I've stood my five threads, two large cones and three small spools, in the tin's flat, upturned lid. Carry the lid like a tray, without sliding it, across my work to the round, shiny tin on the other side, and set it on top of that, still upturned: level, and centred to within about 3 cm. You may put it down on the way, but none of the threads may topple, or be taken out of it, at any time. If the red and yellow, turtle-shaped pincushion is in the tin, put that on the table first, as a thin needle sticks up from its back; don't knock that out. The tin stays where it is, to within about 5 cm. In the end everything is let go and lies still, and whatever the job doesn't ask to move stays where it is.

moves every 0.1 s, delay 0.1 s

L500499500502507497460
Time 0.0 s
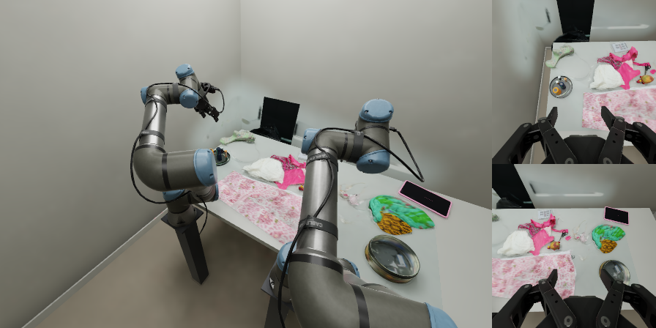C538 R608627409528588538583498444088 L453628513526589537583499444087

L501498500504515495460
L501497500506520493460
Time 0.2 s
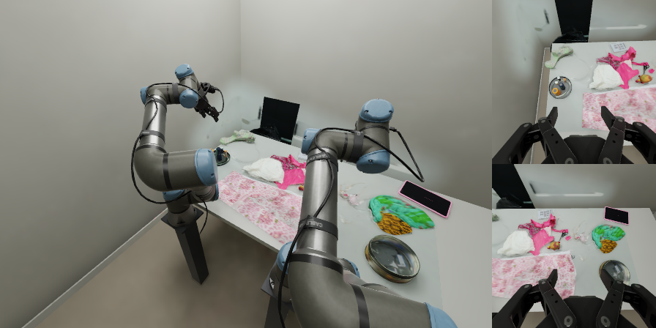C538 R608627409528588538583498444088 L453628513529588537580499440079

L501497500505520493460
L501497500505520492470
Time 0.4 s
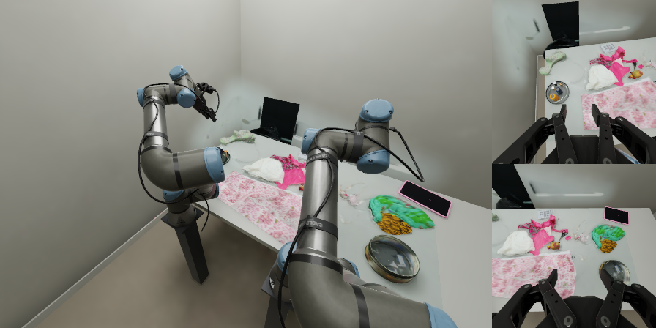C538 R608627409528588538583498444088 L453628513537586536572498430051

L501496500505520492477
L500497500504513495491
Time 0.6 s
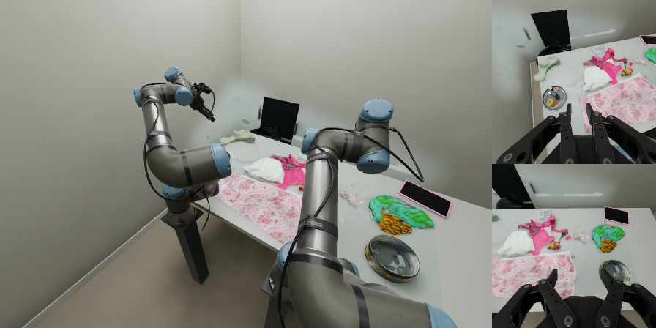C538 R608627409528588538583498444088 L453627513546582533562496422030

L499498500502505498500
hold
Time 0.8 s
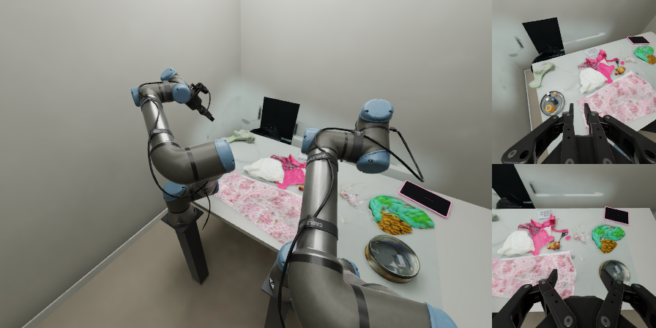C538 R608627409528588538583498444088 L453627513551580531556496417024

hold
hold
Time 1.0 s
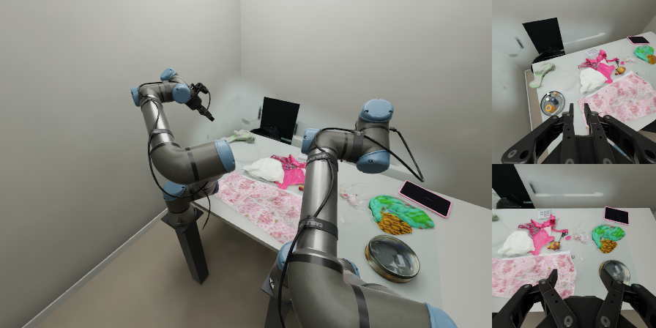C538 R608627409528588538583498444088 L453627513551580531556497417024

hold
L498501505
L494506518500502499500
L487513536500505499500
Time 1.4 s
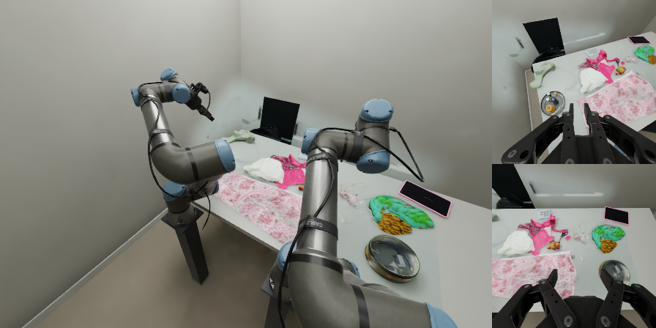C538 R608627409528588538583498444088 L453627514551580531556497417024

L481523554501508498500
L477533568502509498500
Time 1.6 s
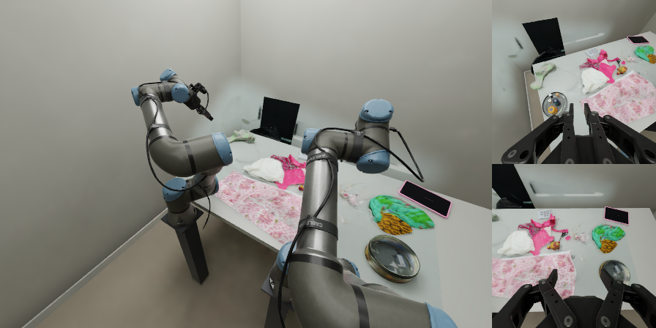C538 R608627409528588538583498444088 L450630521553580530553496415024

L475546578502510496500
L474559582502511496500
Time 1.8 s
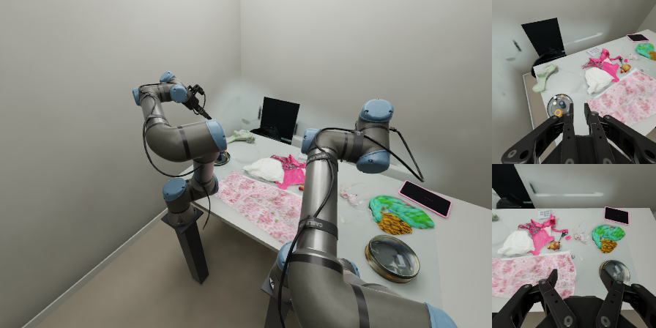C538 R608627409528588538583498444088 L446636533556578528548497412024

L475572581503512496500
L478582577503512496500
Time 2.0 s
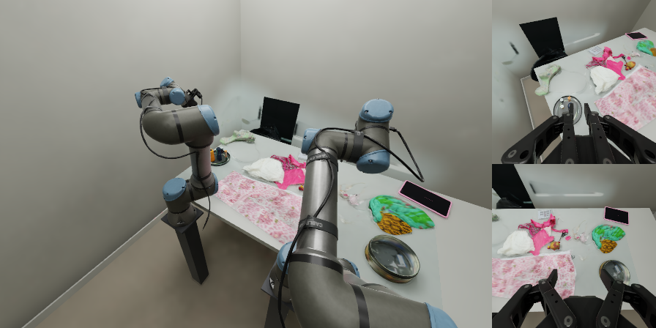C538 R608627409528588538583498444088 L441647548560576525542497409024

L482588569503511496500
L486590558503510495500
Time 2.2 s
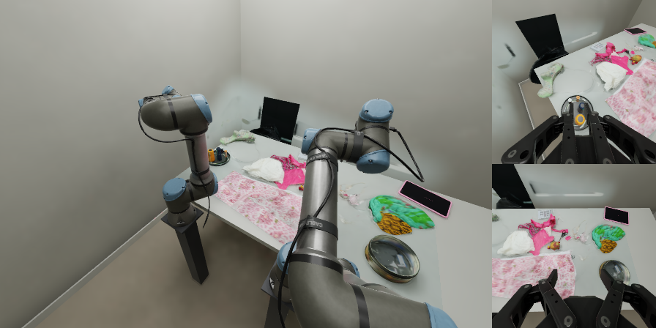C538 R608627409528588538583498444088 L437662562563574522535498406024

L490587546503509496500
L494577535503507496500
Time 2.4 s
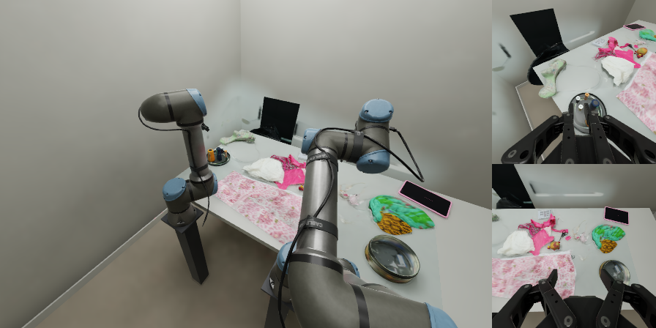C538 R608627409528588538583498444088 L434682574567572519528499404024

L497560524502505498500
L500538513501503498500
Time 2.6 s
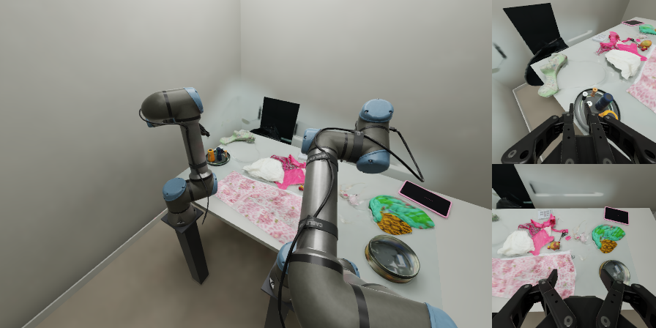C538 R608627409528588538583498444088 L433692578569571518526500403024

L501518505
L501505502
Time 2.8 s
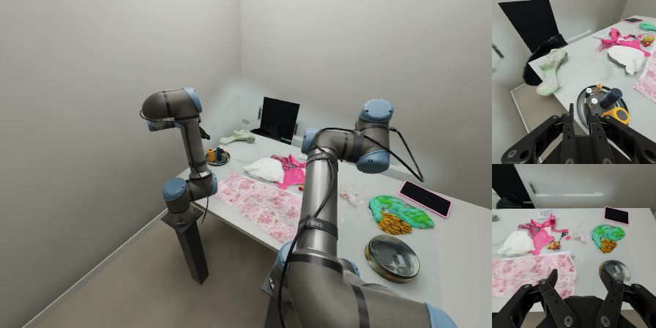C538 R608627409528588538583498444088 L433699580570570517524500403024

hold
hold
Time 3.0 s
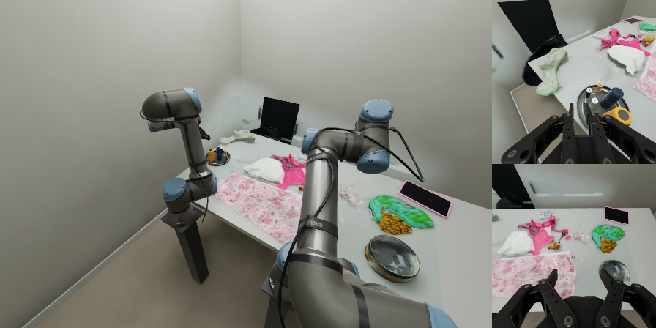C538 R608627409528588538583498444088 L433699580570570517524500403024

hold
L507516504500501500500
L522550509500502500500
L537582511500504500500
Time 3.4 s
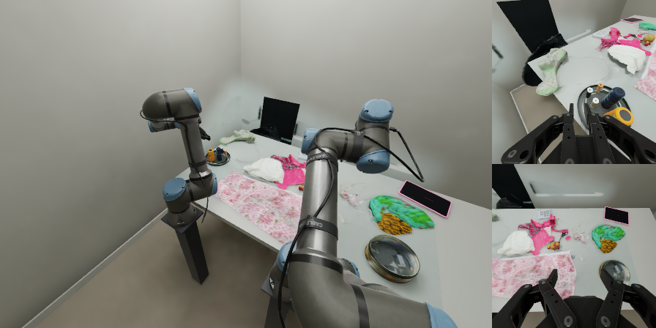C538 R608627409528588538583498444088 L435702581570570517523500403024

L537578506500503500500
L521543501
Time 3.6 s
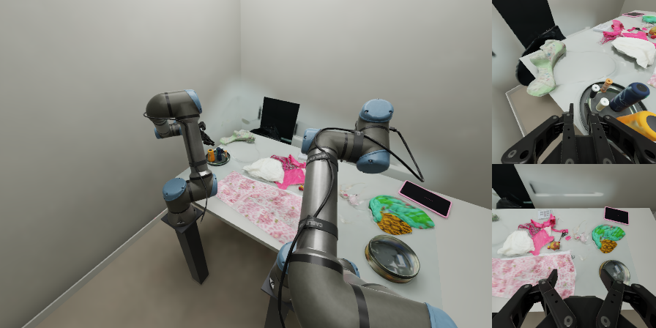C538 R608627409528588538583498444088 L442717583570570515521500402024

L506512499
hold
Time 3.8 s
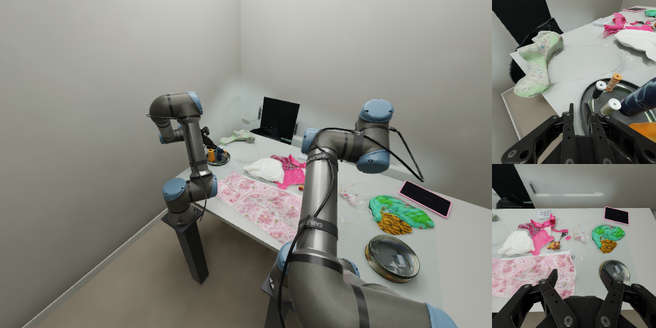C538 R608627409528588538583498444088 L445724584570570515520501402024

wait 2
L500501499
L500502500
L500503500
L500503500
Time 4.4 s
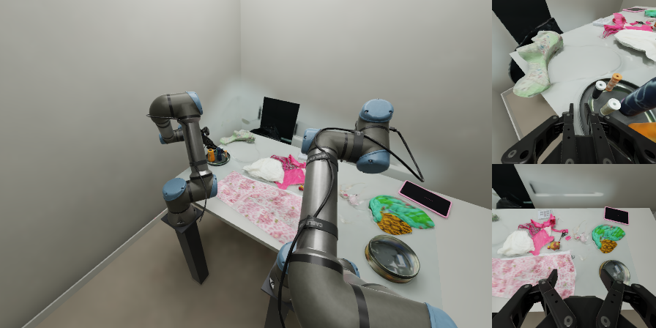C538 R608627409528588538583498444088 L445724583570570514520500402024

L500503500
L500503500
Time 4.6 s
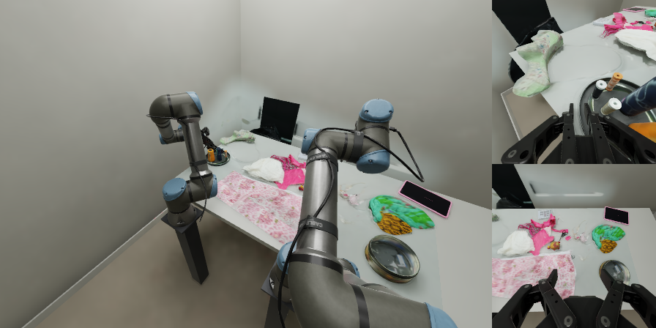C538 R608627409528588538583498444088 L445725583570570514520500402024

L500503500
L500502500
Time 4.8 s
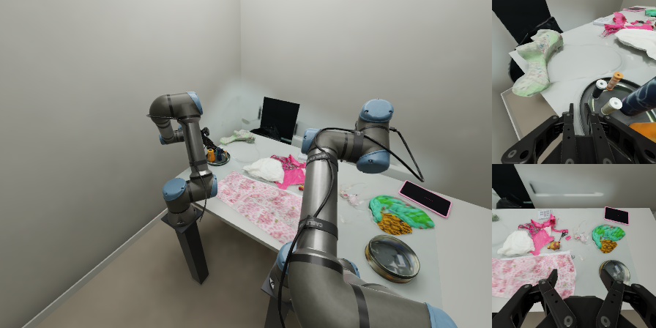C538 R608627409528588538583498444088 L445725583570570514520500402024

L500503500
L500503500
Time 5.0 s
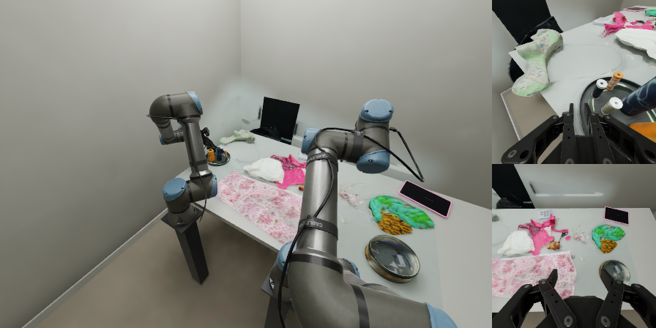C538 R608627409528588538583498444088 L445726583570570515520500402024

L500504500
L500503500
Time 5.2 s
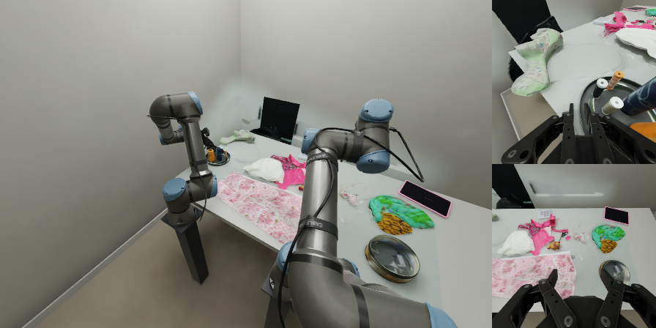C538 R608627409528588538583498444088 L445726583570570515520500402024

L500503500
L500502500
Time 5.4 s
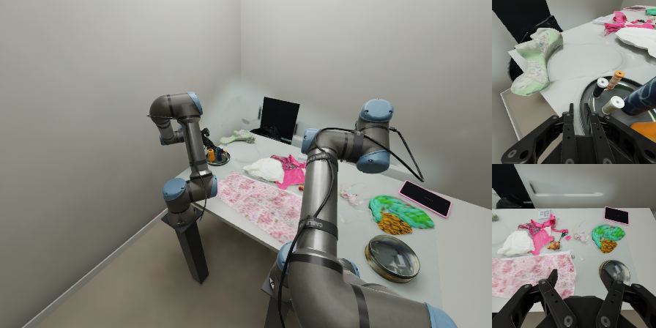C538 R608627409528588538583498444088 L445726584570570515520500402024

L500503500
L500503500
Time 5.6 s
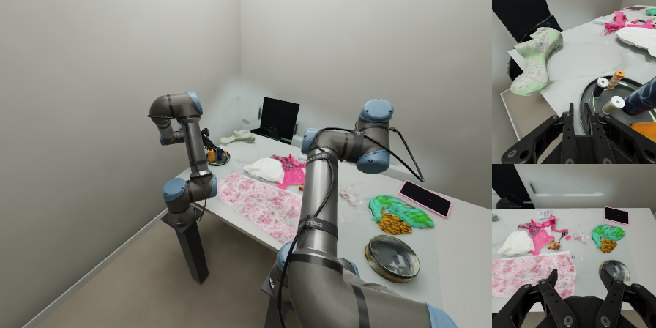C538 R608627409528588538583498444088 L445727584570570515520500402024

L500503500
L500503500
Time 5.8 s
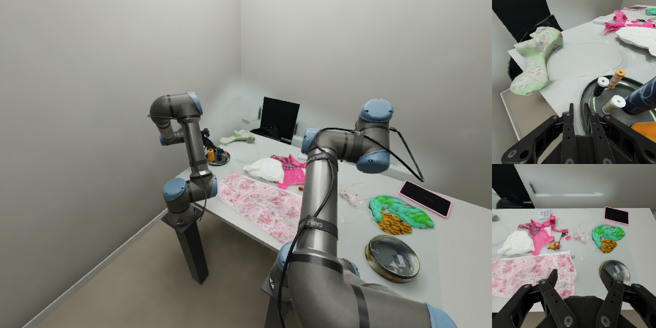C538 R608627409528588538583498444088 L445727584570570515520500402024

L500504500
L500504500
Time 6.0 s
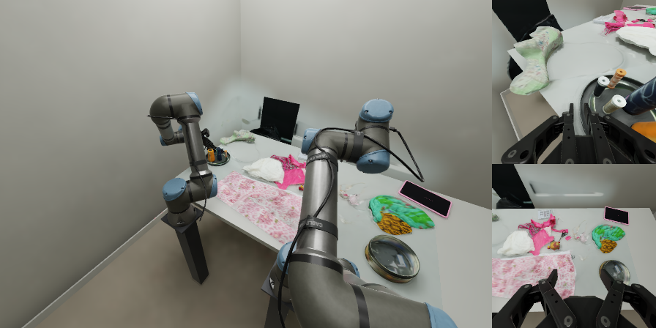C538 R608627409528588538583498444088 L445728584570570515520500402024

L500503499
L500500500
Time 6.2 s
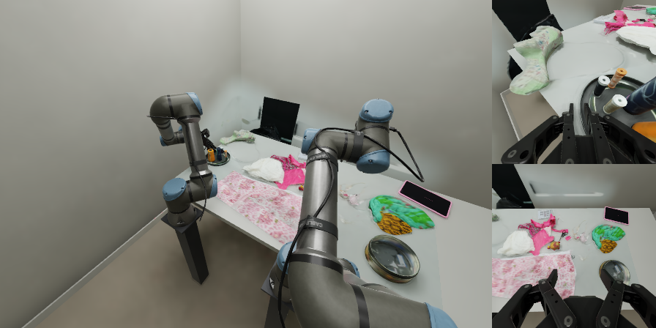C538 R608627409528588538583498444088 L445728584570570515520501402025

hold
L500499500
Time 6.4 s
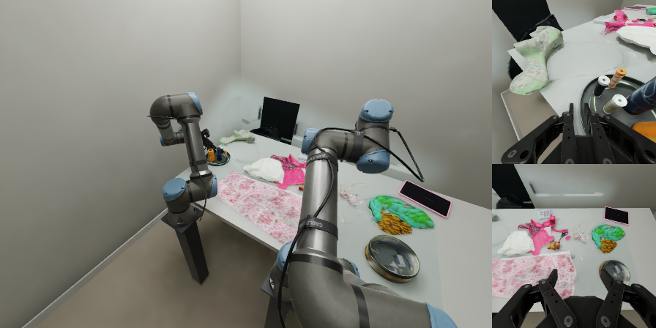C538 R608627409528588538583498444088 L445728584570570515520500402025

hold
hold
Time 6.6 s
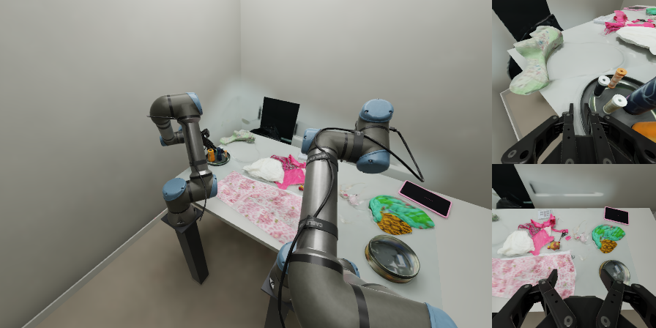C538 R608627409528588538583498444088 L445728584570569515520500402025

L500499500500500500487
L499499499500500500487
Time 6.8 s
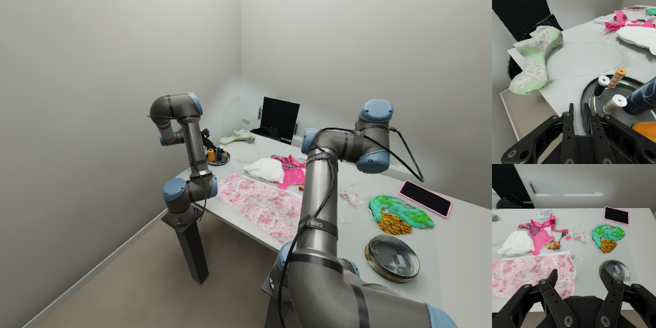C538 R608627409528588538583498444088 L445728584570569515520500402025

L499499499500500500483
L499499499500500500495
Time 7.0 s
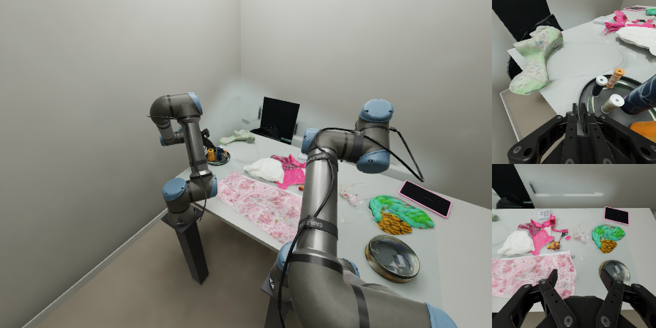C538 R608627409528588538583498444088 L445728584570569514520500402012

L500499500500500500493
hold
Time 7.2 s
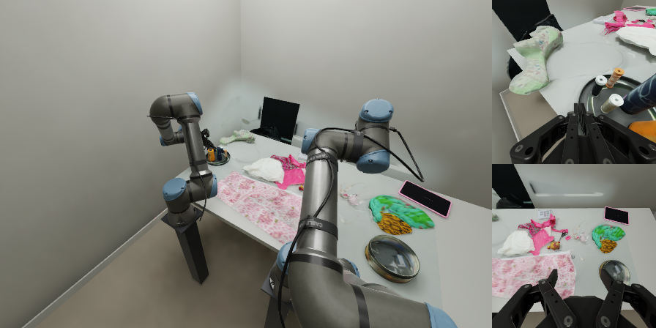C538 R608627409528588538583498444088 L445728583570570514520500402008

L500499500500500500495
hold
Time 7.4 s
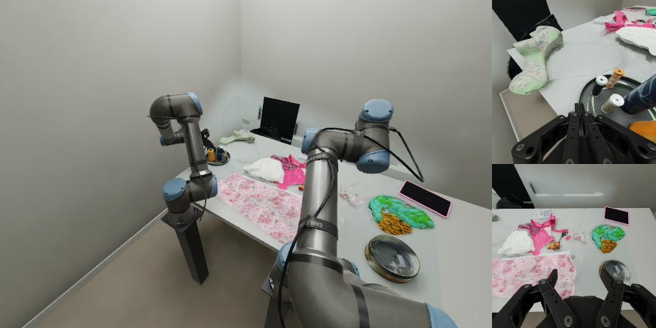C538 R608627409528588538583498444088 L445728583570569514520500402005

L500499500500500500495
hold
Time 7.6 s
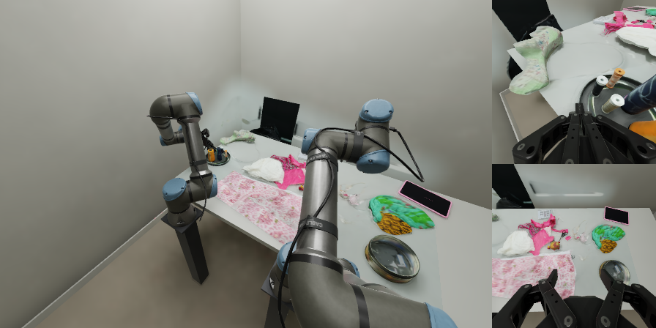C538 R608627409528588538583498444088 L445728583570569514520500402003

hold
hold
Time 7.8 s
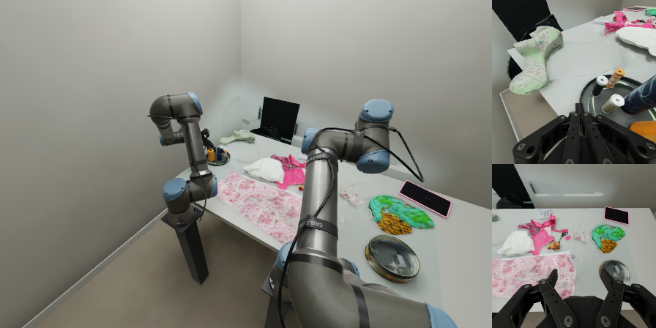C538 R608627409528588538583498444088 L445728583570569514520500402002

L500498500
L500496500498500500498
L500492500497500500498
L500489501496500499498
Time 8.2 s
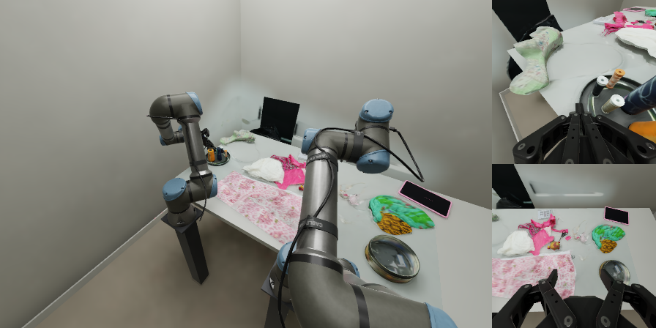C538 R608627409528588538583498444088 L445727583570570513520499402002

L501486500
L501485500498500499498
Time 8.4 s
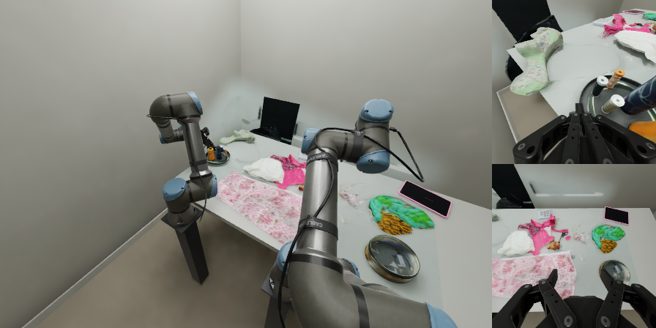C538 R608627409528588538583498444088 L445724583571570511520496402002

L500486500
L500489501498500500498
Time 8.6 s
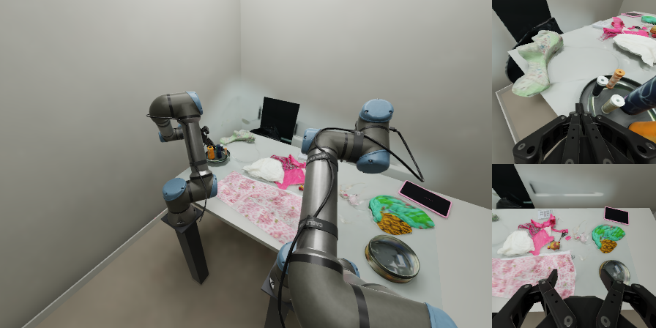C538 R608627409528588538583498444088 L445722583571569511520495402002

L500494500
L500498500
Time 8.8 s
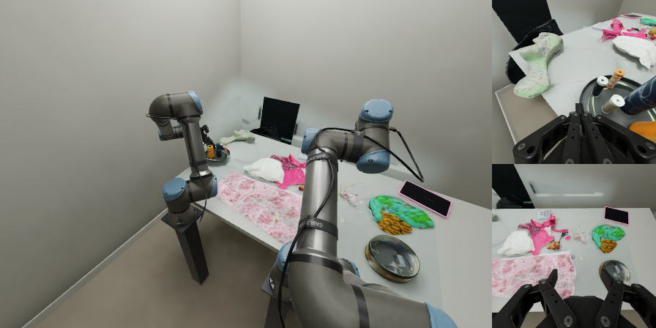C538 R608627409528588538583498444088 L445720583571570510520494402002

hold
hold
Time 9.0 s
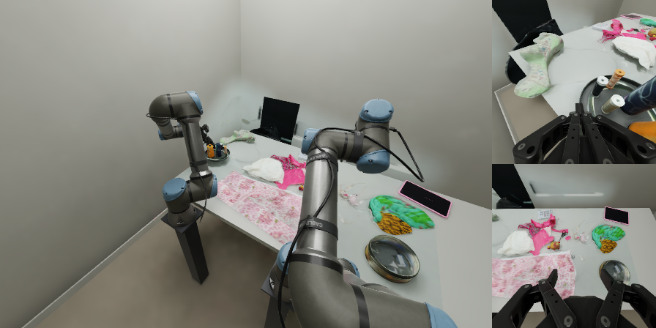C538 R608627409528588538583498444088 L445720583571570510520494402002

hold
L504498497
L506495495501500500498
L511490490
L514487488
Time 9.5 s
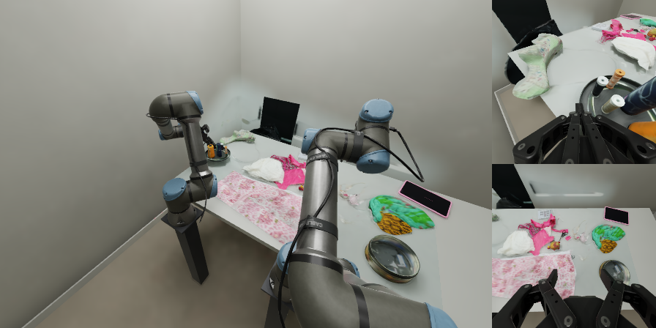C538 R608627409528588538583498444088 L446719582571570510520494402002

L519483483501500500498
L522481481
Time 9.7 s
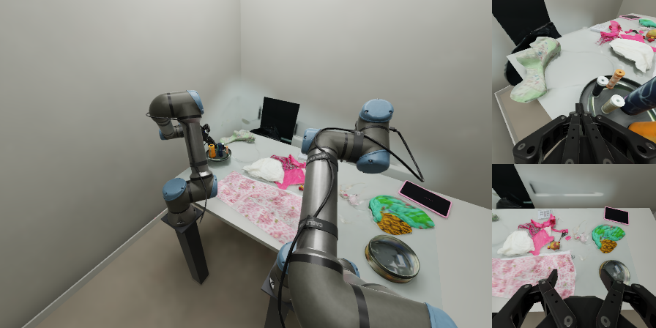C538 R608627409528588538583498444088 L449717580571570511520495402002

L526477477502499500498
L529475475
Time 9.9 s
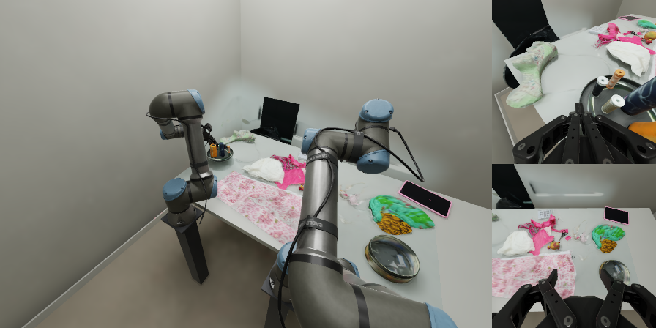C538 R608627409528588538583498444088 L453713576571570511520496402002

L531472472
L532471471
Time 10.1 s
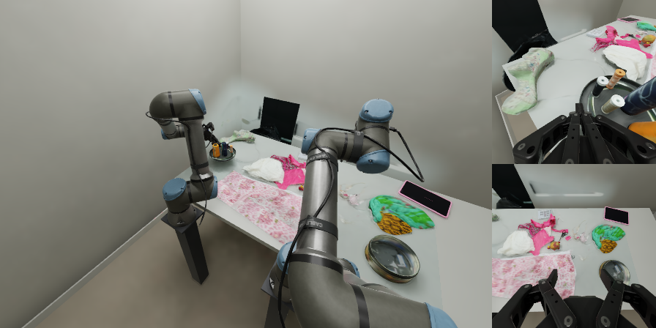C538 R608627409528588538583498444088 L458709571571570513521496402002

L533471470
L533471470500499500498
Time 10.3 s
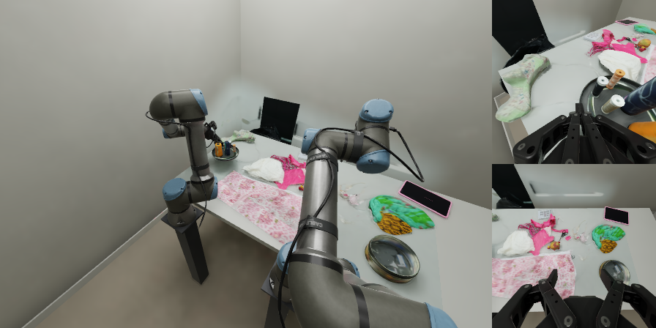C538 R608627409528588538583498444088 L463703566571570513521496402002

L533471470
L533471470
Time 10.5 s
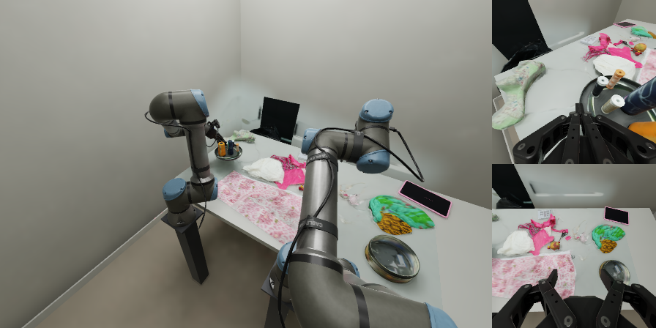C538 R608627409528588538583498444088 L469698561571570513521497402002

L533472470500499499498
L532472470
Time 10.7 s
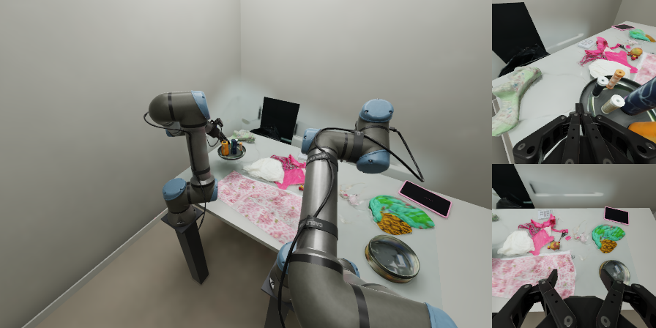C538 R608627409528588538583498444088 L477692554571570513522496403002

L532471470
L533471470499499500498
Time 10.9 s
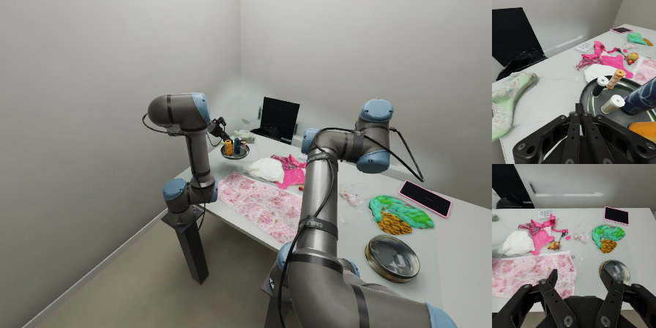C538 R608627409528588538583498444088 L481688550571569514523496403002

L533472469
L533472469
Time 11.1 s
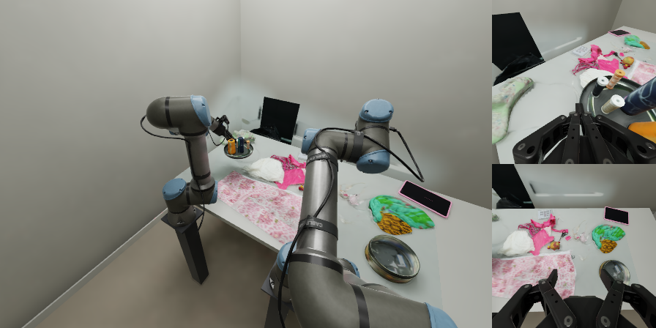C538 R608627409528588538583498444088 L488681543571569514524495403002

L532471470
L533471470
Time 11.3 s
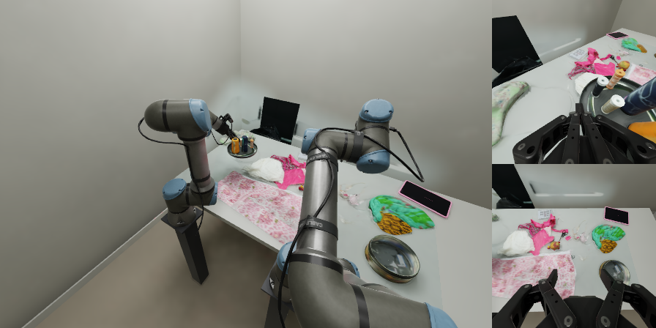C538 R608627409528588538583498444088 L494676537571569514524495403002

L530474472
L528476474500499500498
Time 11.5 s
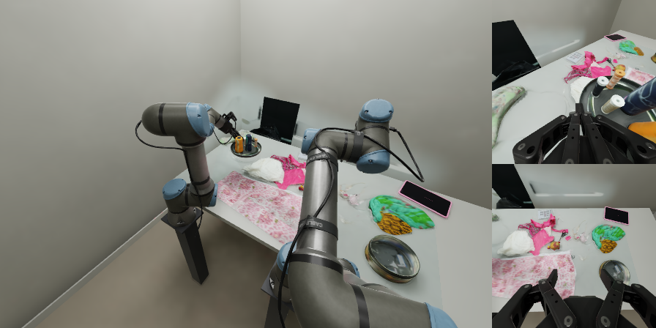C538 R608627409528588538583498444088 L498672533571569514524496403002

L523480478
L521482480
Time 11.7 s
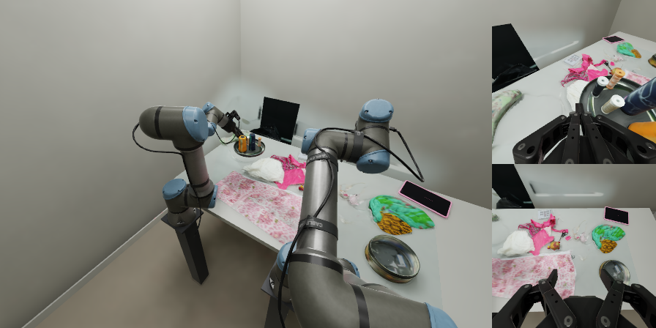C538 R608627409528588538583498444088 L503668529571569514524496403002

L516487485
L514488488499499500498
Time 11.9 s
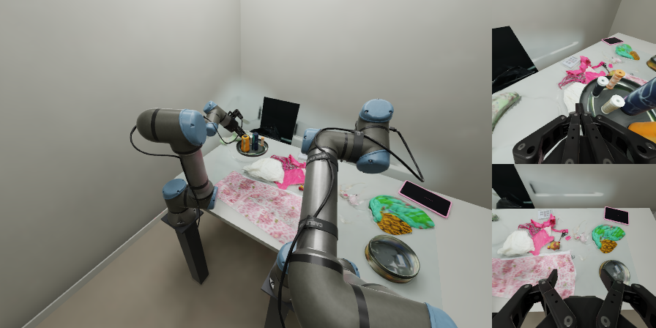C538 R608627409528588538583498444088 L507665525571569514524495403002

L512494490
L512498490
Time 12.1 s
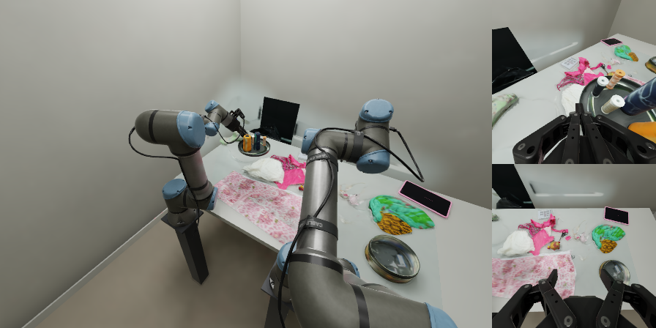C538 R608627409528588538583498444088 L509664523570570514525495403002

L512502489
L512502489
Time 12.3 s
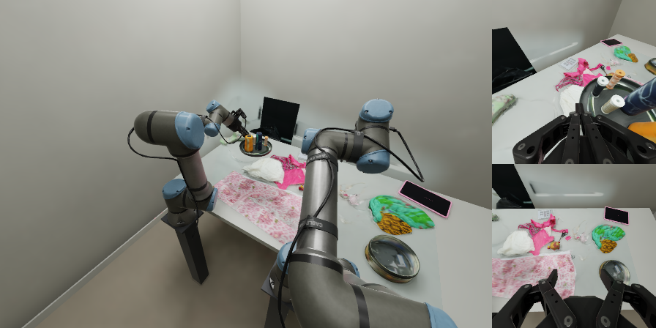C538 R608627409528588538583498444088 L511663522570569515525495403002

L512503488
L512503489
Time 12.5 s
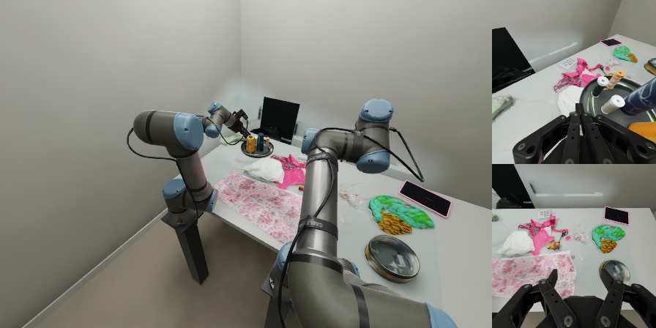C538 R608627409528588538583498444088 L513664520570569515525495403002

L512503488
L512503489
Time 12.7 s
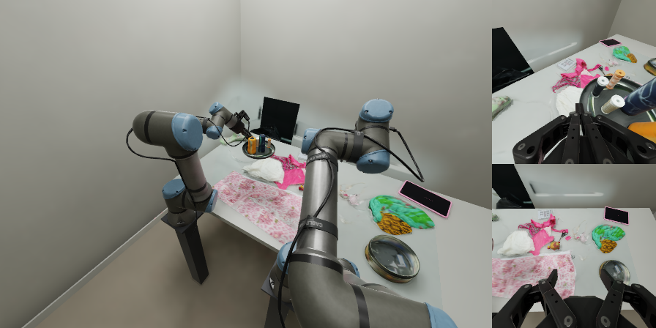C538 R608627409528588538583498444088 L516664517570569515525495403002

L512504489
L512504489
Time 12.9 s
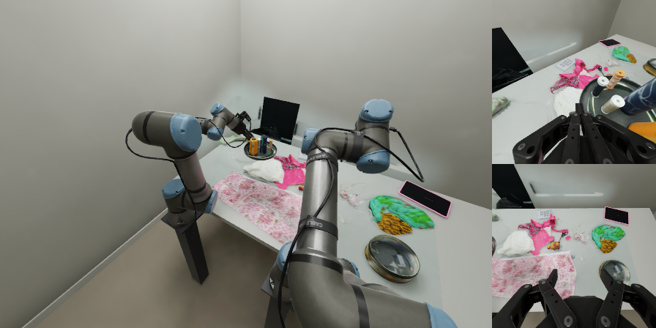C538 R608627409528588538583498444088 L518664515570569515525495403002

L512505489499499500498
L512505489
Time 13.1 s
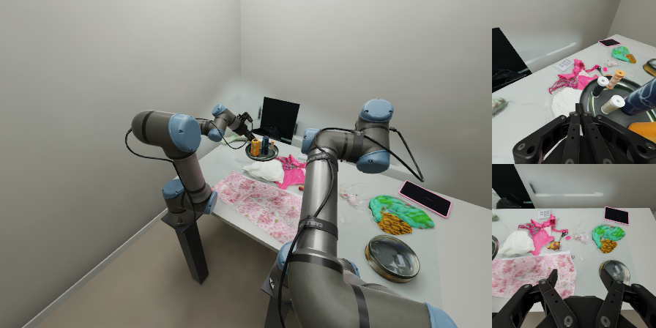C538 R608627409528588538583498444088 L520665513570569515525495403002

L512505489
L512504489
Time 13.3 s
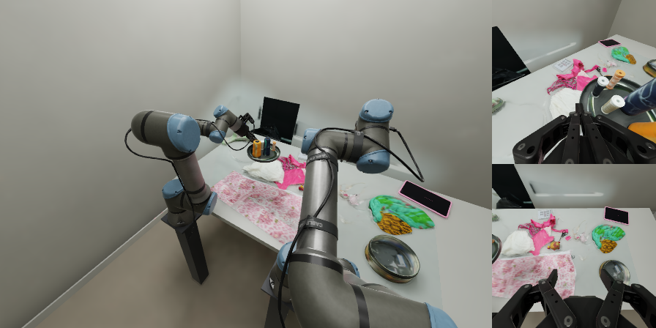C538 R608627409528588538583498444088 L522666512570569515526494404002

L512505489
L513505489
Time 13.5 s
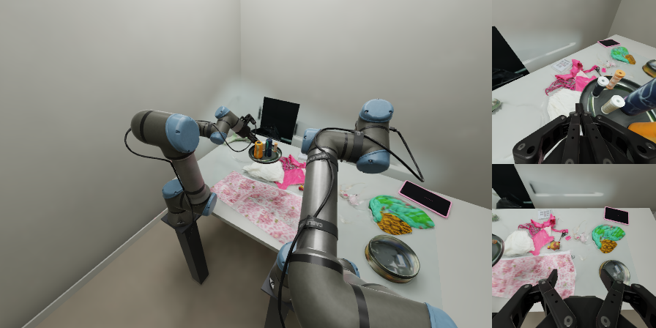C538 R608627409528588538583498444088 L524666510570569515526494404002

L508504492
L508503492
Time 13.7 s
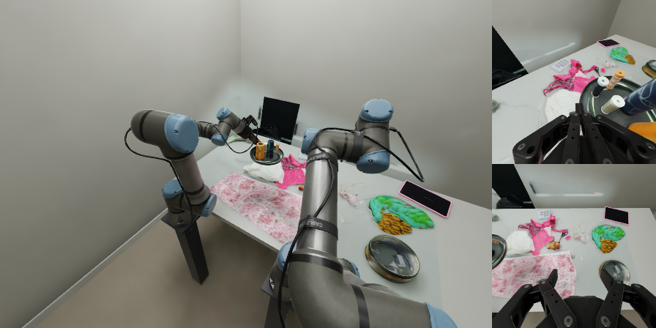C538 R608627409528588538583498444088 L526667508570569515526494404002

L508504492
L513504489
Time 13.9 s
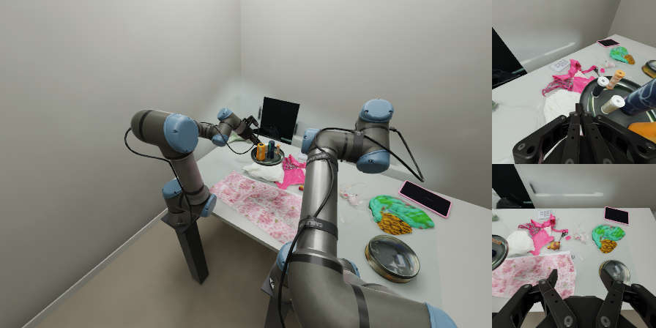C538 R608627409528588538583498444088 L527667506570570515526494404002

L512505489499499500498
L512505489
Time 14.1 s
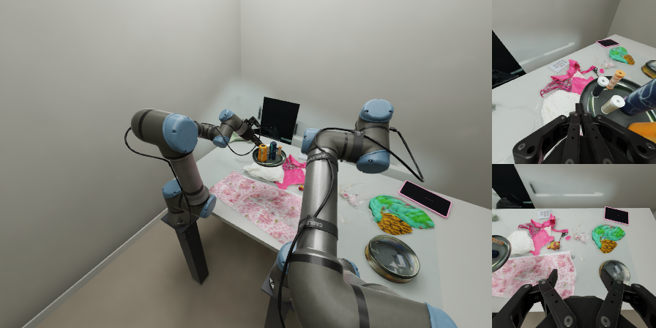C538 R608627409528588538583498444088 L529668505570569515526494404002

L512505489
L512505489
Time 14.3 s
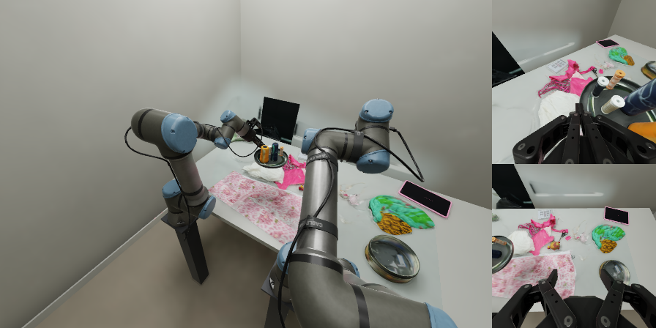C538 R608627409528588538583498444088 L531668503570569515527494404002

L513505488
L508504493
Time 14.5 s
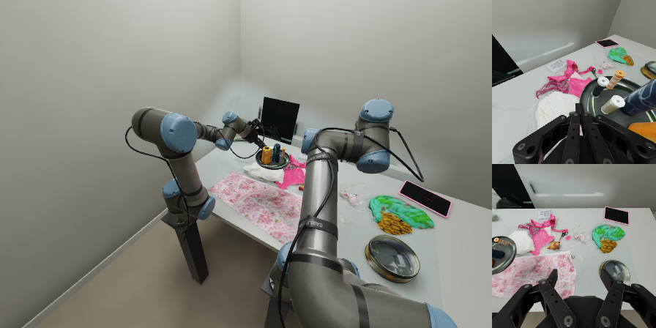C538 R608627409528588538583498444088 L534669501570569515527494404002

L508504493
L508504492
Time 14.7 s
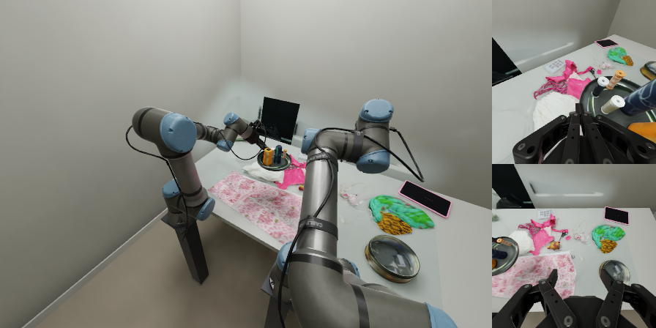C538 R608627409528588538583498444088 L535670499570569515527494404002

L512505488
L512505488
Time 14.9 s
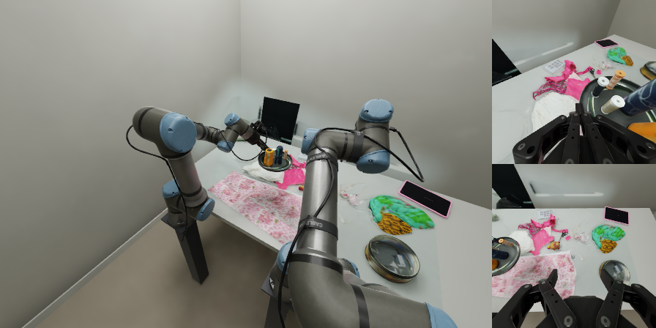C538 R608627409528588538583498444088 L537670498570569515527494404002

L512505489499499500498
L512505489
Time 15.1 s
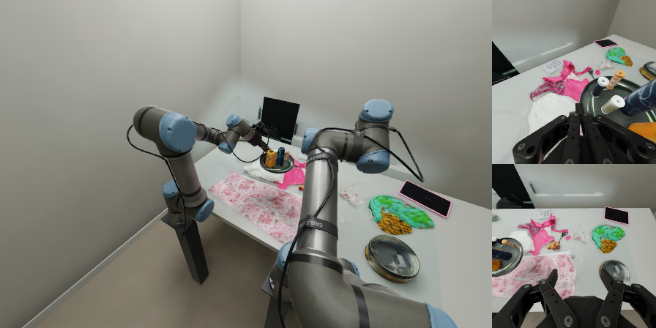C538 R608627409528588538583498444088 L539671495570569515527494404002

L512505489
L513504489
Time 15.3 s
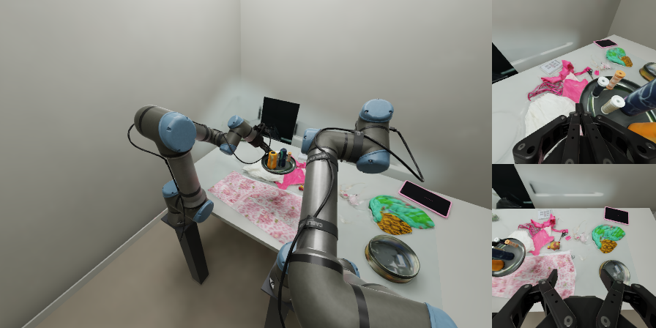C538 R608627409528588538583498444088 L542672493570570515528493404002

L508503493
L509502493
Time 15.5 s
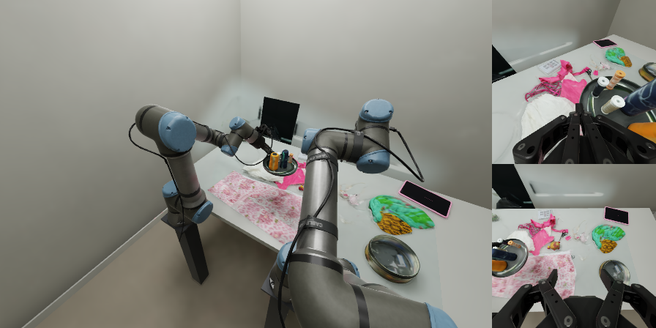C538 R608627409528588538583498444088 L543672491570570515528493404002

L509503492
L513504489
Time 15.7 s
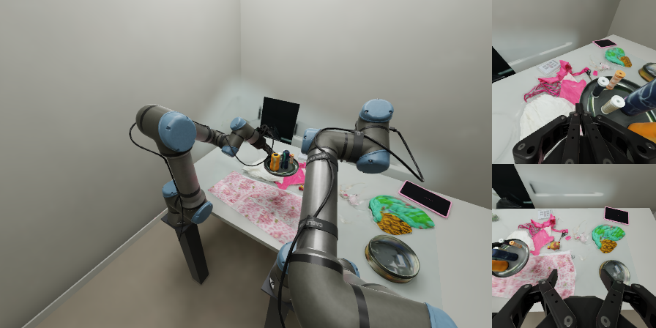C538 R608627409528588538583498444088 L545673490570570515528493404002

L512504490
L513504490
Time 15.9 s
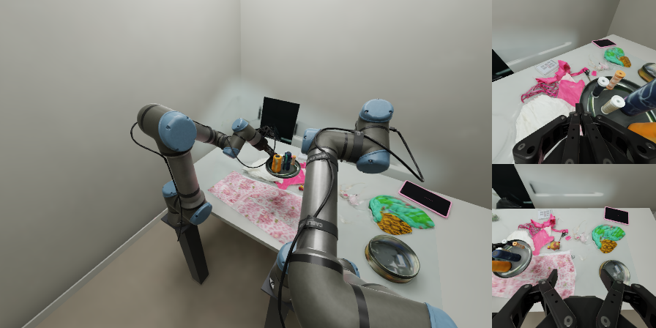C538 R608627409528588538583498444088 L546673488570570515528493404002

L512504489
L513504489499499499498
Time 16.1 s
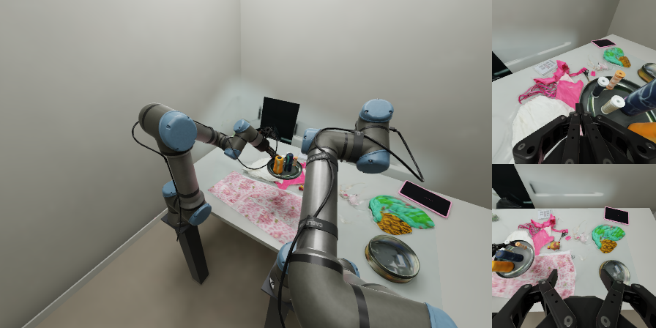C538 R608627409528588538583498444088 L549674486570570515528493404002

L512504489
L509503493
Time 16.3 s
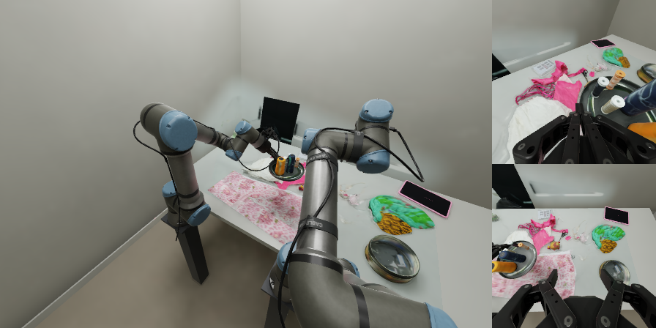C538 R608627409528588538583498444088 L551675484571569515529492404002

L508502493
L510502493
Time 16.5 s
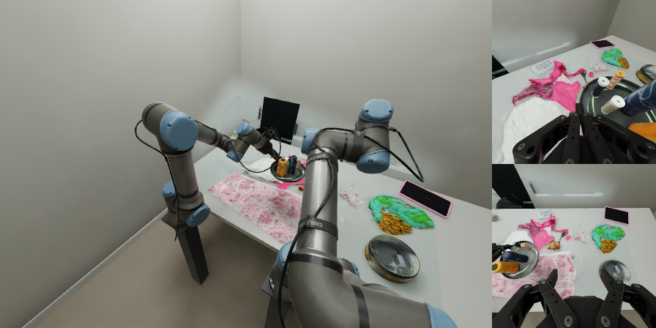C538 R608627409528588538583498444088 L552675483571569515528492404002

L513504489
L513504489
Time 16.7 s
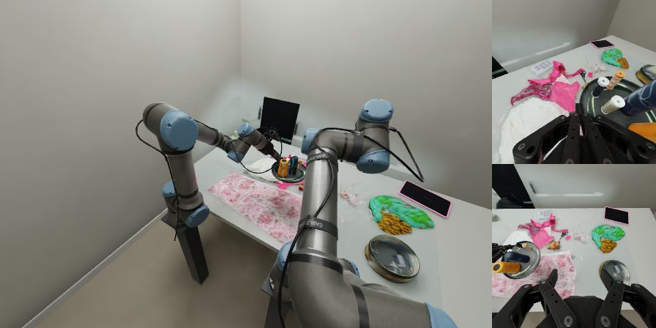C538 R608627409528588538583498444088 L554675481571569515528492404002

L512504489
L512504490
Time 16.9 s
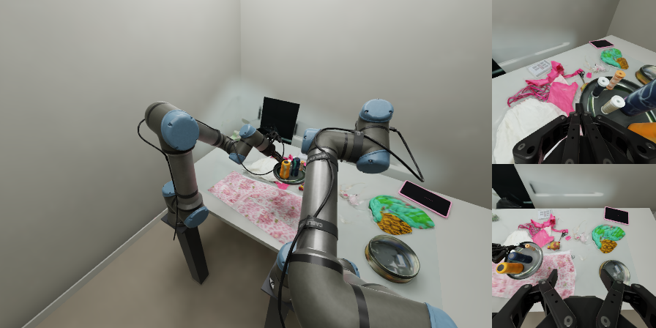C538 R608627409528588538583498444088 L556676479571569515528492404002

L513504490
L513504489
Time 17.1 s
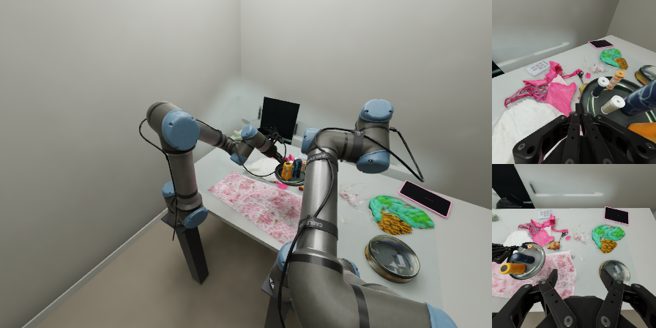C538 R608627409528588538583498444088 L558677477571569515528492404002

L509502493
L508503493
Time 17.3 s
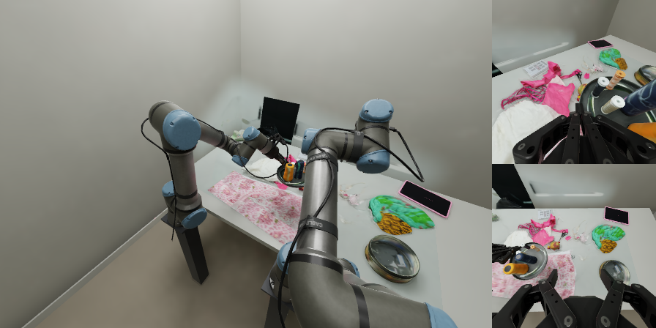C538 R608627409528588538583498444088 L560677475571569515528492404002

L509503493
L513504489
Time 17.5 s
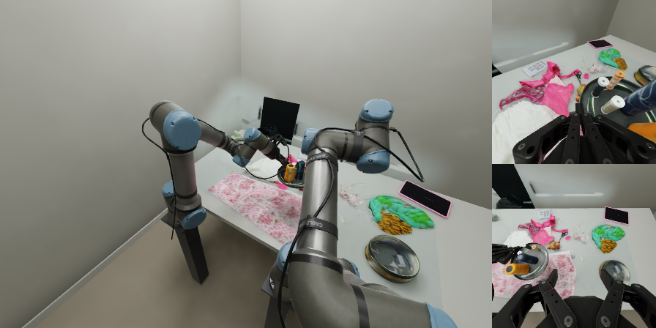C538 R608627409528588538583498444088 L561678474571569515528492404002

L513504489
L513504489500499500498
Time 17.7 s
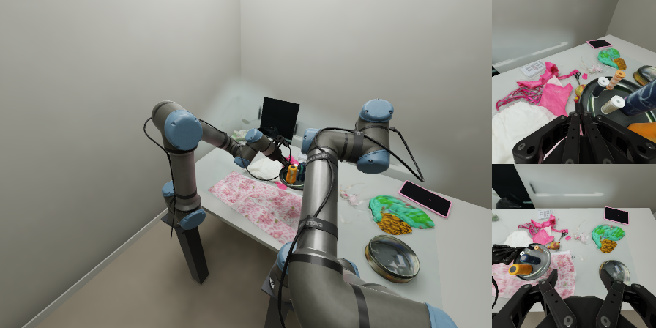C538 R608627409528588538583498444088 L564678472571569515528492404002

L512504489
L513504489
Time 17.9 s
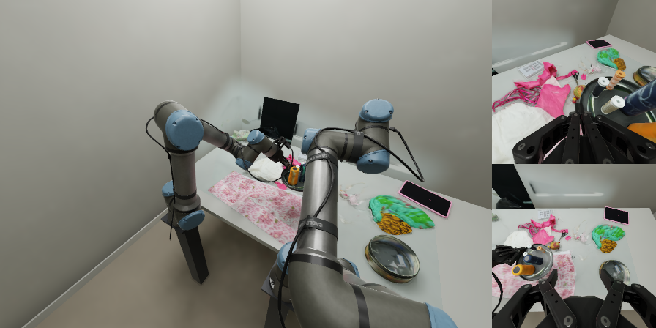C538 R608627409528588538583498444088 L566679470571569516529492405002

L513504489
L509503493
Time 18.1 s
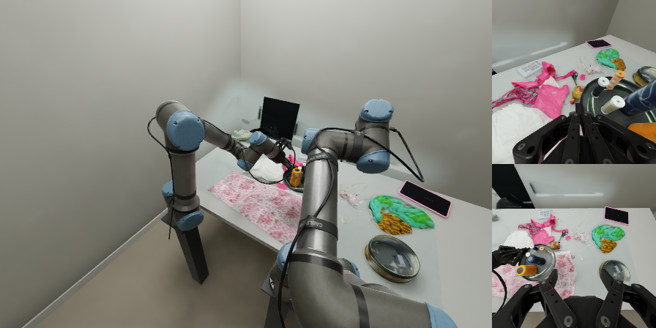C538 R608627409528588538583498444088 L568680468570569516529492405002

L508503493
L509503492
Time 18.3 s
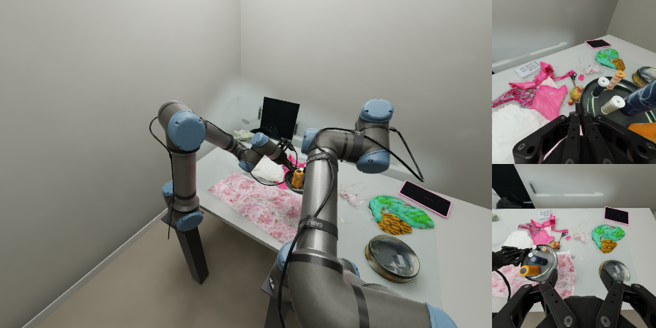C538 R608627409528588538583498444088 L569680467570569516529492405002

L513504489
L513504489
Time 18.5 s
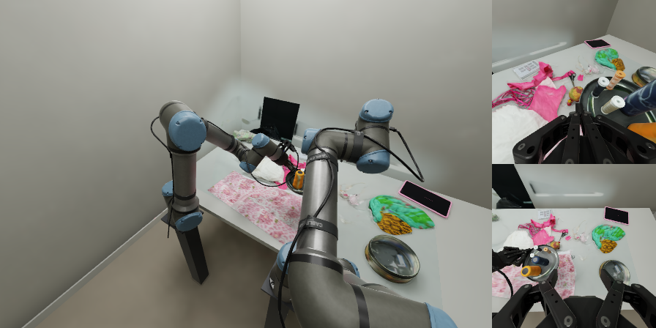C538 R608627409528588538583498444088 L571681465570569516529492405002

L513504489499499500498
L513504489
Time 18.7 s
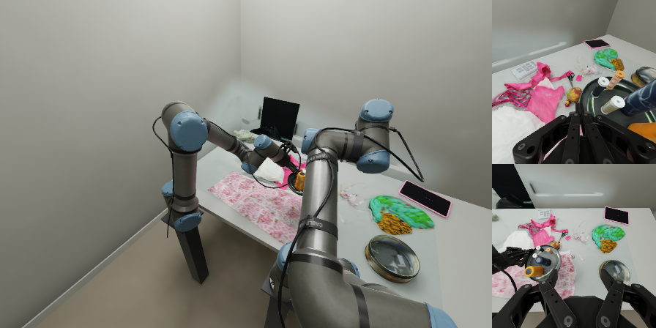C538 R608627409528588538583498444088 L573681463570569516529492405002

L513504489
L512504489
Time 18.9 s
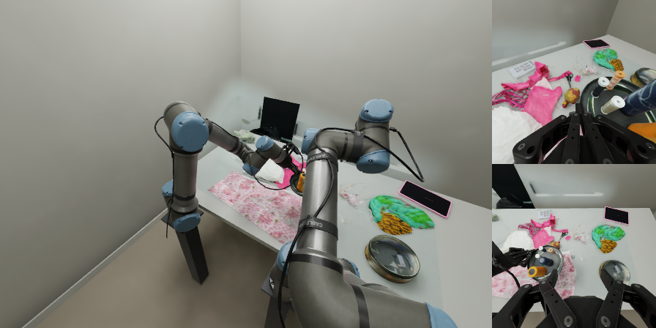C538 R608627409528588538583498444088 L575682461570569516530491405002

L512504489
L513504489
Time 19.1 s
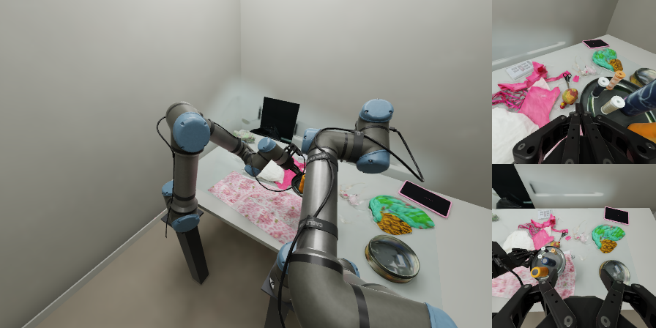C538 R608627409528588538583498444088 L578683459570569516530491405002

L513504489
L513504489
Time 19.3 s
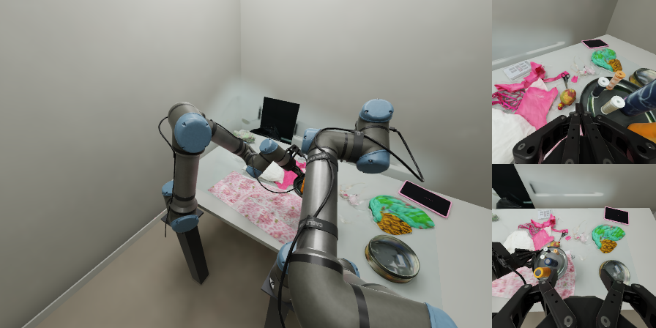C538 R608627409528588538583498444088 L580683457570569516530491405002

L512504489
L513505489
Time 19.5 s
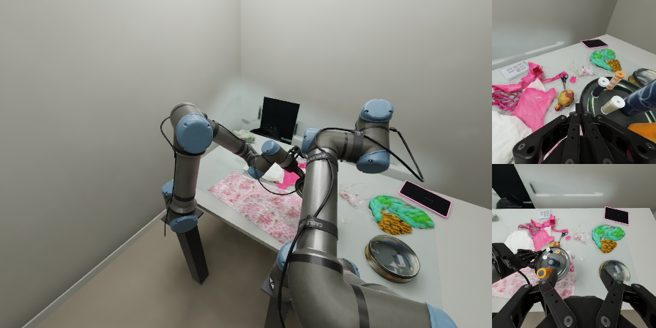C538 R608627409528588538583498444088 L582684455570569516530491405002

L513505489
L513505489
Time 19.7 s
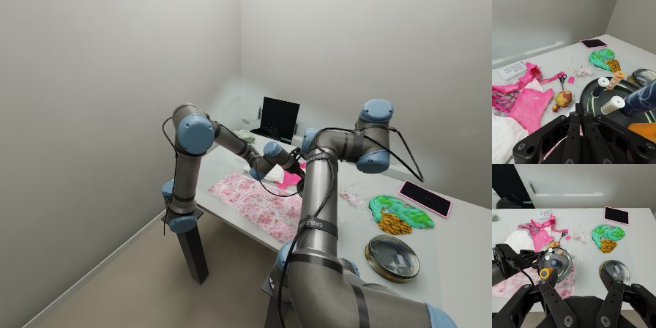C538 R608627409528588538583498444088 L584684453570569516530491405002

L508503493
L508503492500499500498
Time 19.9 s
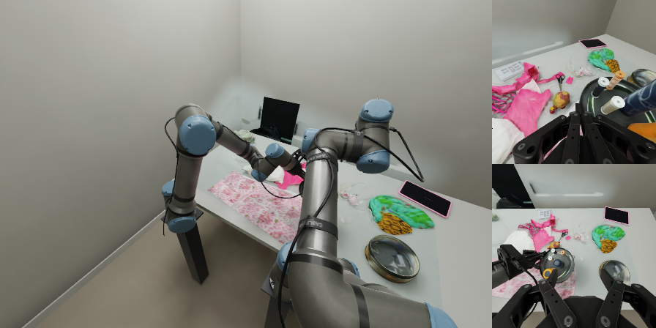C538 R608627409528588538583498444088 L586685452570569516530491405002

L509503492
L513504488
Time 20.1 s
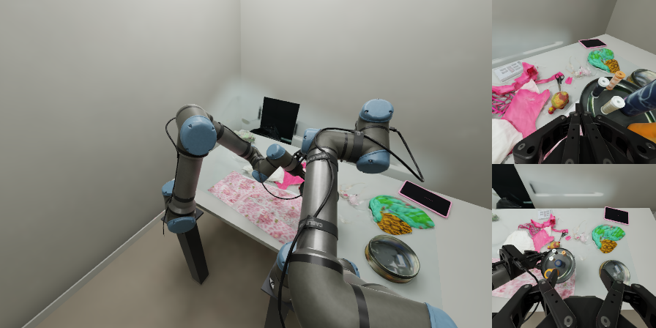C538 R608627409528588538583498444088 L587685450570569516531491405002

L513504489
L513504489
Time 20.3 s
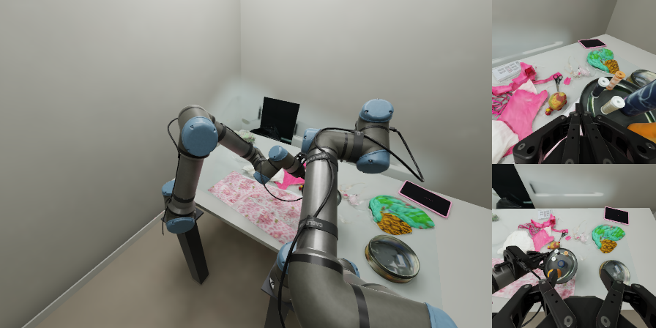C538 R608627409528588538583498444088 L589686448570569517531491405002

L513505489
L513505489
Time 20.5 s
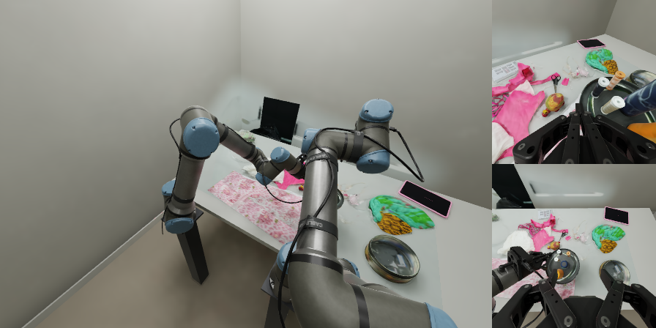C538 R608627409528588538583498444088 L591686446570569517531491405002

L513505488
L508503493
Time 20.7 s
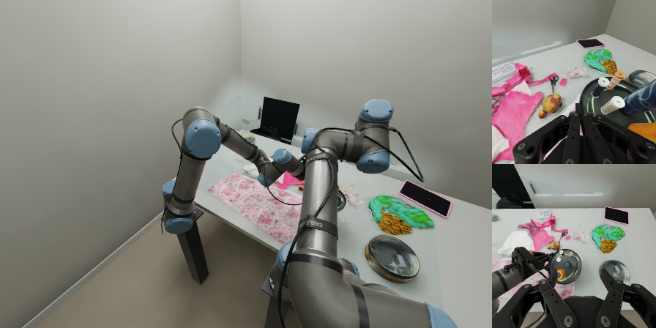C538 R608627409528588538583498444088 L594687444570569517531491405002

L508504493499499500498
L509504492
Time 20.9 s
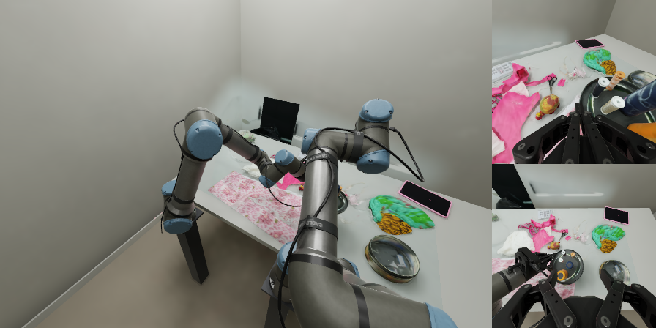C538 R608627409528588538583498444088 L595687443570569517531491405002

L512505489
L512505488
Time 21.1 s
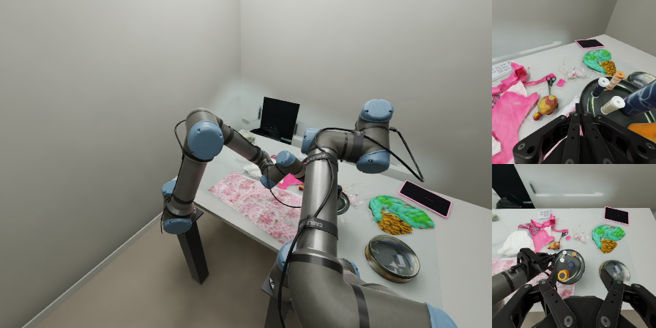C538 R608627409528588538583498444088 L597688441570569517532491406002

L512505489
L513505488
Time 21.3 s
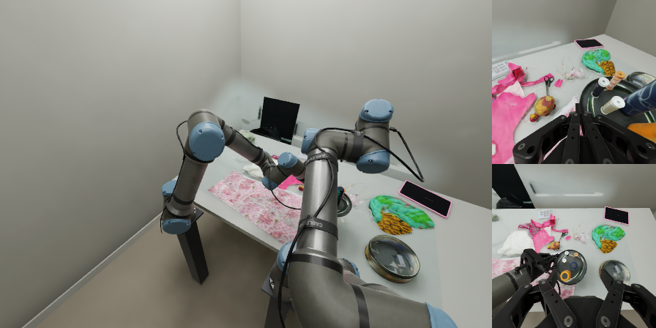C538 R608627409528588538583498444088 L600689439570569517532491406002

L512506489
L513506488
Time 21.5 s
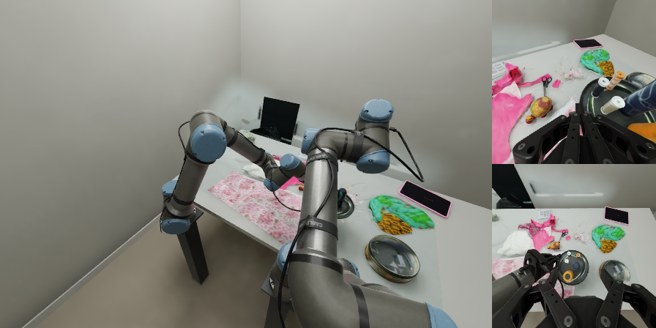C538 R608627409528588538583498444088 L601689437570569517532491406002

L508504493
L508503493
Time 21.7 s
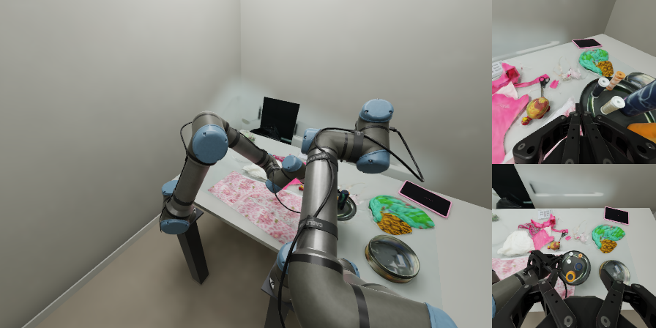C538 R608627409528588538583498444088 L603690435570569517532491406002

L509504492
L513505488
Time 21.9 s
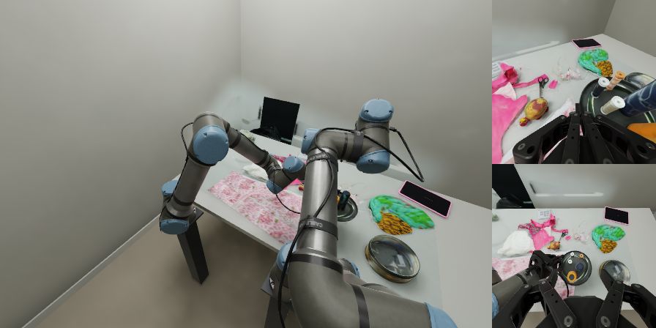C538 R608627409528588538583498444088 L604690435570569517532491406002

L513506488500499500498
L512506489
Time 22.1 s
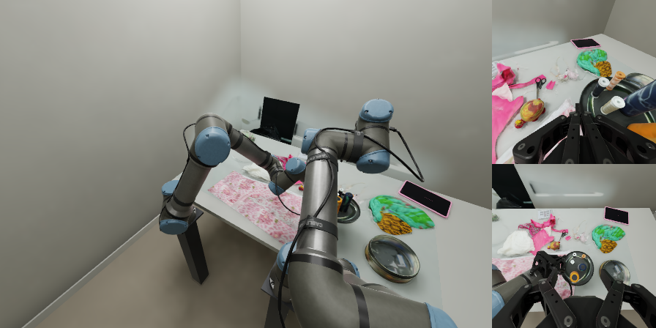C538 R608627409528588538583498444088 L607691432570569517532491406002

L512506489
L512505489
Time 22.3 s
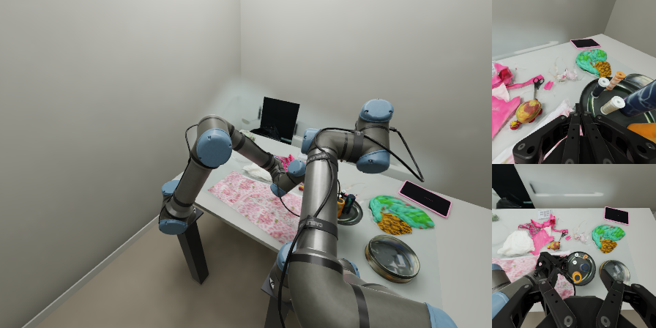C538 R608627409528588538583498444088 L609692430570569517533491406002

L512505488
L508504493
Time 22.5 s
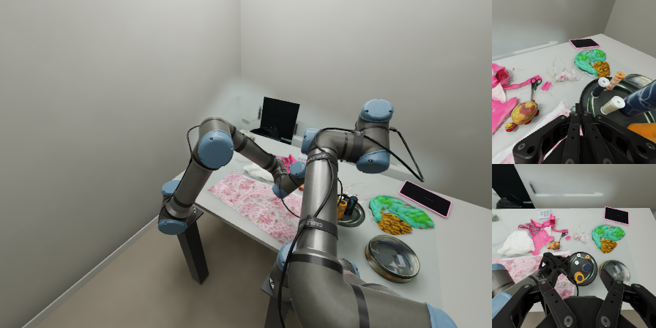C538 R608627409528588538583498444088 L611692428570569517533491406002

L508504492
L509504492
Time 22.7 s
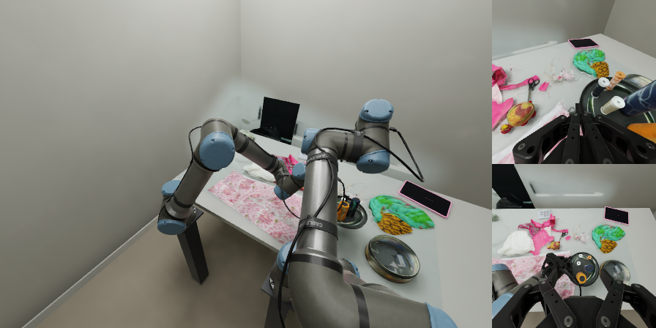C538 R608627409528588538583498444088 L612693427570569517532491406002

L512505489
L512506489
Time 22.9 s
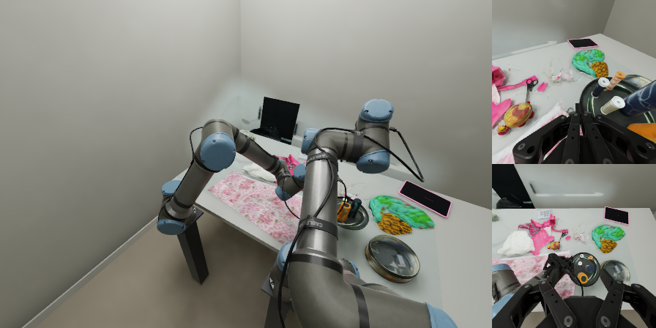C538 R608627409528588538583498444088 L614693425570569517533491406002

L512506489
L513506488500499500498
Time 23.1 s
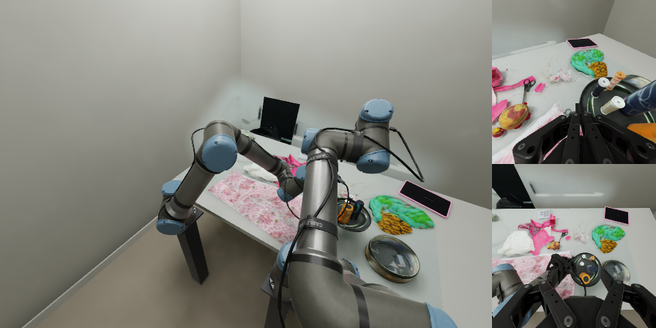C538 R608627409528588538583498444088 L616694424570569517533491406002

L513505488
L513505488
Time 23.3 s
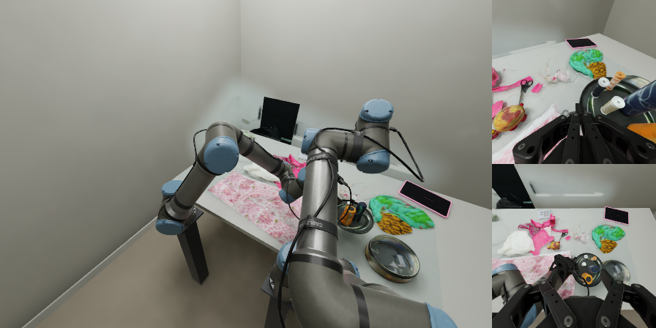C538 R608627409528588538583498444088 L618694422570569518533491406002

L508504493
L508505493
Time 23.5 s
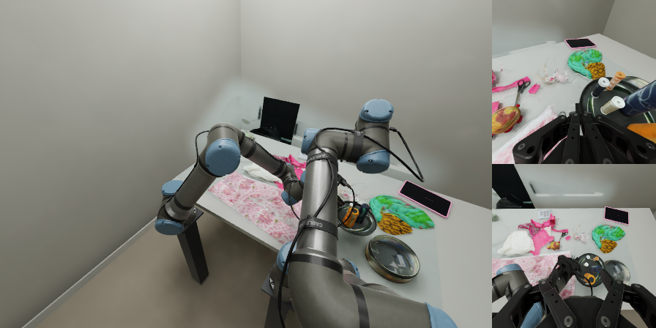C538 R608627409528588538583498444088 L621695419570569518533491406002

L508505492
L512506488
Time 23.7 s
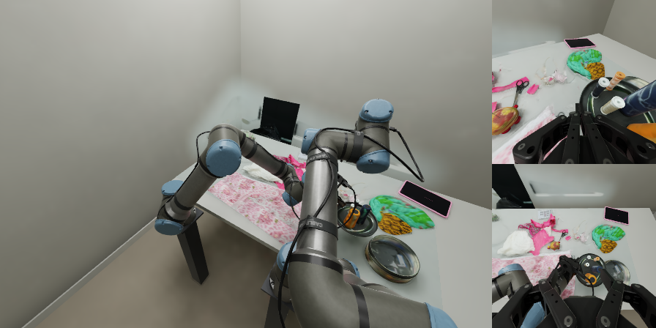C538 R608627409528588538583498444088 L622695419570569518533491406002

L512506488
L513506488
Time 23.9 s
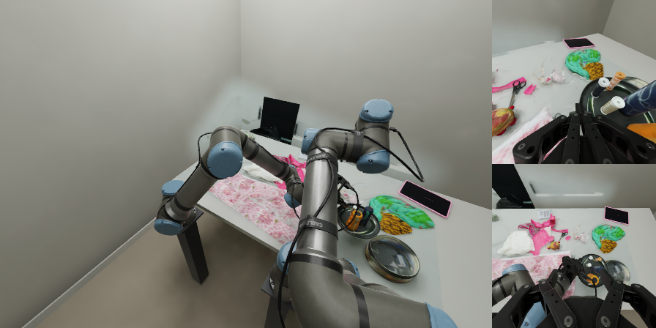C538 R608627409528588538583498444088 L624696416570569518533491406002

L512505489500499501498
L512505489
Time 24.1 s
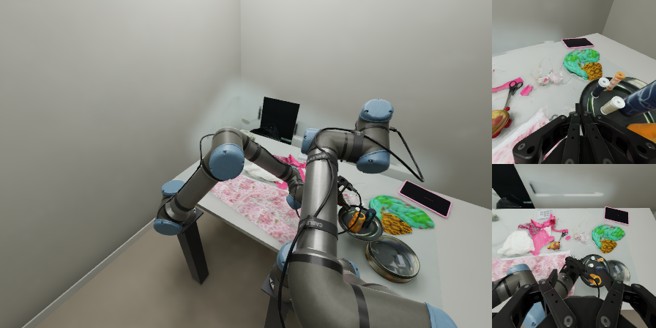C538 R608627409528588538583498444088 L626697414570569518533491406002

L512505488
L508505492
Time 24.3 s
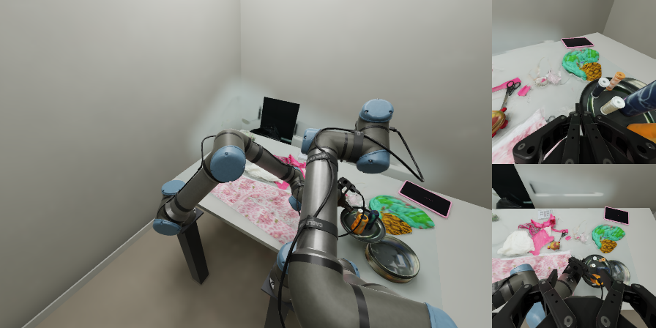C538 R608627409528588538583498444088 L628697413570569519534491406002

L508505492
L509505492
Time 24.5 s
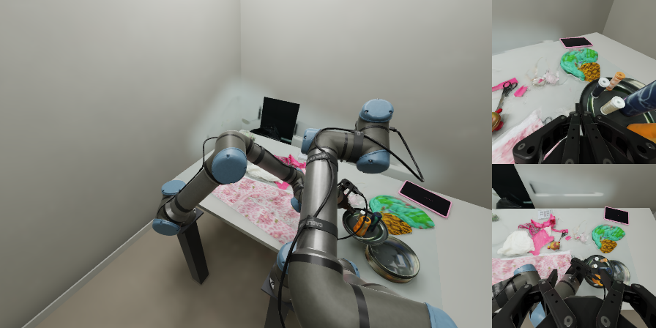C538 R608627409528588538583498444088 L630698411570569519534491406002

L512506489
L512506489
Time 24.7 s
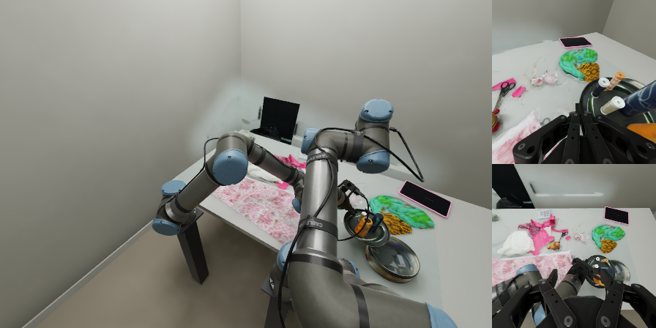C538 R608627409528588538583498444088 L632698409570569519534491406002

L512506488
L512506488499499500498
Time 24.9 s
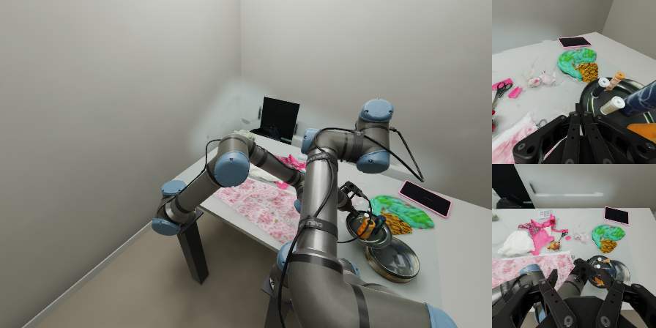C538 R608627409528588538583498444088 L633699408570569519534491406002

L512506488
L512506489
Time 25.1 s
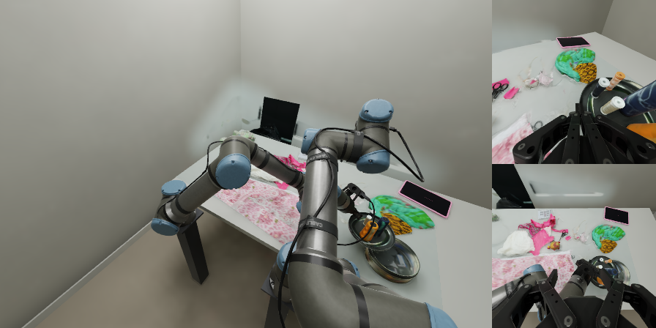C538 R608627409528588538583498444088 L635699405570569519535490407002

L508504492
L508504492
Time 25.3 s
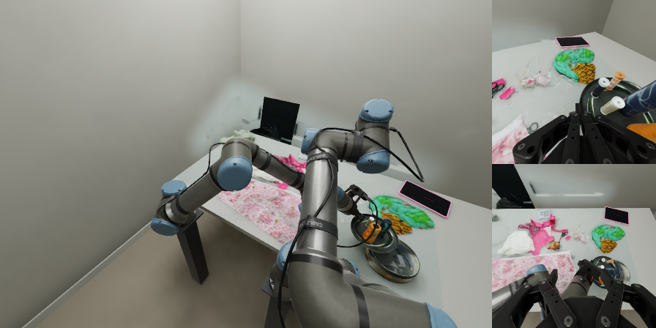C538 R608627409528588538583498444088 L638700404570569519535490407002

L509505492
L512506489
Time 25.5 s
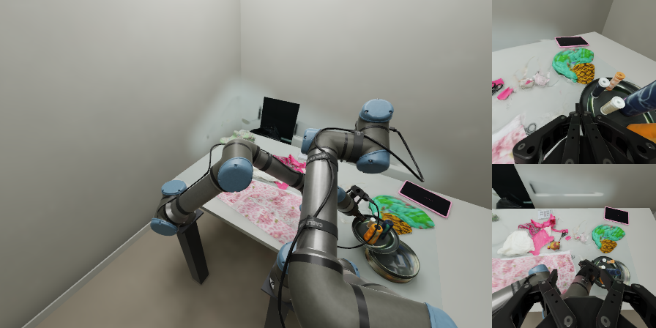C538 R608627409528588538583498444088 L639700402570569519535490407002

L512507489
L512506488
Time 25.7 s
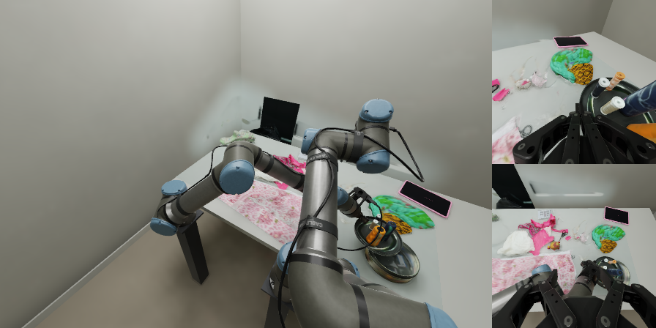C538 R608627409528588538583498444088 L641701401570569519535490407002

L512506488
L512506488
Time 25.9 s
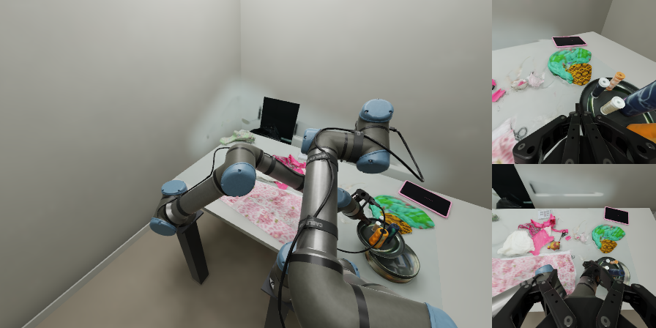C538 R608627409528588538583498444088 L643702399570569519535490407002

L512506488
L508505492
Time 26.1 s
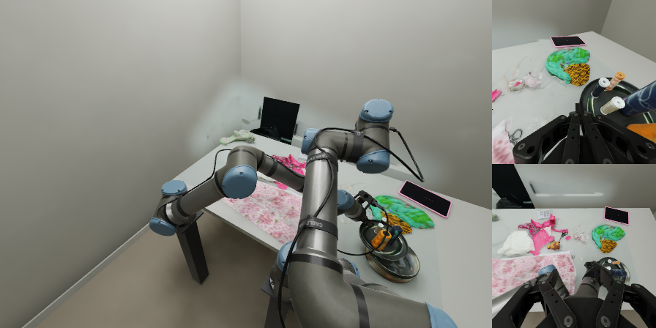C538 R608627409528588538583498444088 L645702396570569519535490407002

L507505493
L508505493500499500498
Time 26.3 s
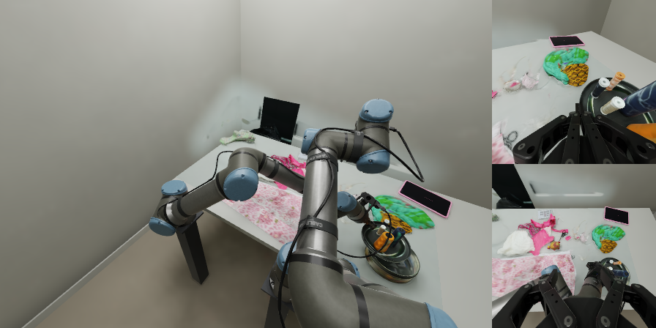C538 R608627409528588538583498444088 L647703395570569519535490407002

L511505490
L510505490
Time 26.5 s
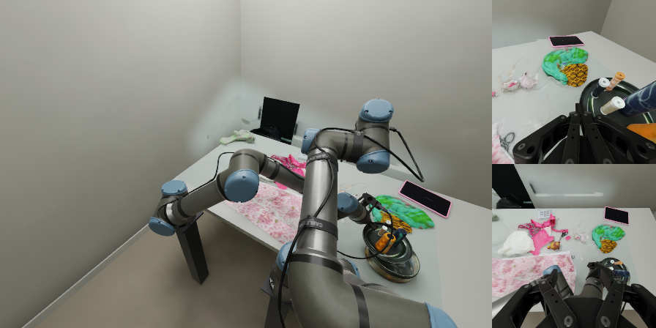C538 R608627409528588538583498444088 L648703394570569519535490407002

L508505491
L507505492
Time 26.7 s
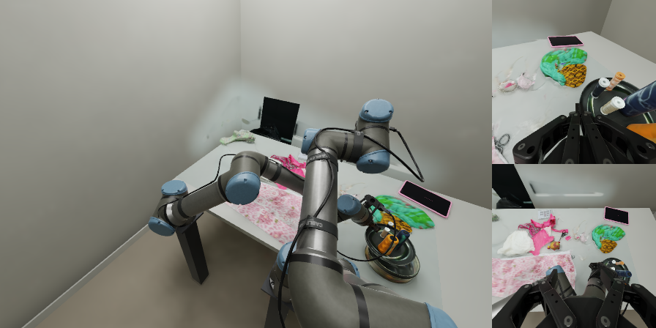C538 R608627409528588538583498444088 L650704392570569519536490407002

L507505493
L507505494
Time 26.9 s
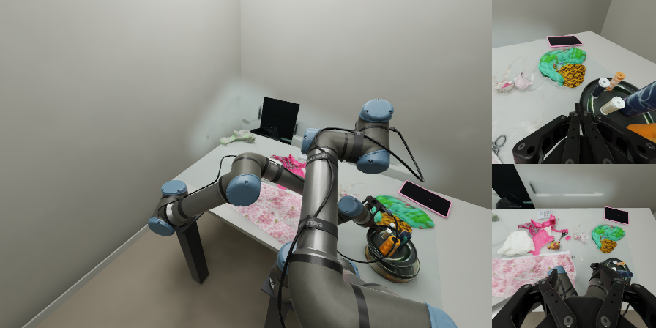C538 R608627409528588538583498444088 L651704391570569519536490407002

L506505495
L505504495
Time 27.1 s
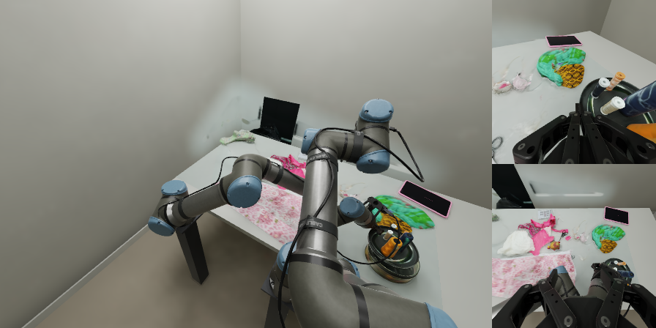C538 R608627409528588538583498444088 L652704390570569519536490407002

L504504495
L503505496
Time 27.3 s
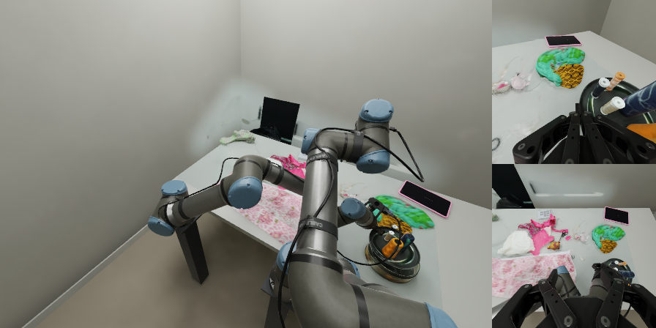C538 R608627409528588538583498444088 L654705389570569519536490407002

L502506498
L501507498
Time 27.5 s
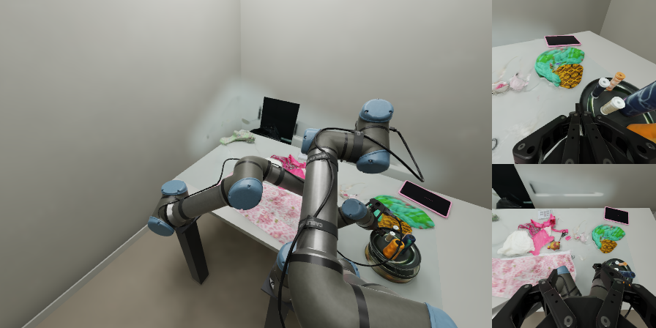C538 R608627409528588538583498444088 L654705388570569519536490407002

L501506498
L501506498
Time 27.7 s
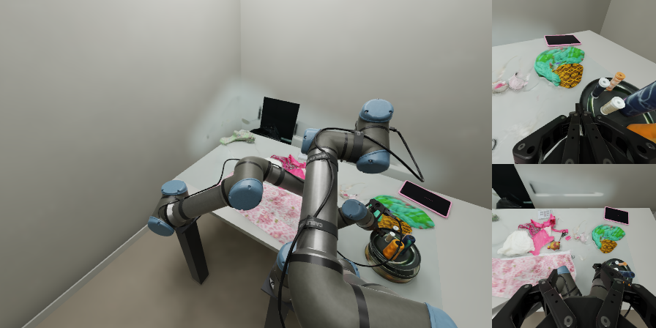C538 R608627409528588538583498444088 L654706388570569519536490407002

L502505499
L502505499
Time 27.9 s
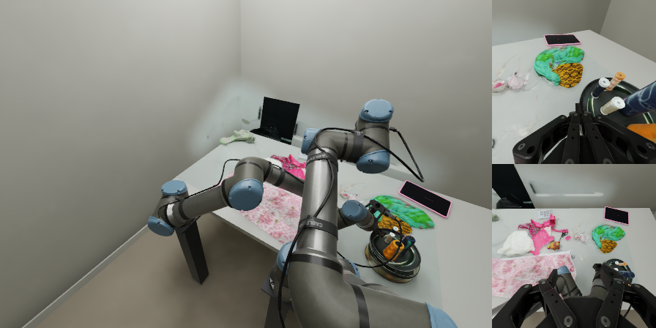C538 R608627409528588538583498444088 L654707388570569519536490407002

L502504499
L501504498
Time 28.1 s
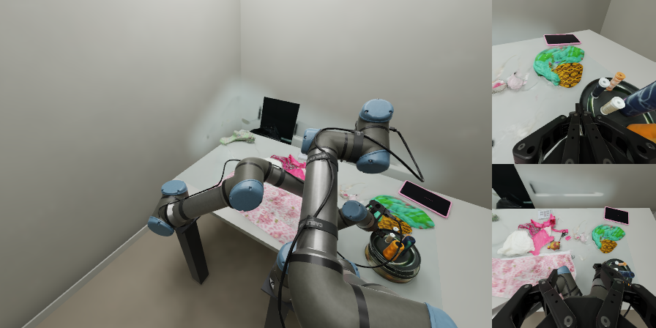C538 R608627409528588538583498444088 L654707388570569519536490407002

L501505498
L501505498
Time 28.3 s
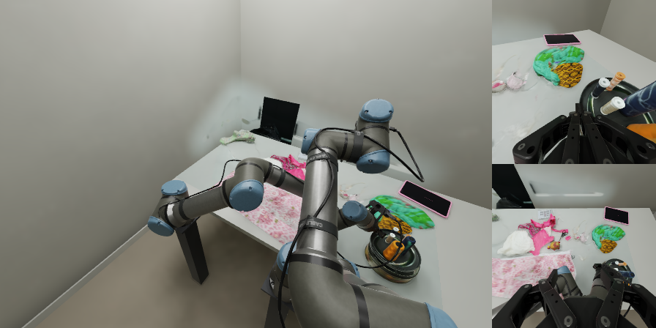C538 R608627409528588538583498444088 L655707388570569519536490407002

L501505499
L501504499
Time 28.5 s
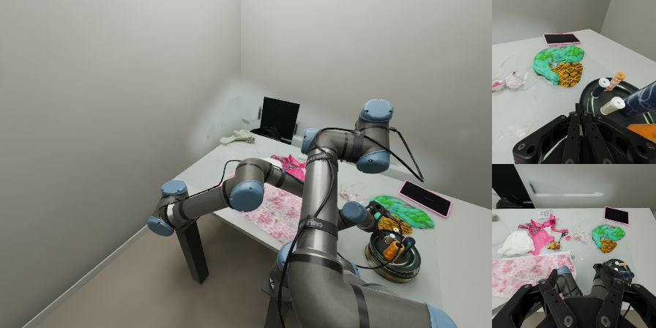C538 R608627409528588538583498444088 L655708388570569519536490407002

L501505499
L501505498
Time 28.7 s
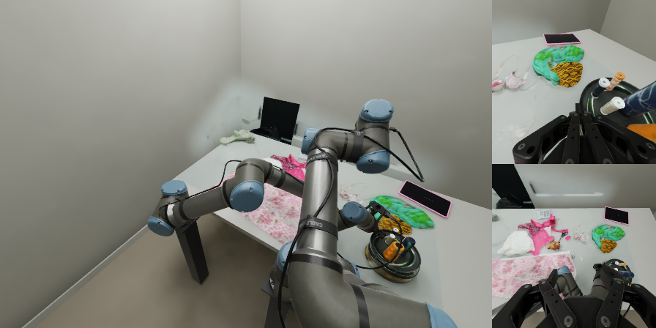C538 R608627409528588538583498444088 L655708387570569519536490407002

L501505498
L501503499
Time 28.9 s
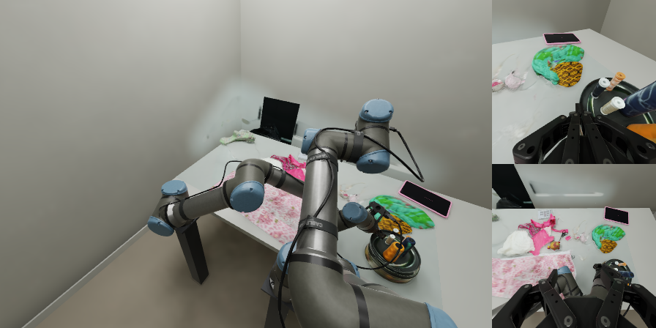C538 R608627409528588538583498444088 L655709387570569519536490407002

L501503500
L500502500
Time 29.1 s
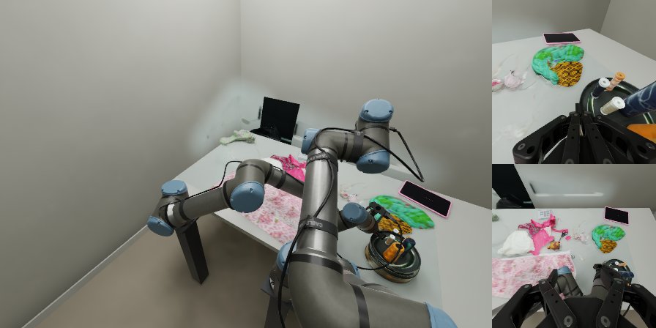C538 R608627409528588538583498444088 L655709387570569519536490407002

L500502500
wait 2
L501502499
L501502499
L501502498
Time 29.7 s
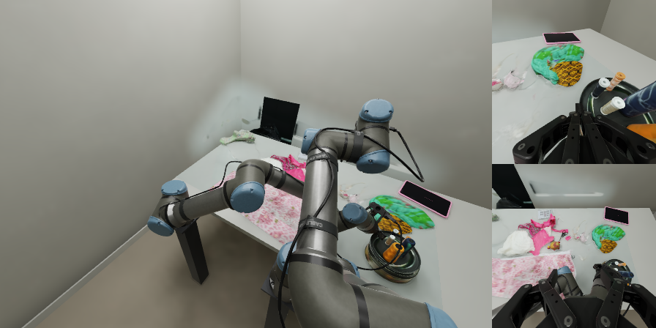C538 R608627409528588538583498444088 L655710387570569519536490407002

L501502498
L501502498499499500498
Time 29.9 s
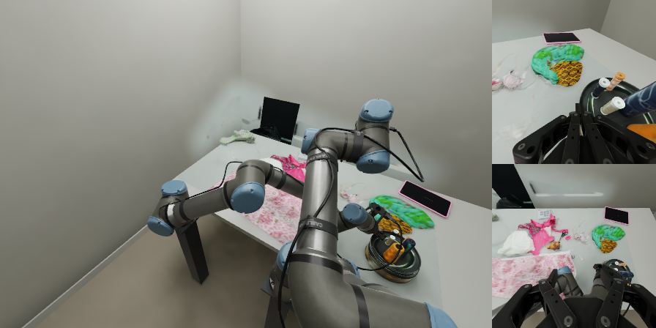C538 R608627409528588538583498444088 L655710387570569519536490407002

L502502498
L501502498
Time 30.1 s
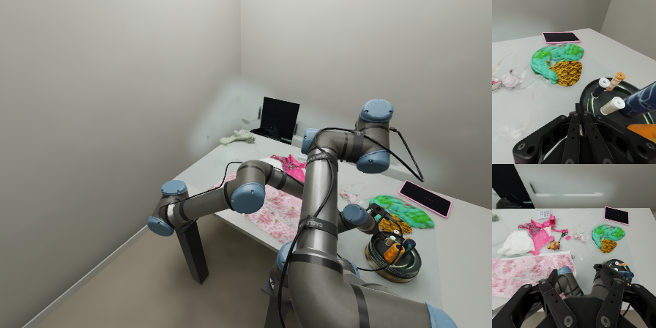C538 R608627409528588538583498444088 L656710387570569519536489407002

L502502498
L501502498
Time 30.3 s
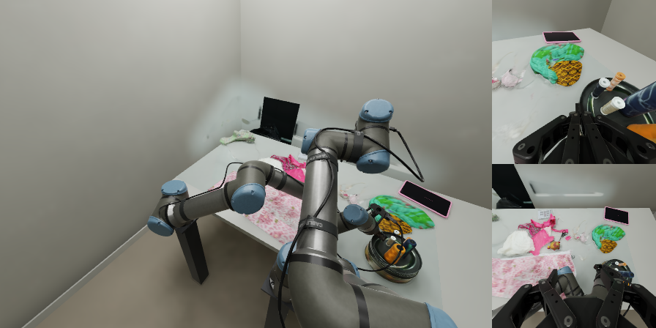C538 R608627409528588538583498444088 L656711386570569519537489408002

L501502498
L500503499
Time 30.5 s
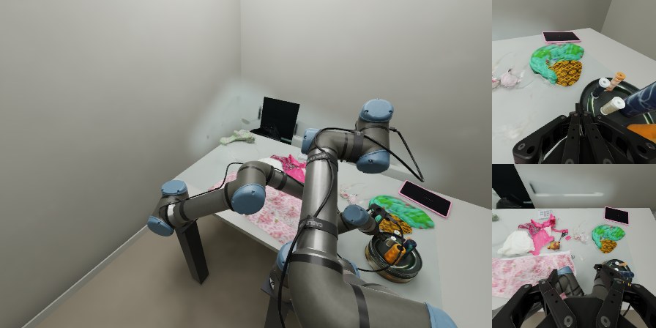C538 R608627409528588538583498444088 L656711386570569519537489408002

L500503500
L500503500
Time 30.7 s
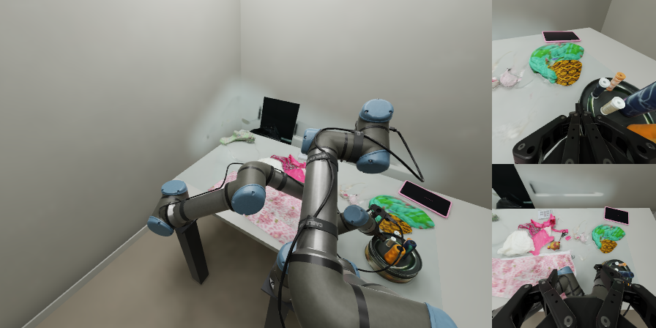C538 R608627409528588538583498444088 L656712386569569519537489408002

L500503500
L500503500
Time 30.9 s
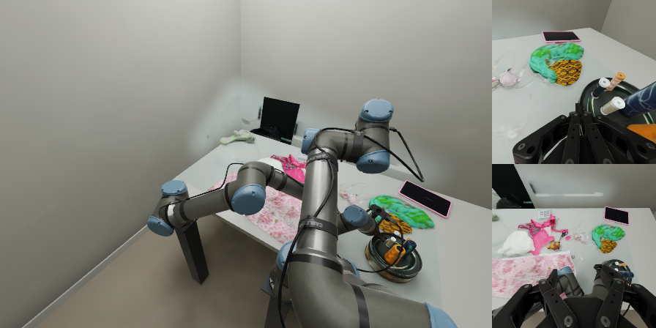C538 R608627409528588538583498444088 L656712386570569519537489408002

L500500500
hold
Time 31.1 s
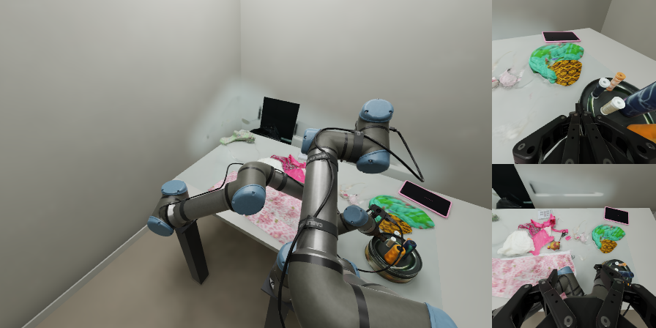C538 R608627409528588538583498444088 L656712386570569519537489408002

hold
hold
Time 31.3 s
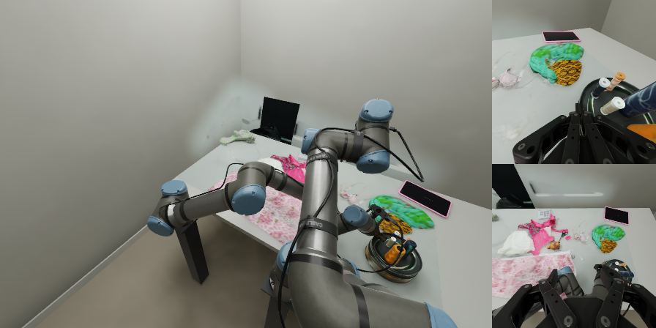C538 R608627409528588538583498444088 L656712386570569519537489408002

hold
L500500500500500500519
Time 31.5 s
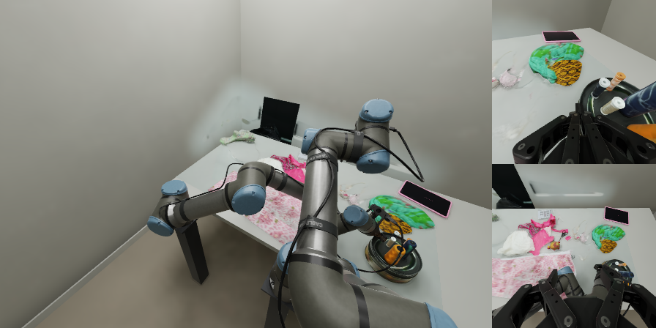C538 R608627409528588538583498444088 L656712386570569519537489408002

L500499500500500500519
L500499500500500500519
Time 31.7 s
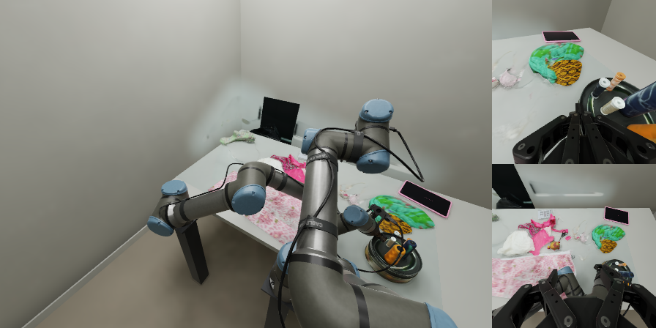C538 R608627409528588538583498444088 L656712386570569519537489408008

L500499500500500500507
L500494500
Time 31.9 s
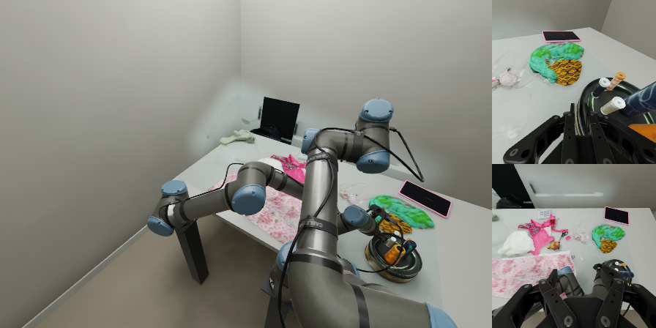C538 R608627409528588538583498444088 L656712386569569519537489408021

L500490500
L497477501
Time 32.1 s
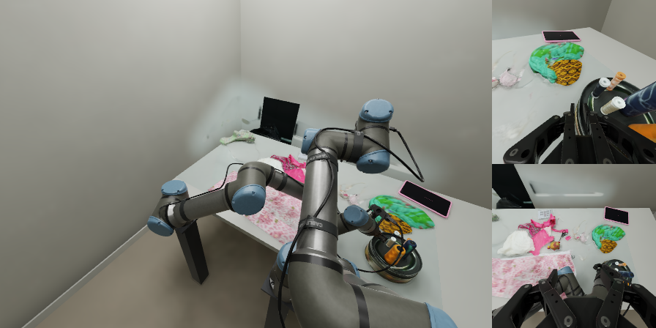C538 R608627409528588538583498444088 L656711386569569519537489408021

L494467502
L483458504
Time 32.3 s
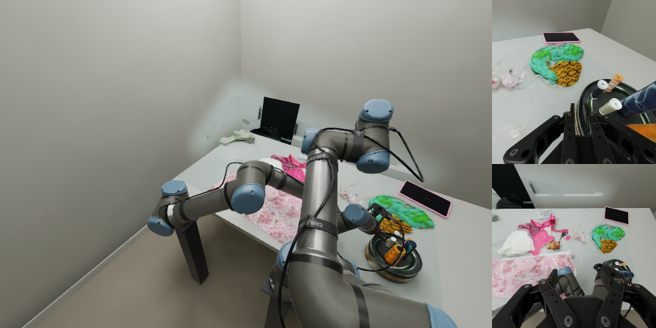C538 R608627409528588538583498444088 L656708386569569519537489408021

L476458506
L469459508
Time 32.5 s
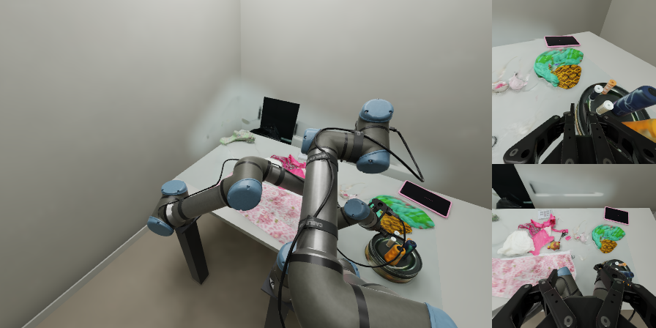C538 R608627409528588538583498444088 L653701386569569519537489408021

L469460509
L475470507
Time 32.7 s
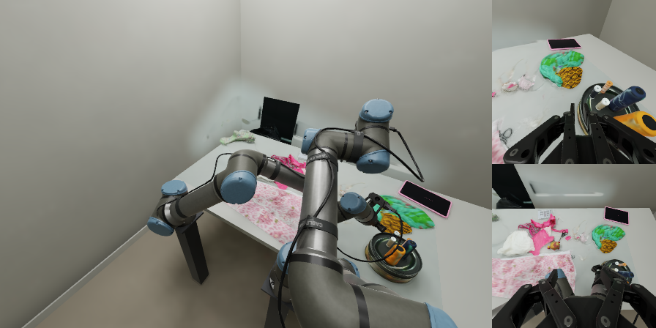C538 R608627409528588538583498444088 L646692388569570519537489408021

L483478505
L493490502
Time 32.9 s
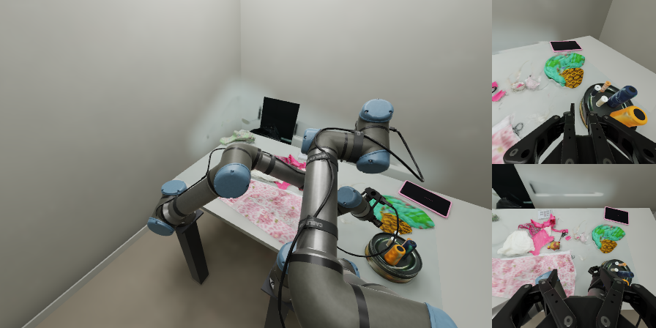C538 R608627409528588538583498444088 L643689389569569519537489408021

L497495502
L500498501
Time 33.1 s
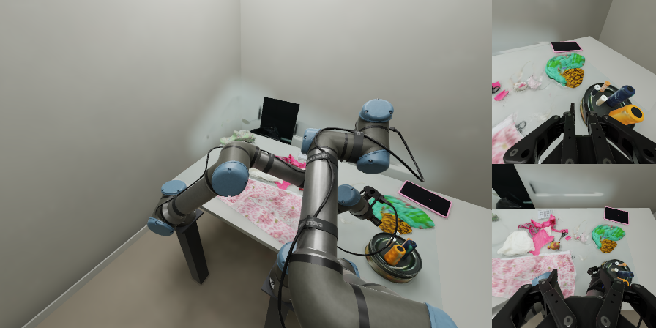C538 R608627409528588538583498444088 L641687389569569519537489408021

L500498501
hold
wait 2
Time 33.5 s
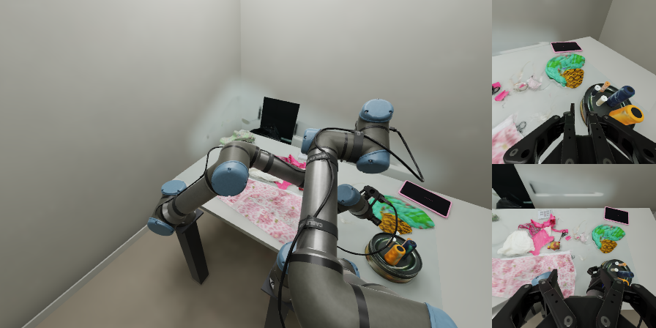C538 R608627409528588538583498444088 L641687389570569519537489408021

hold
hold
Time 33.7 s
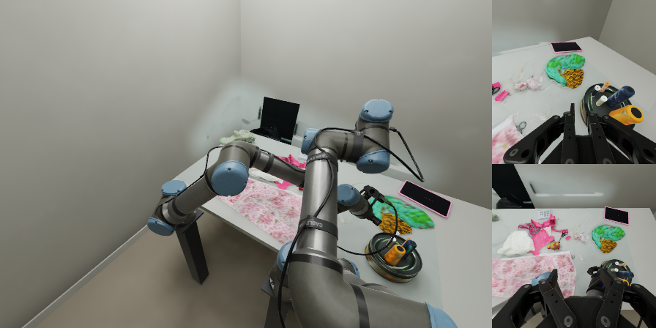C538 R608627409528588538583498444088 L641687389570569519537489408021

hold
hold
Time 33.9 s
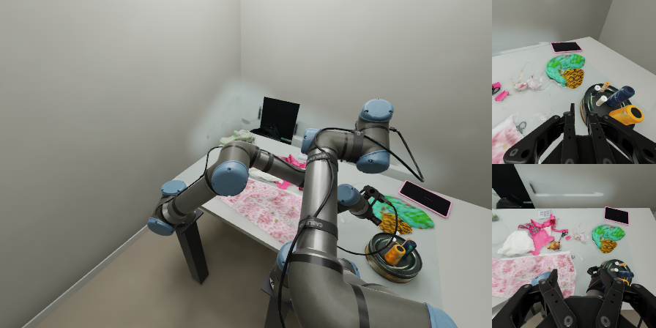C538 R608627409528588538583498444088 L641687389570569519537489408021

hold
hold
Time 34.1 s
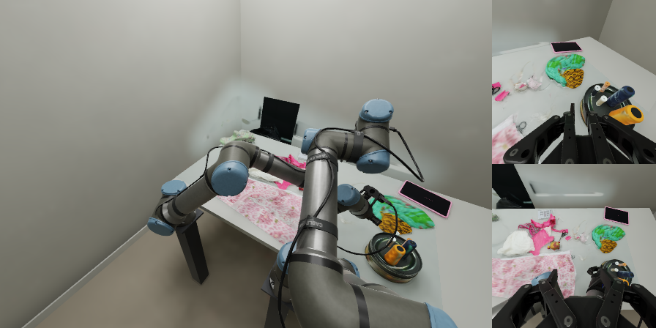C538 R608627409528588538583498444088 L641687389570569519537489408021

hold
hold
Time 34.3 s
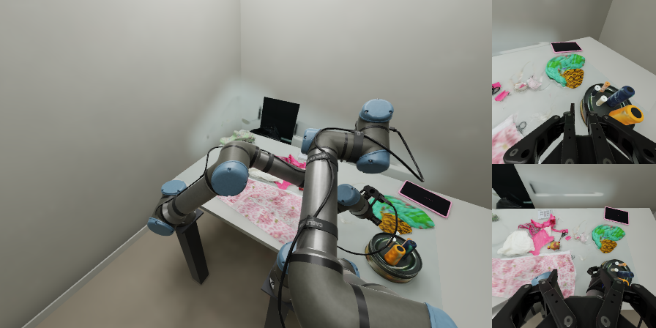C538 R608627409528588538583498444088 L641687389570569519537489408021

hold
hold
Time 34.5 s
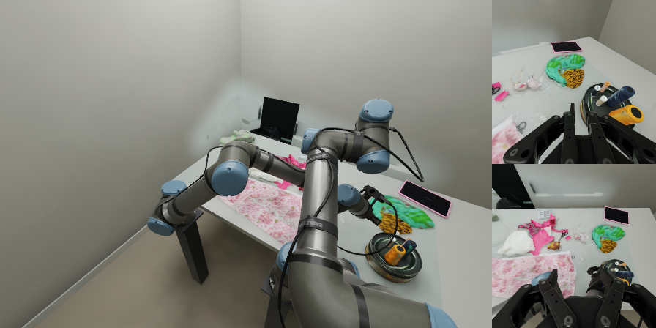C538 R608627409528588538583498444088 L641687389570569519537489408021

hold
hold
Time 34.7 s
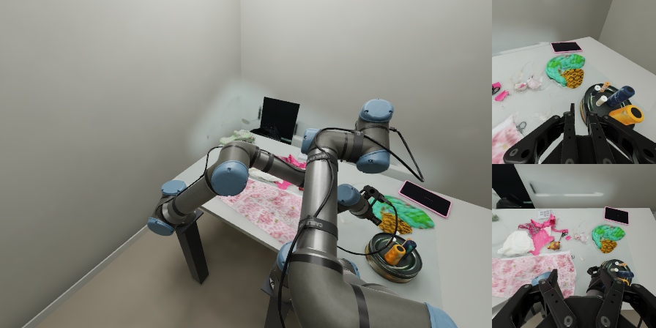C538 R608627409528588538583498444088 L641687389570569519537489408021

done
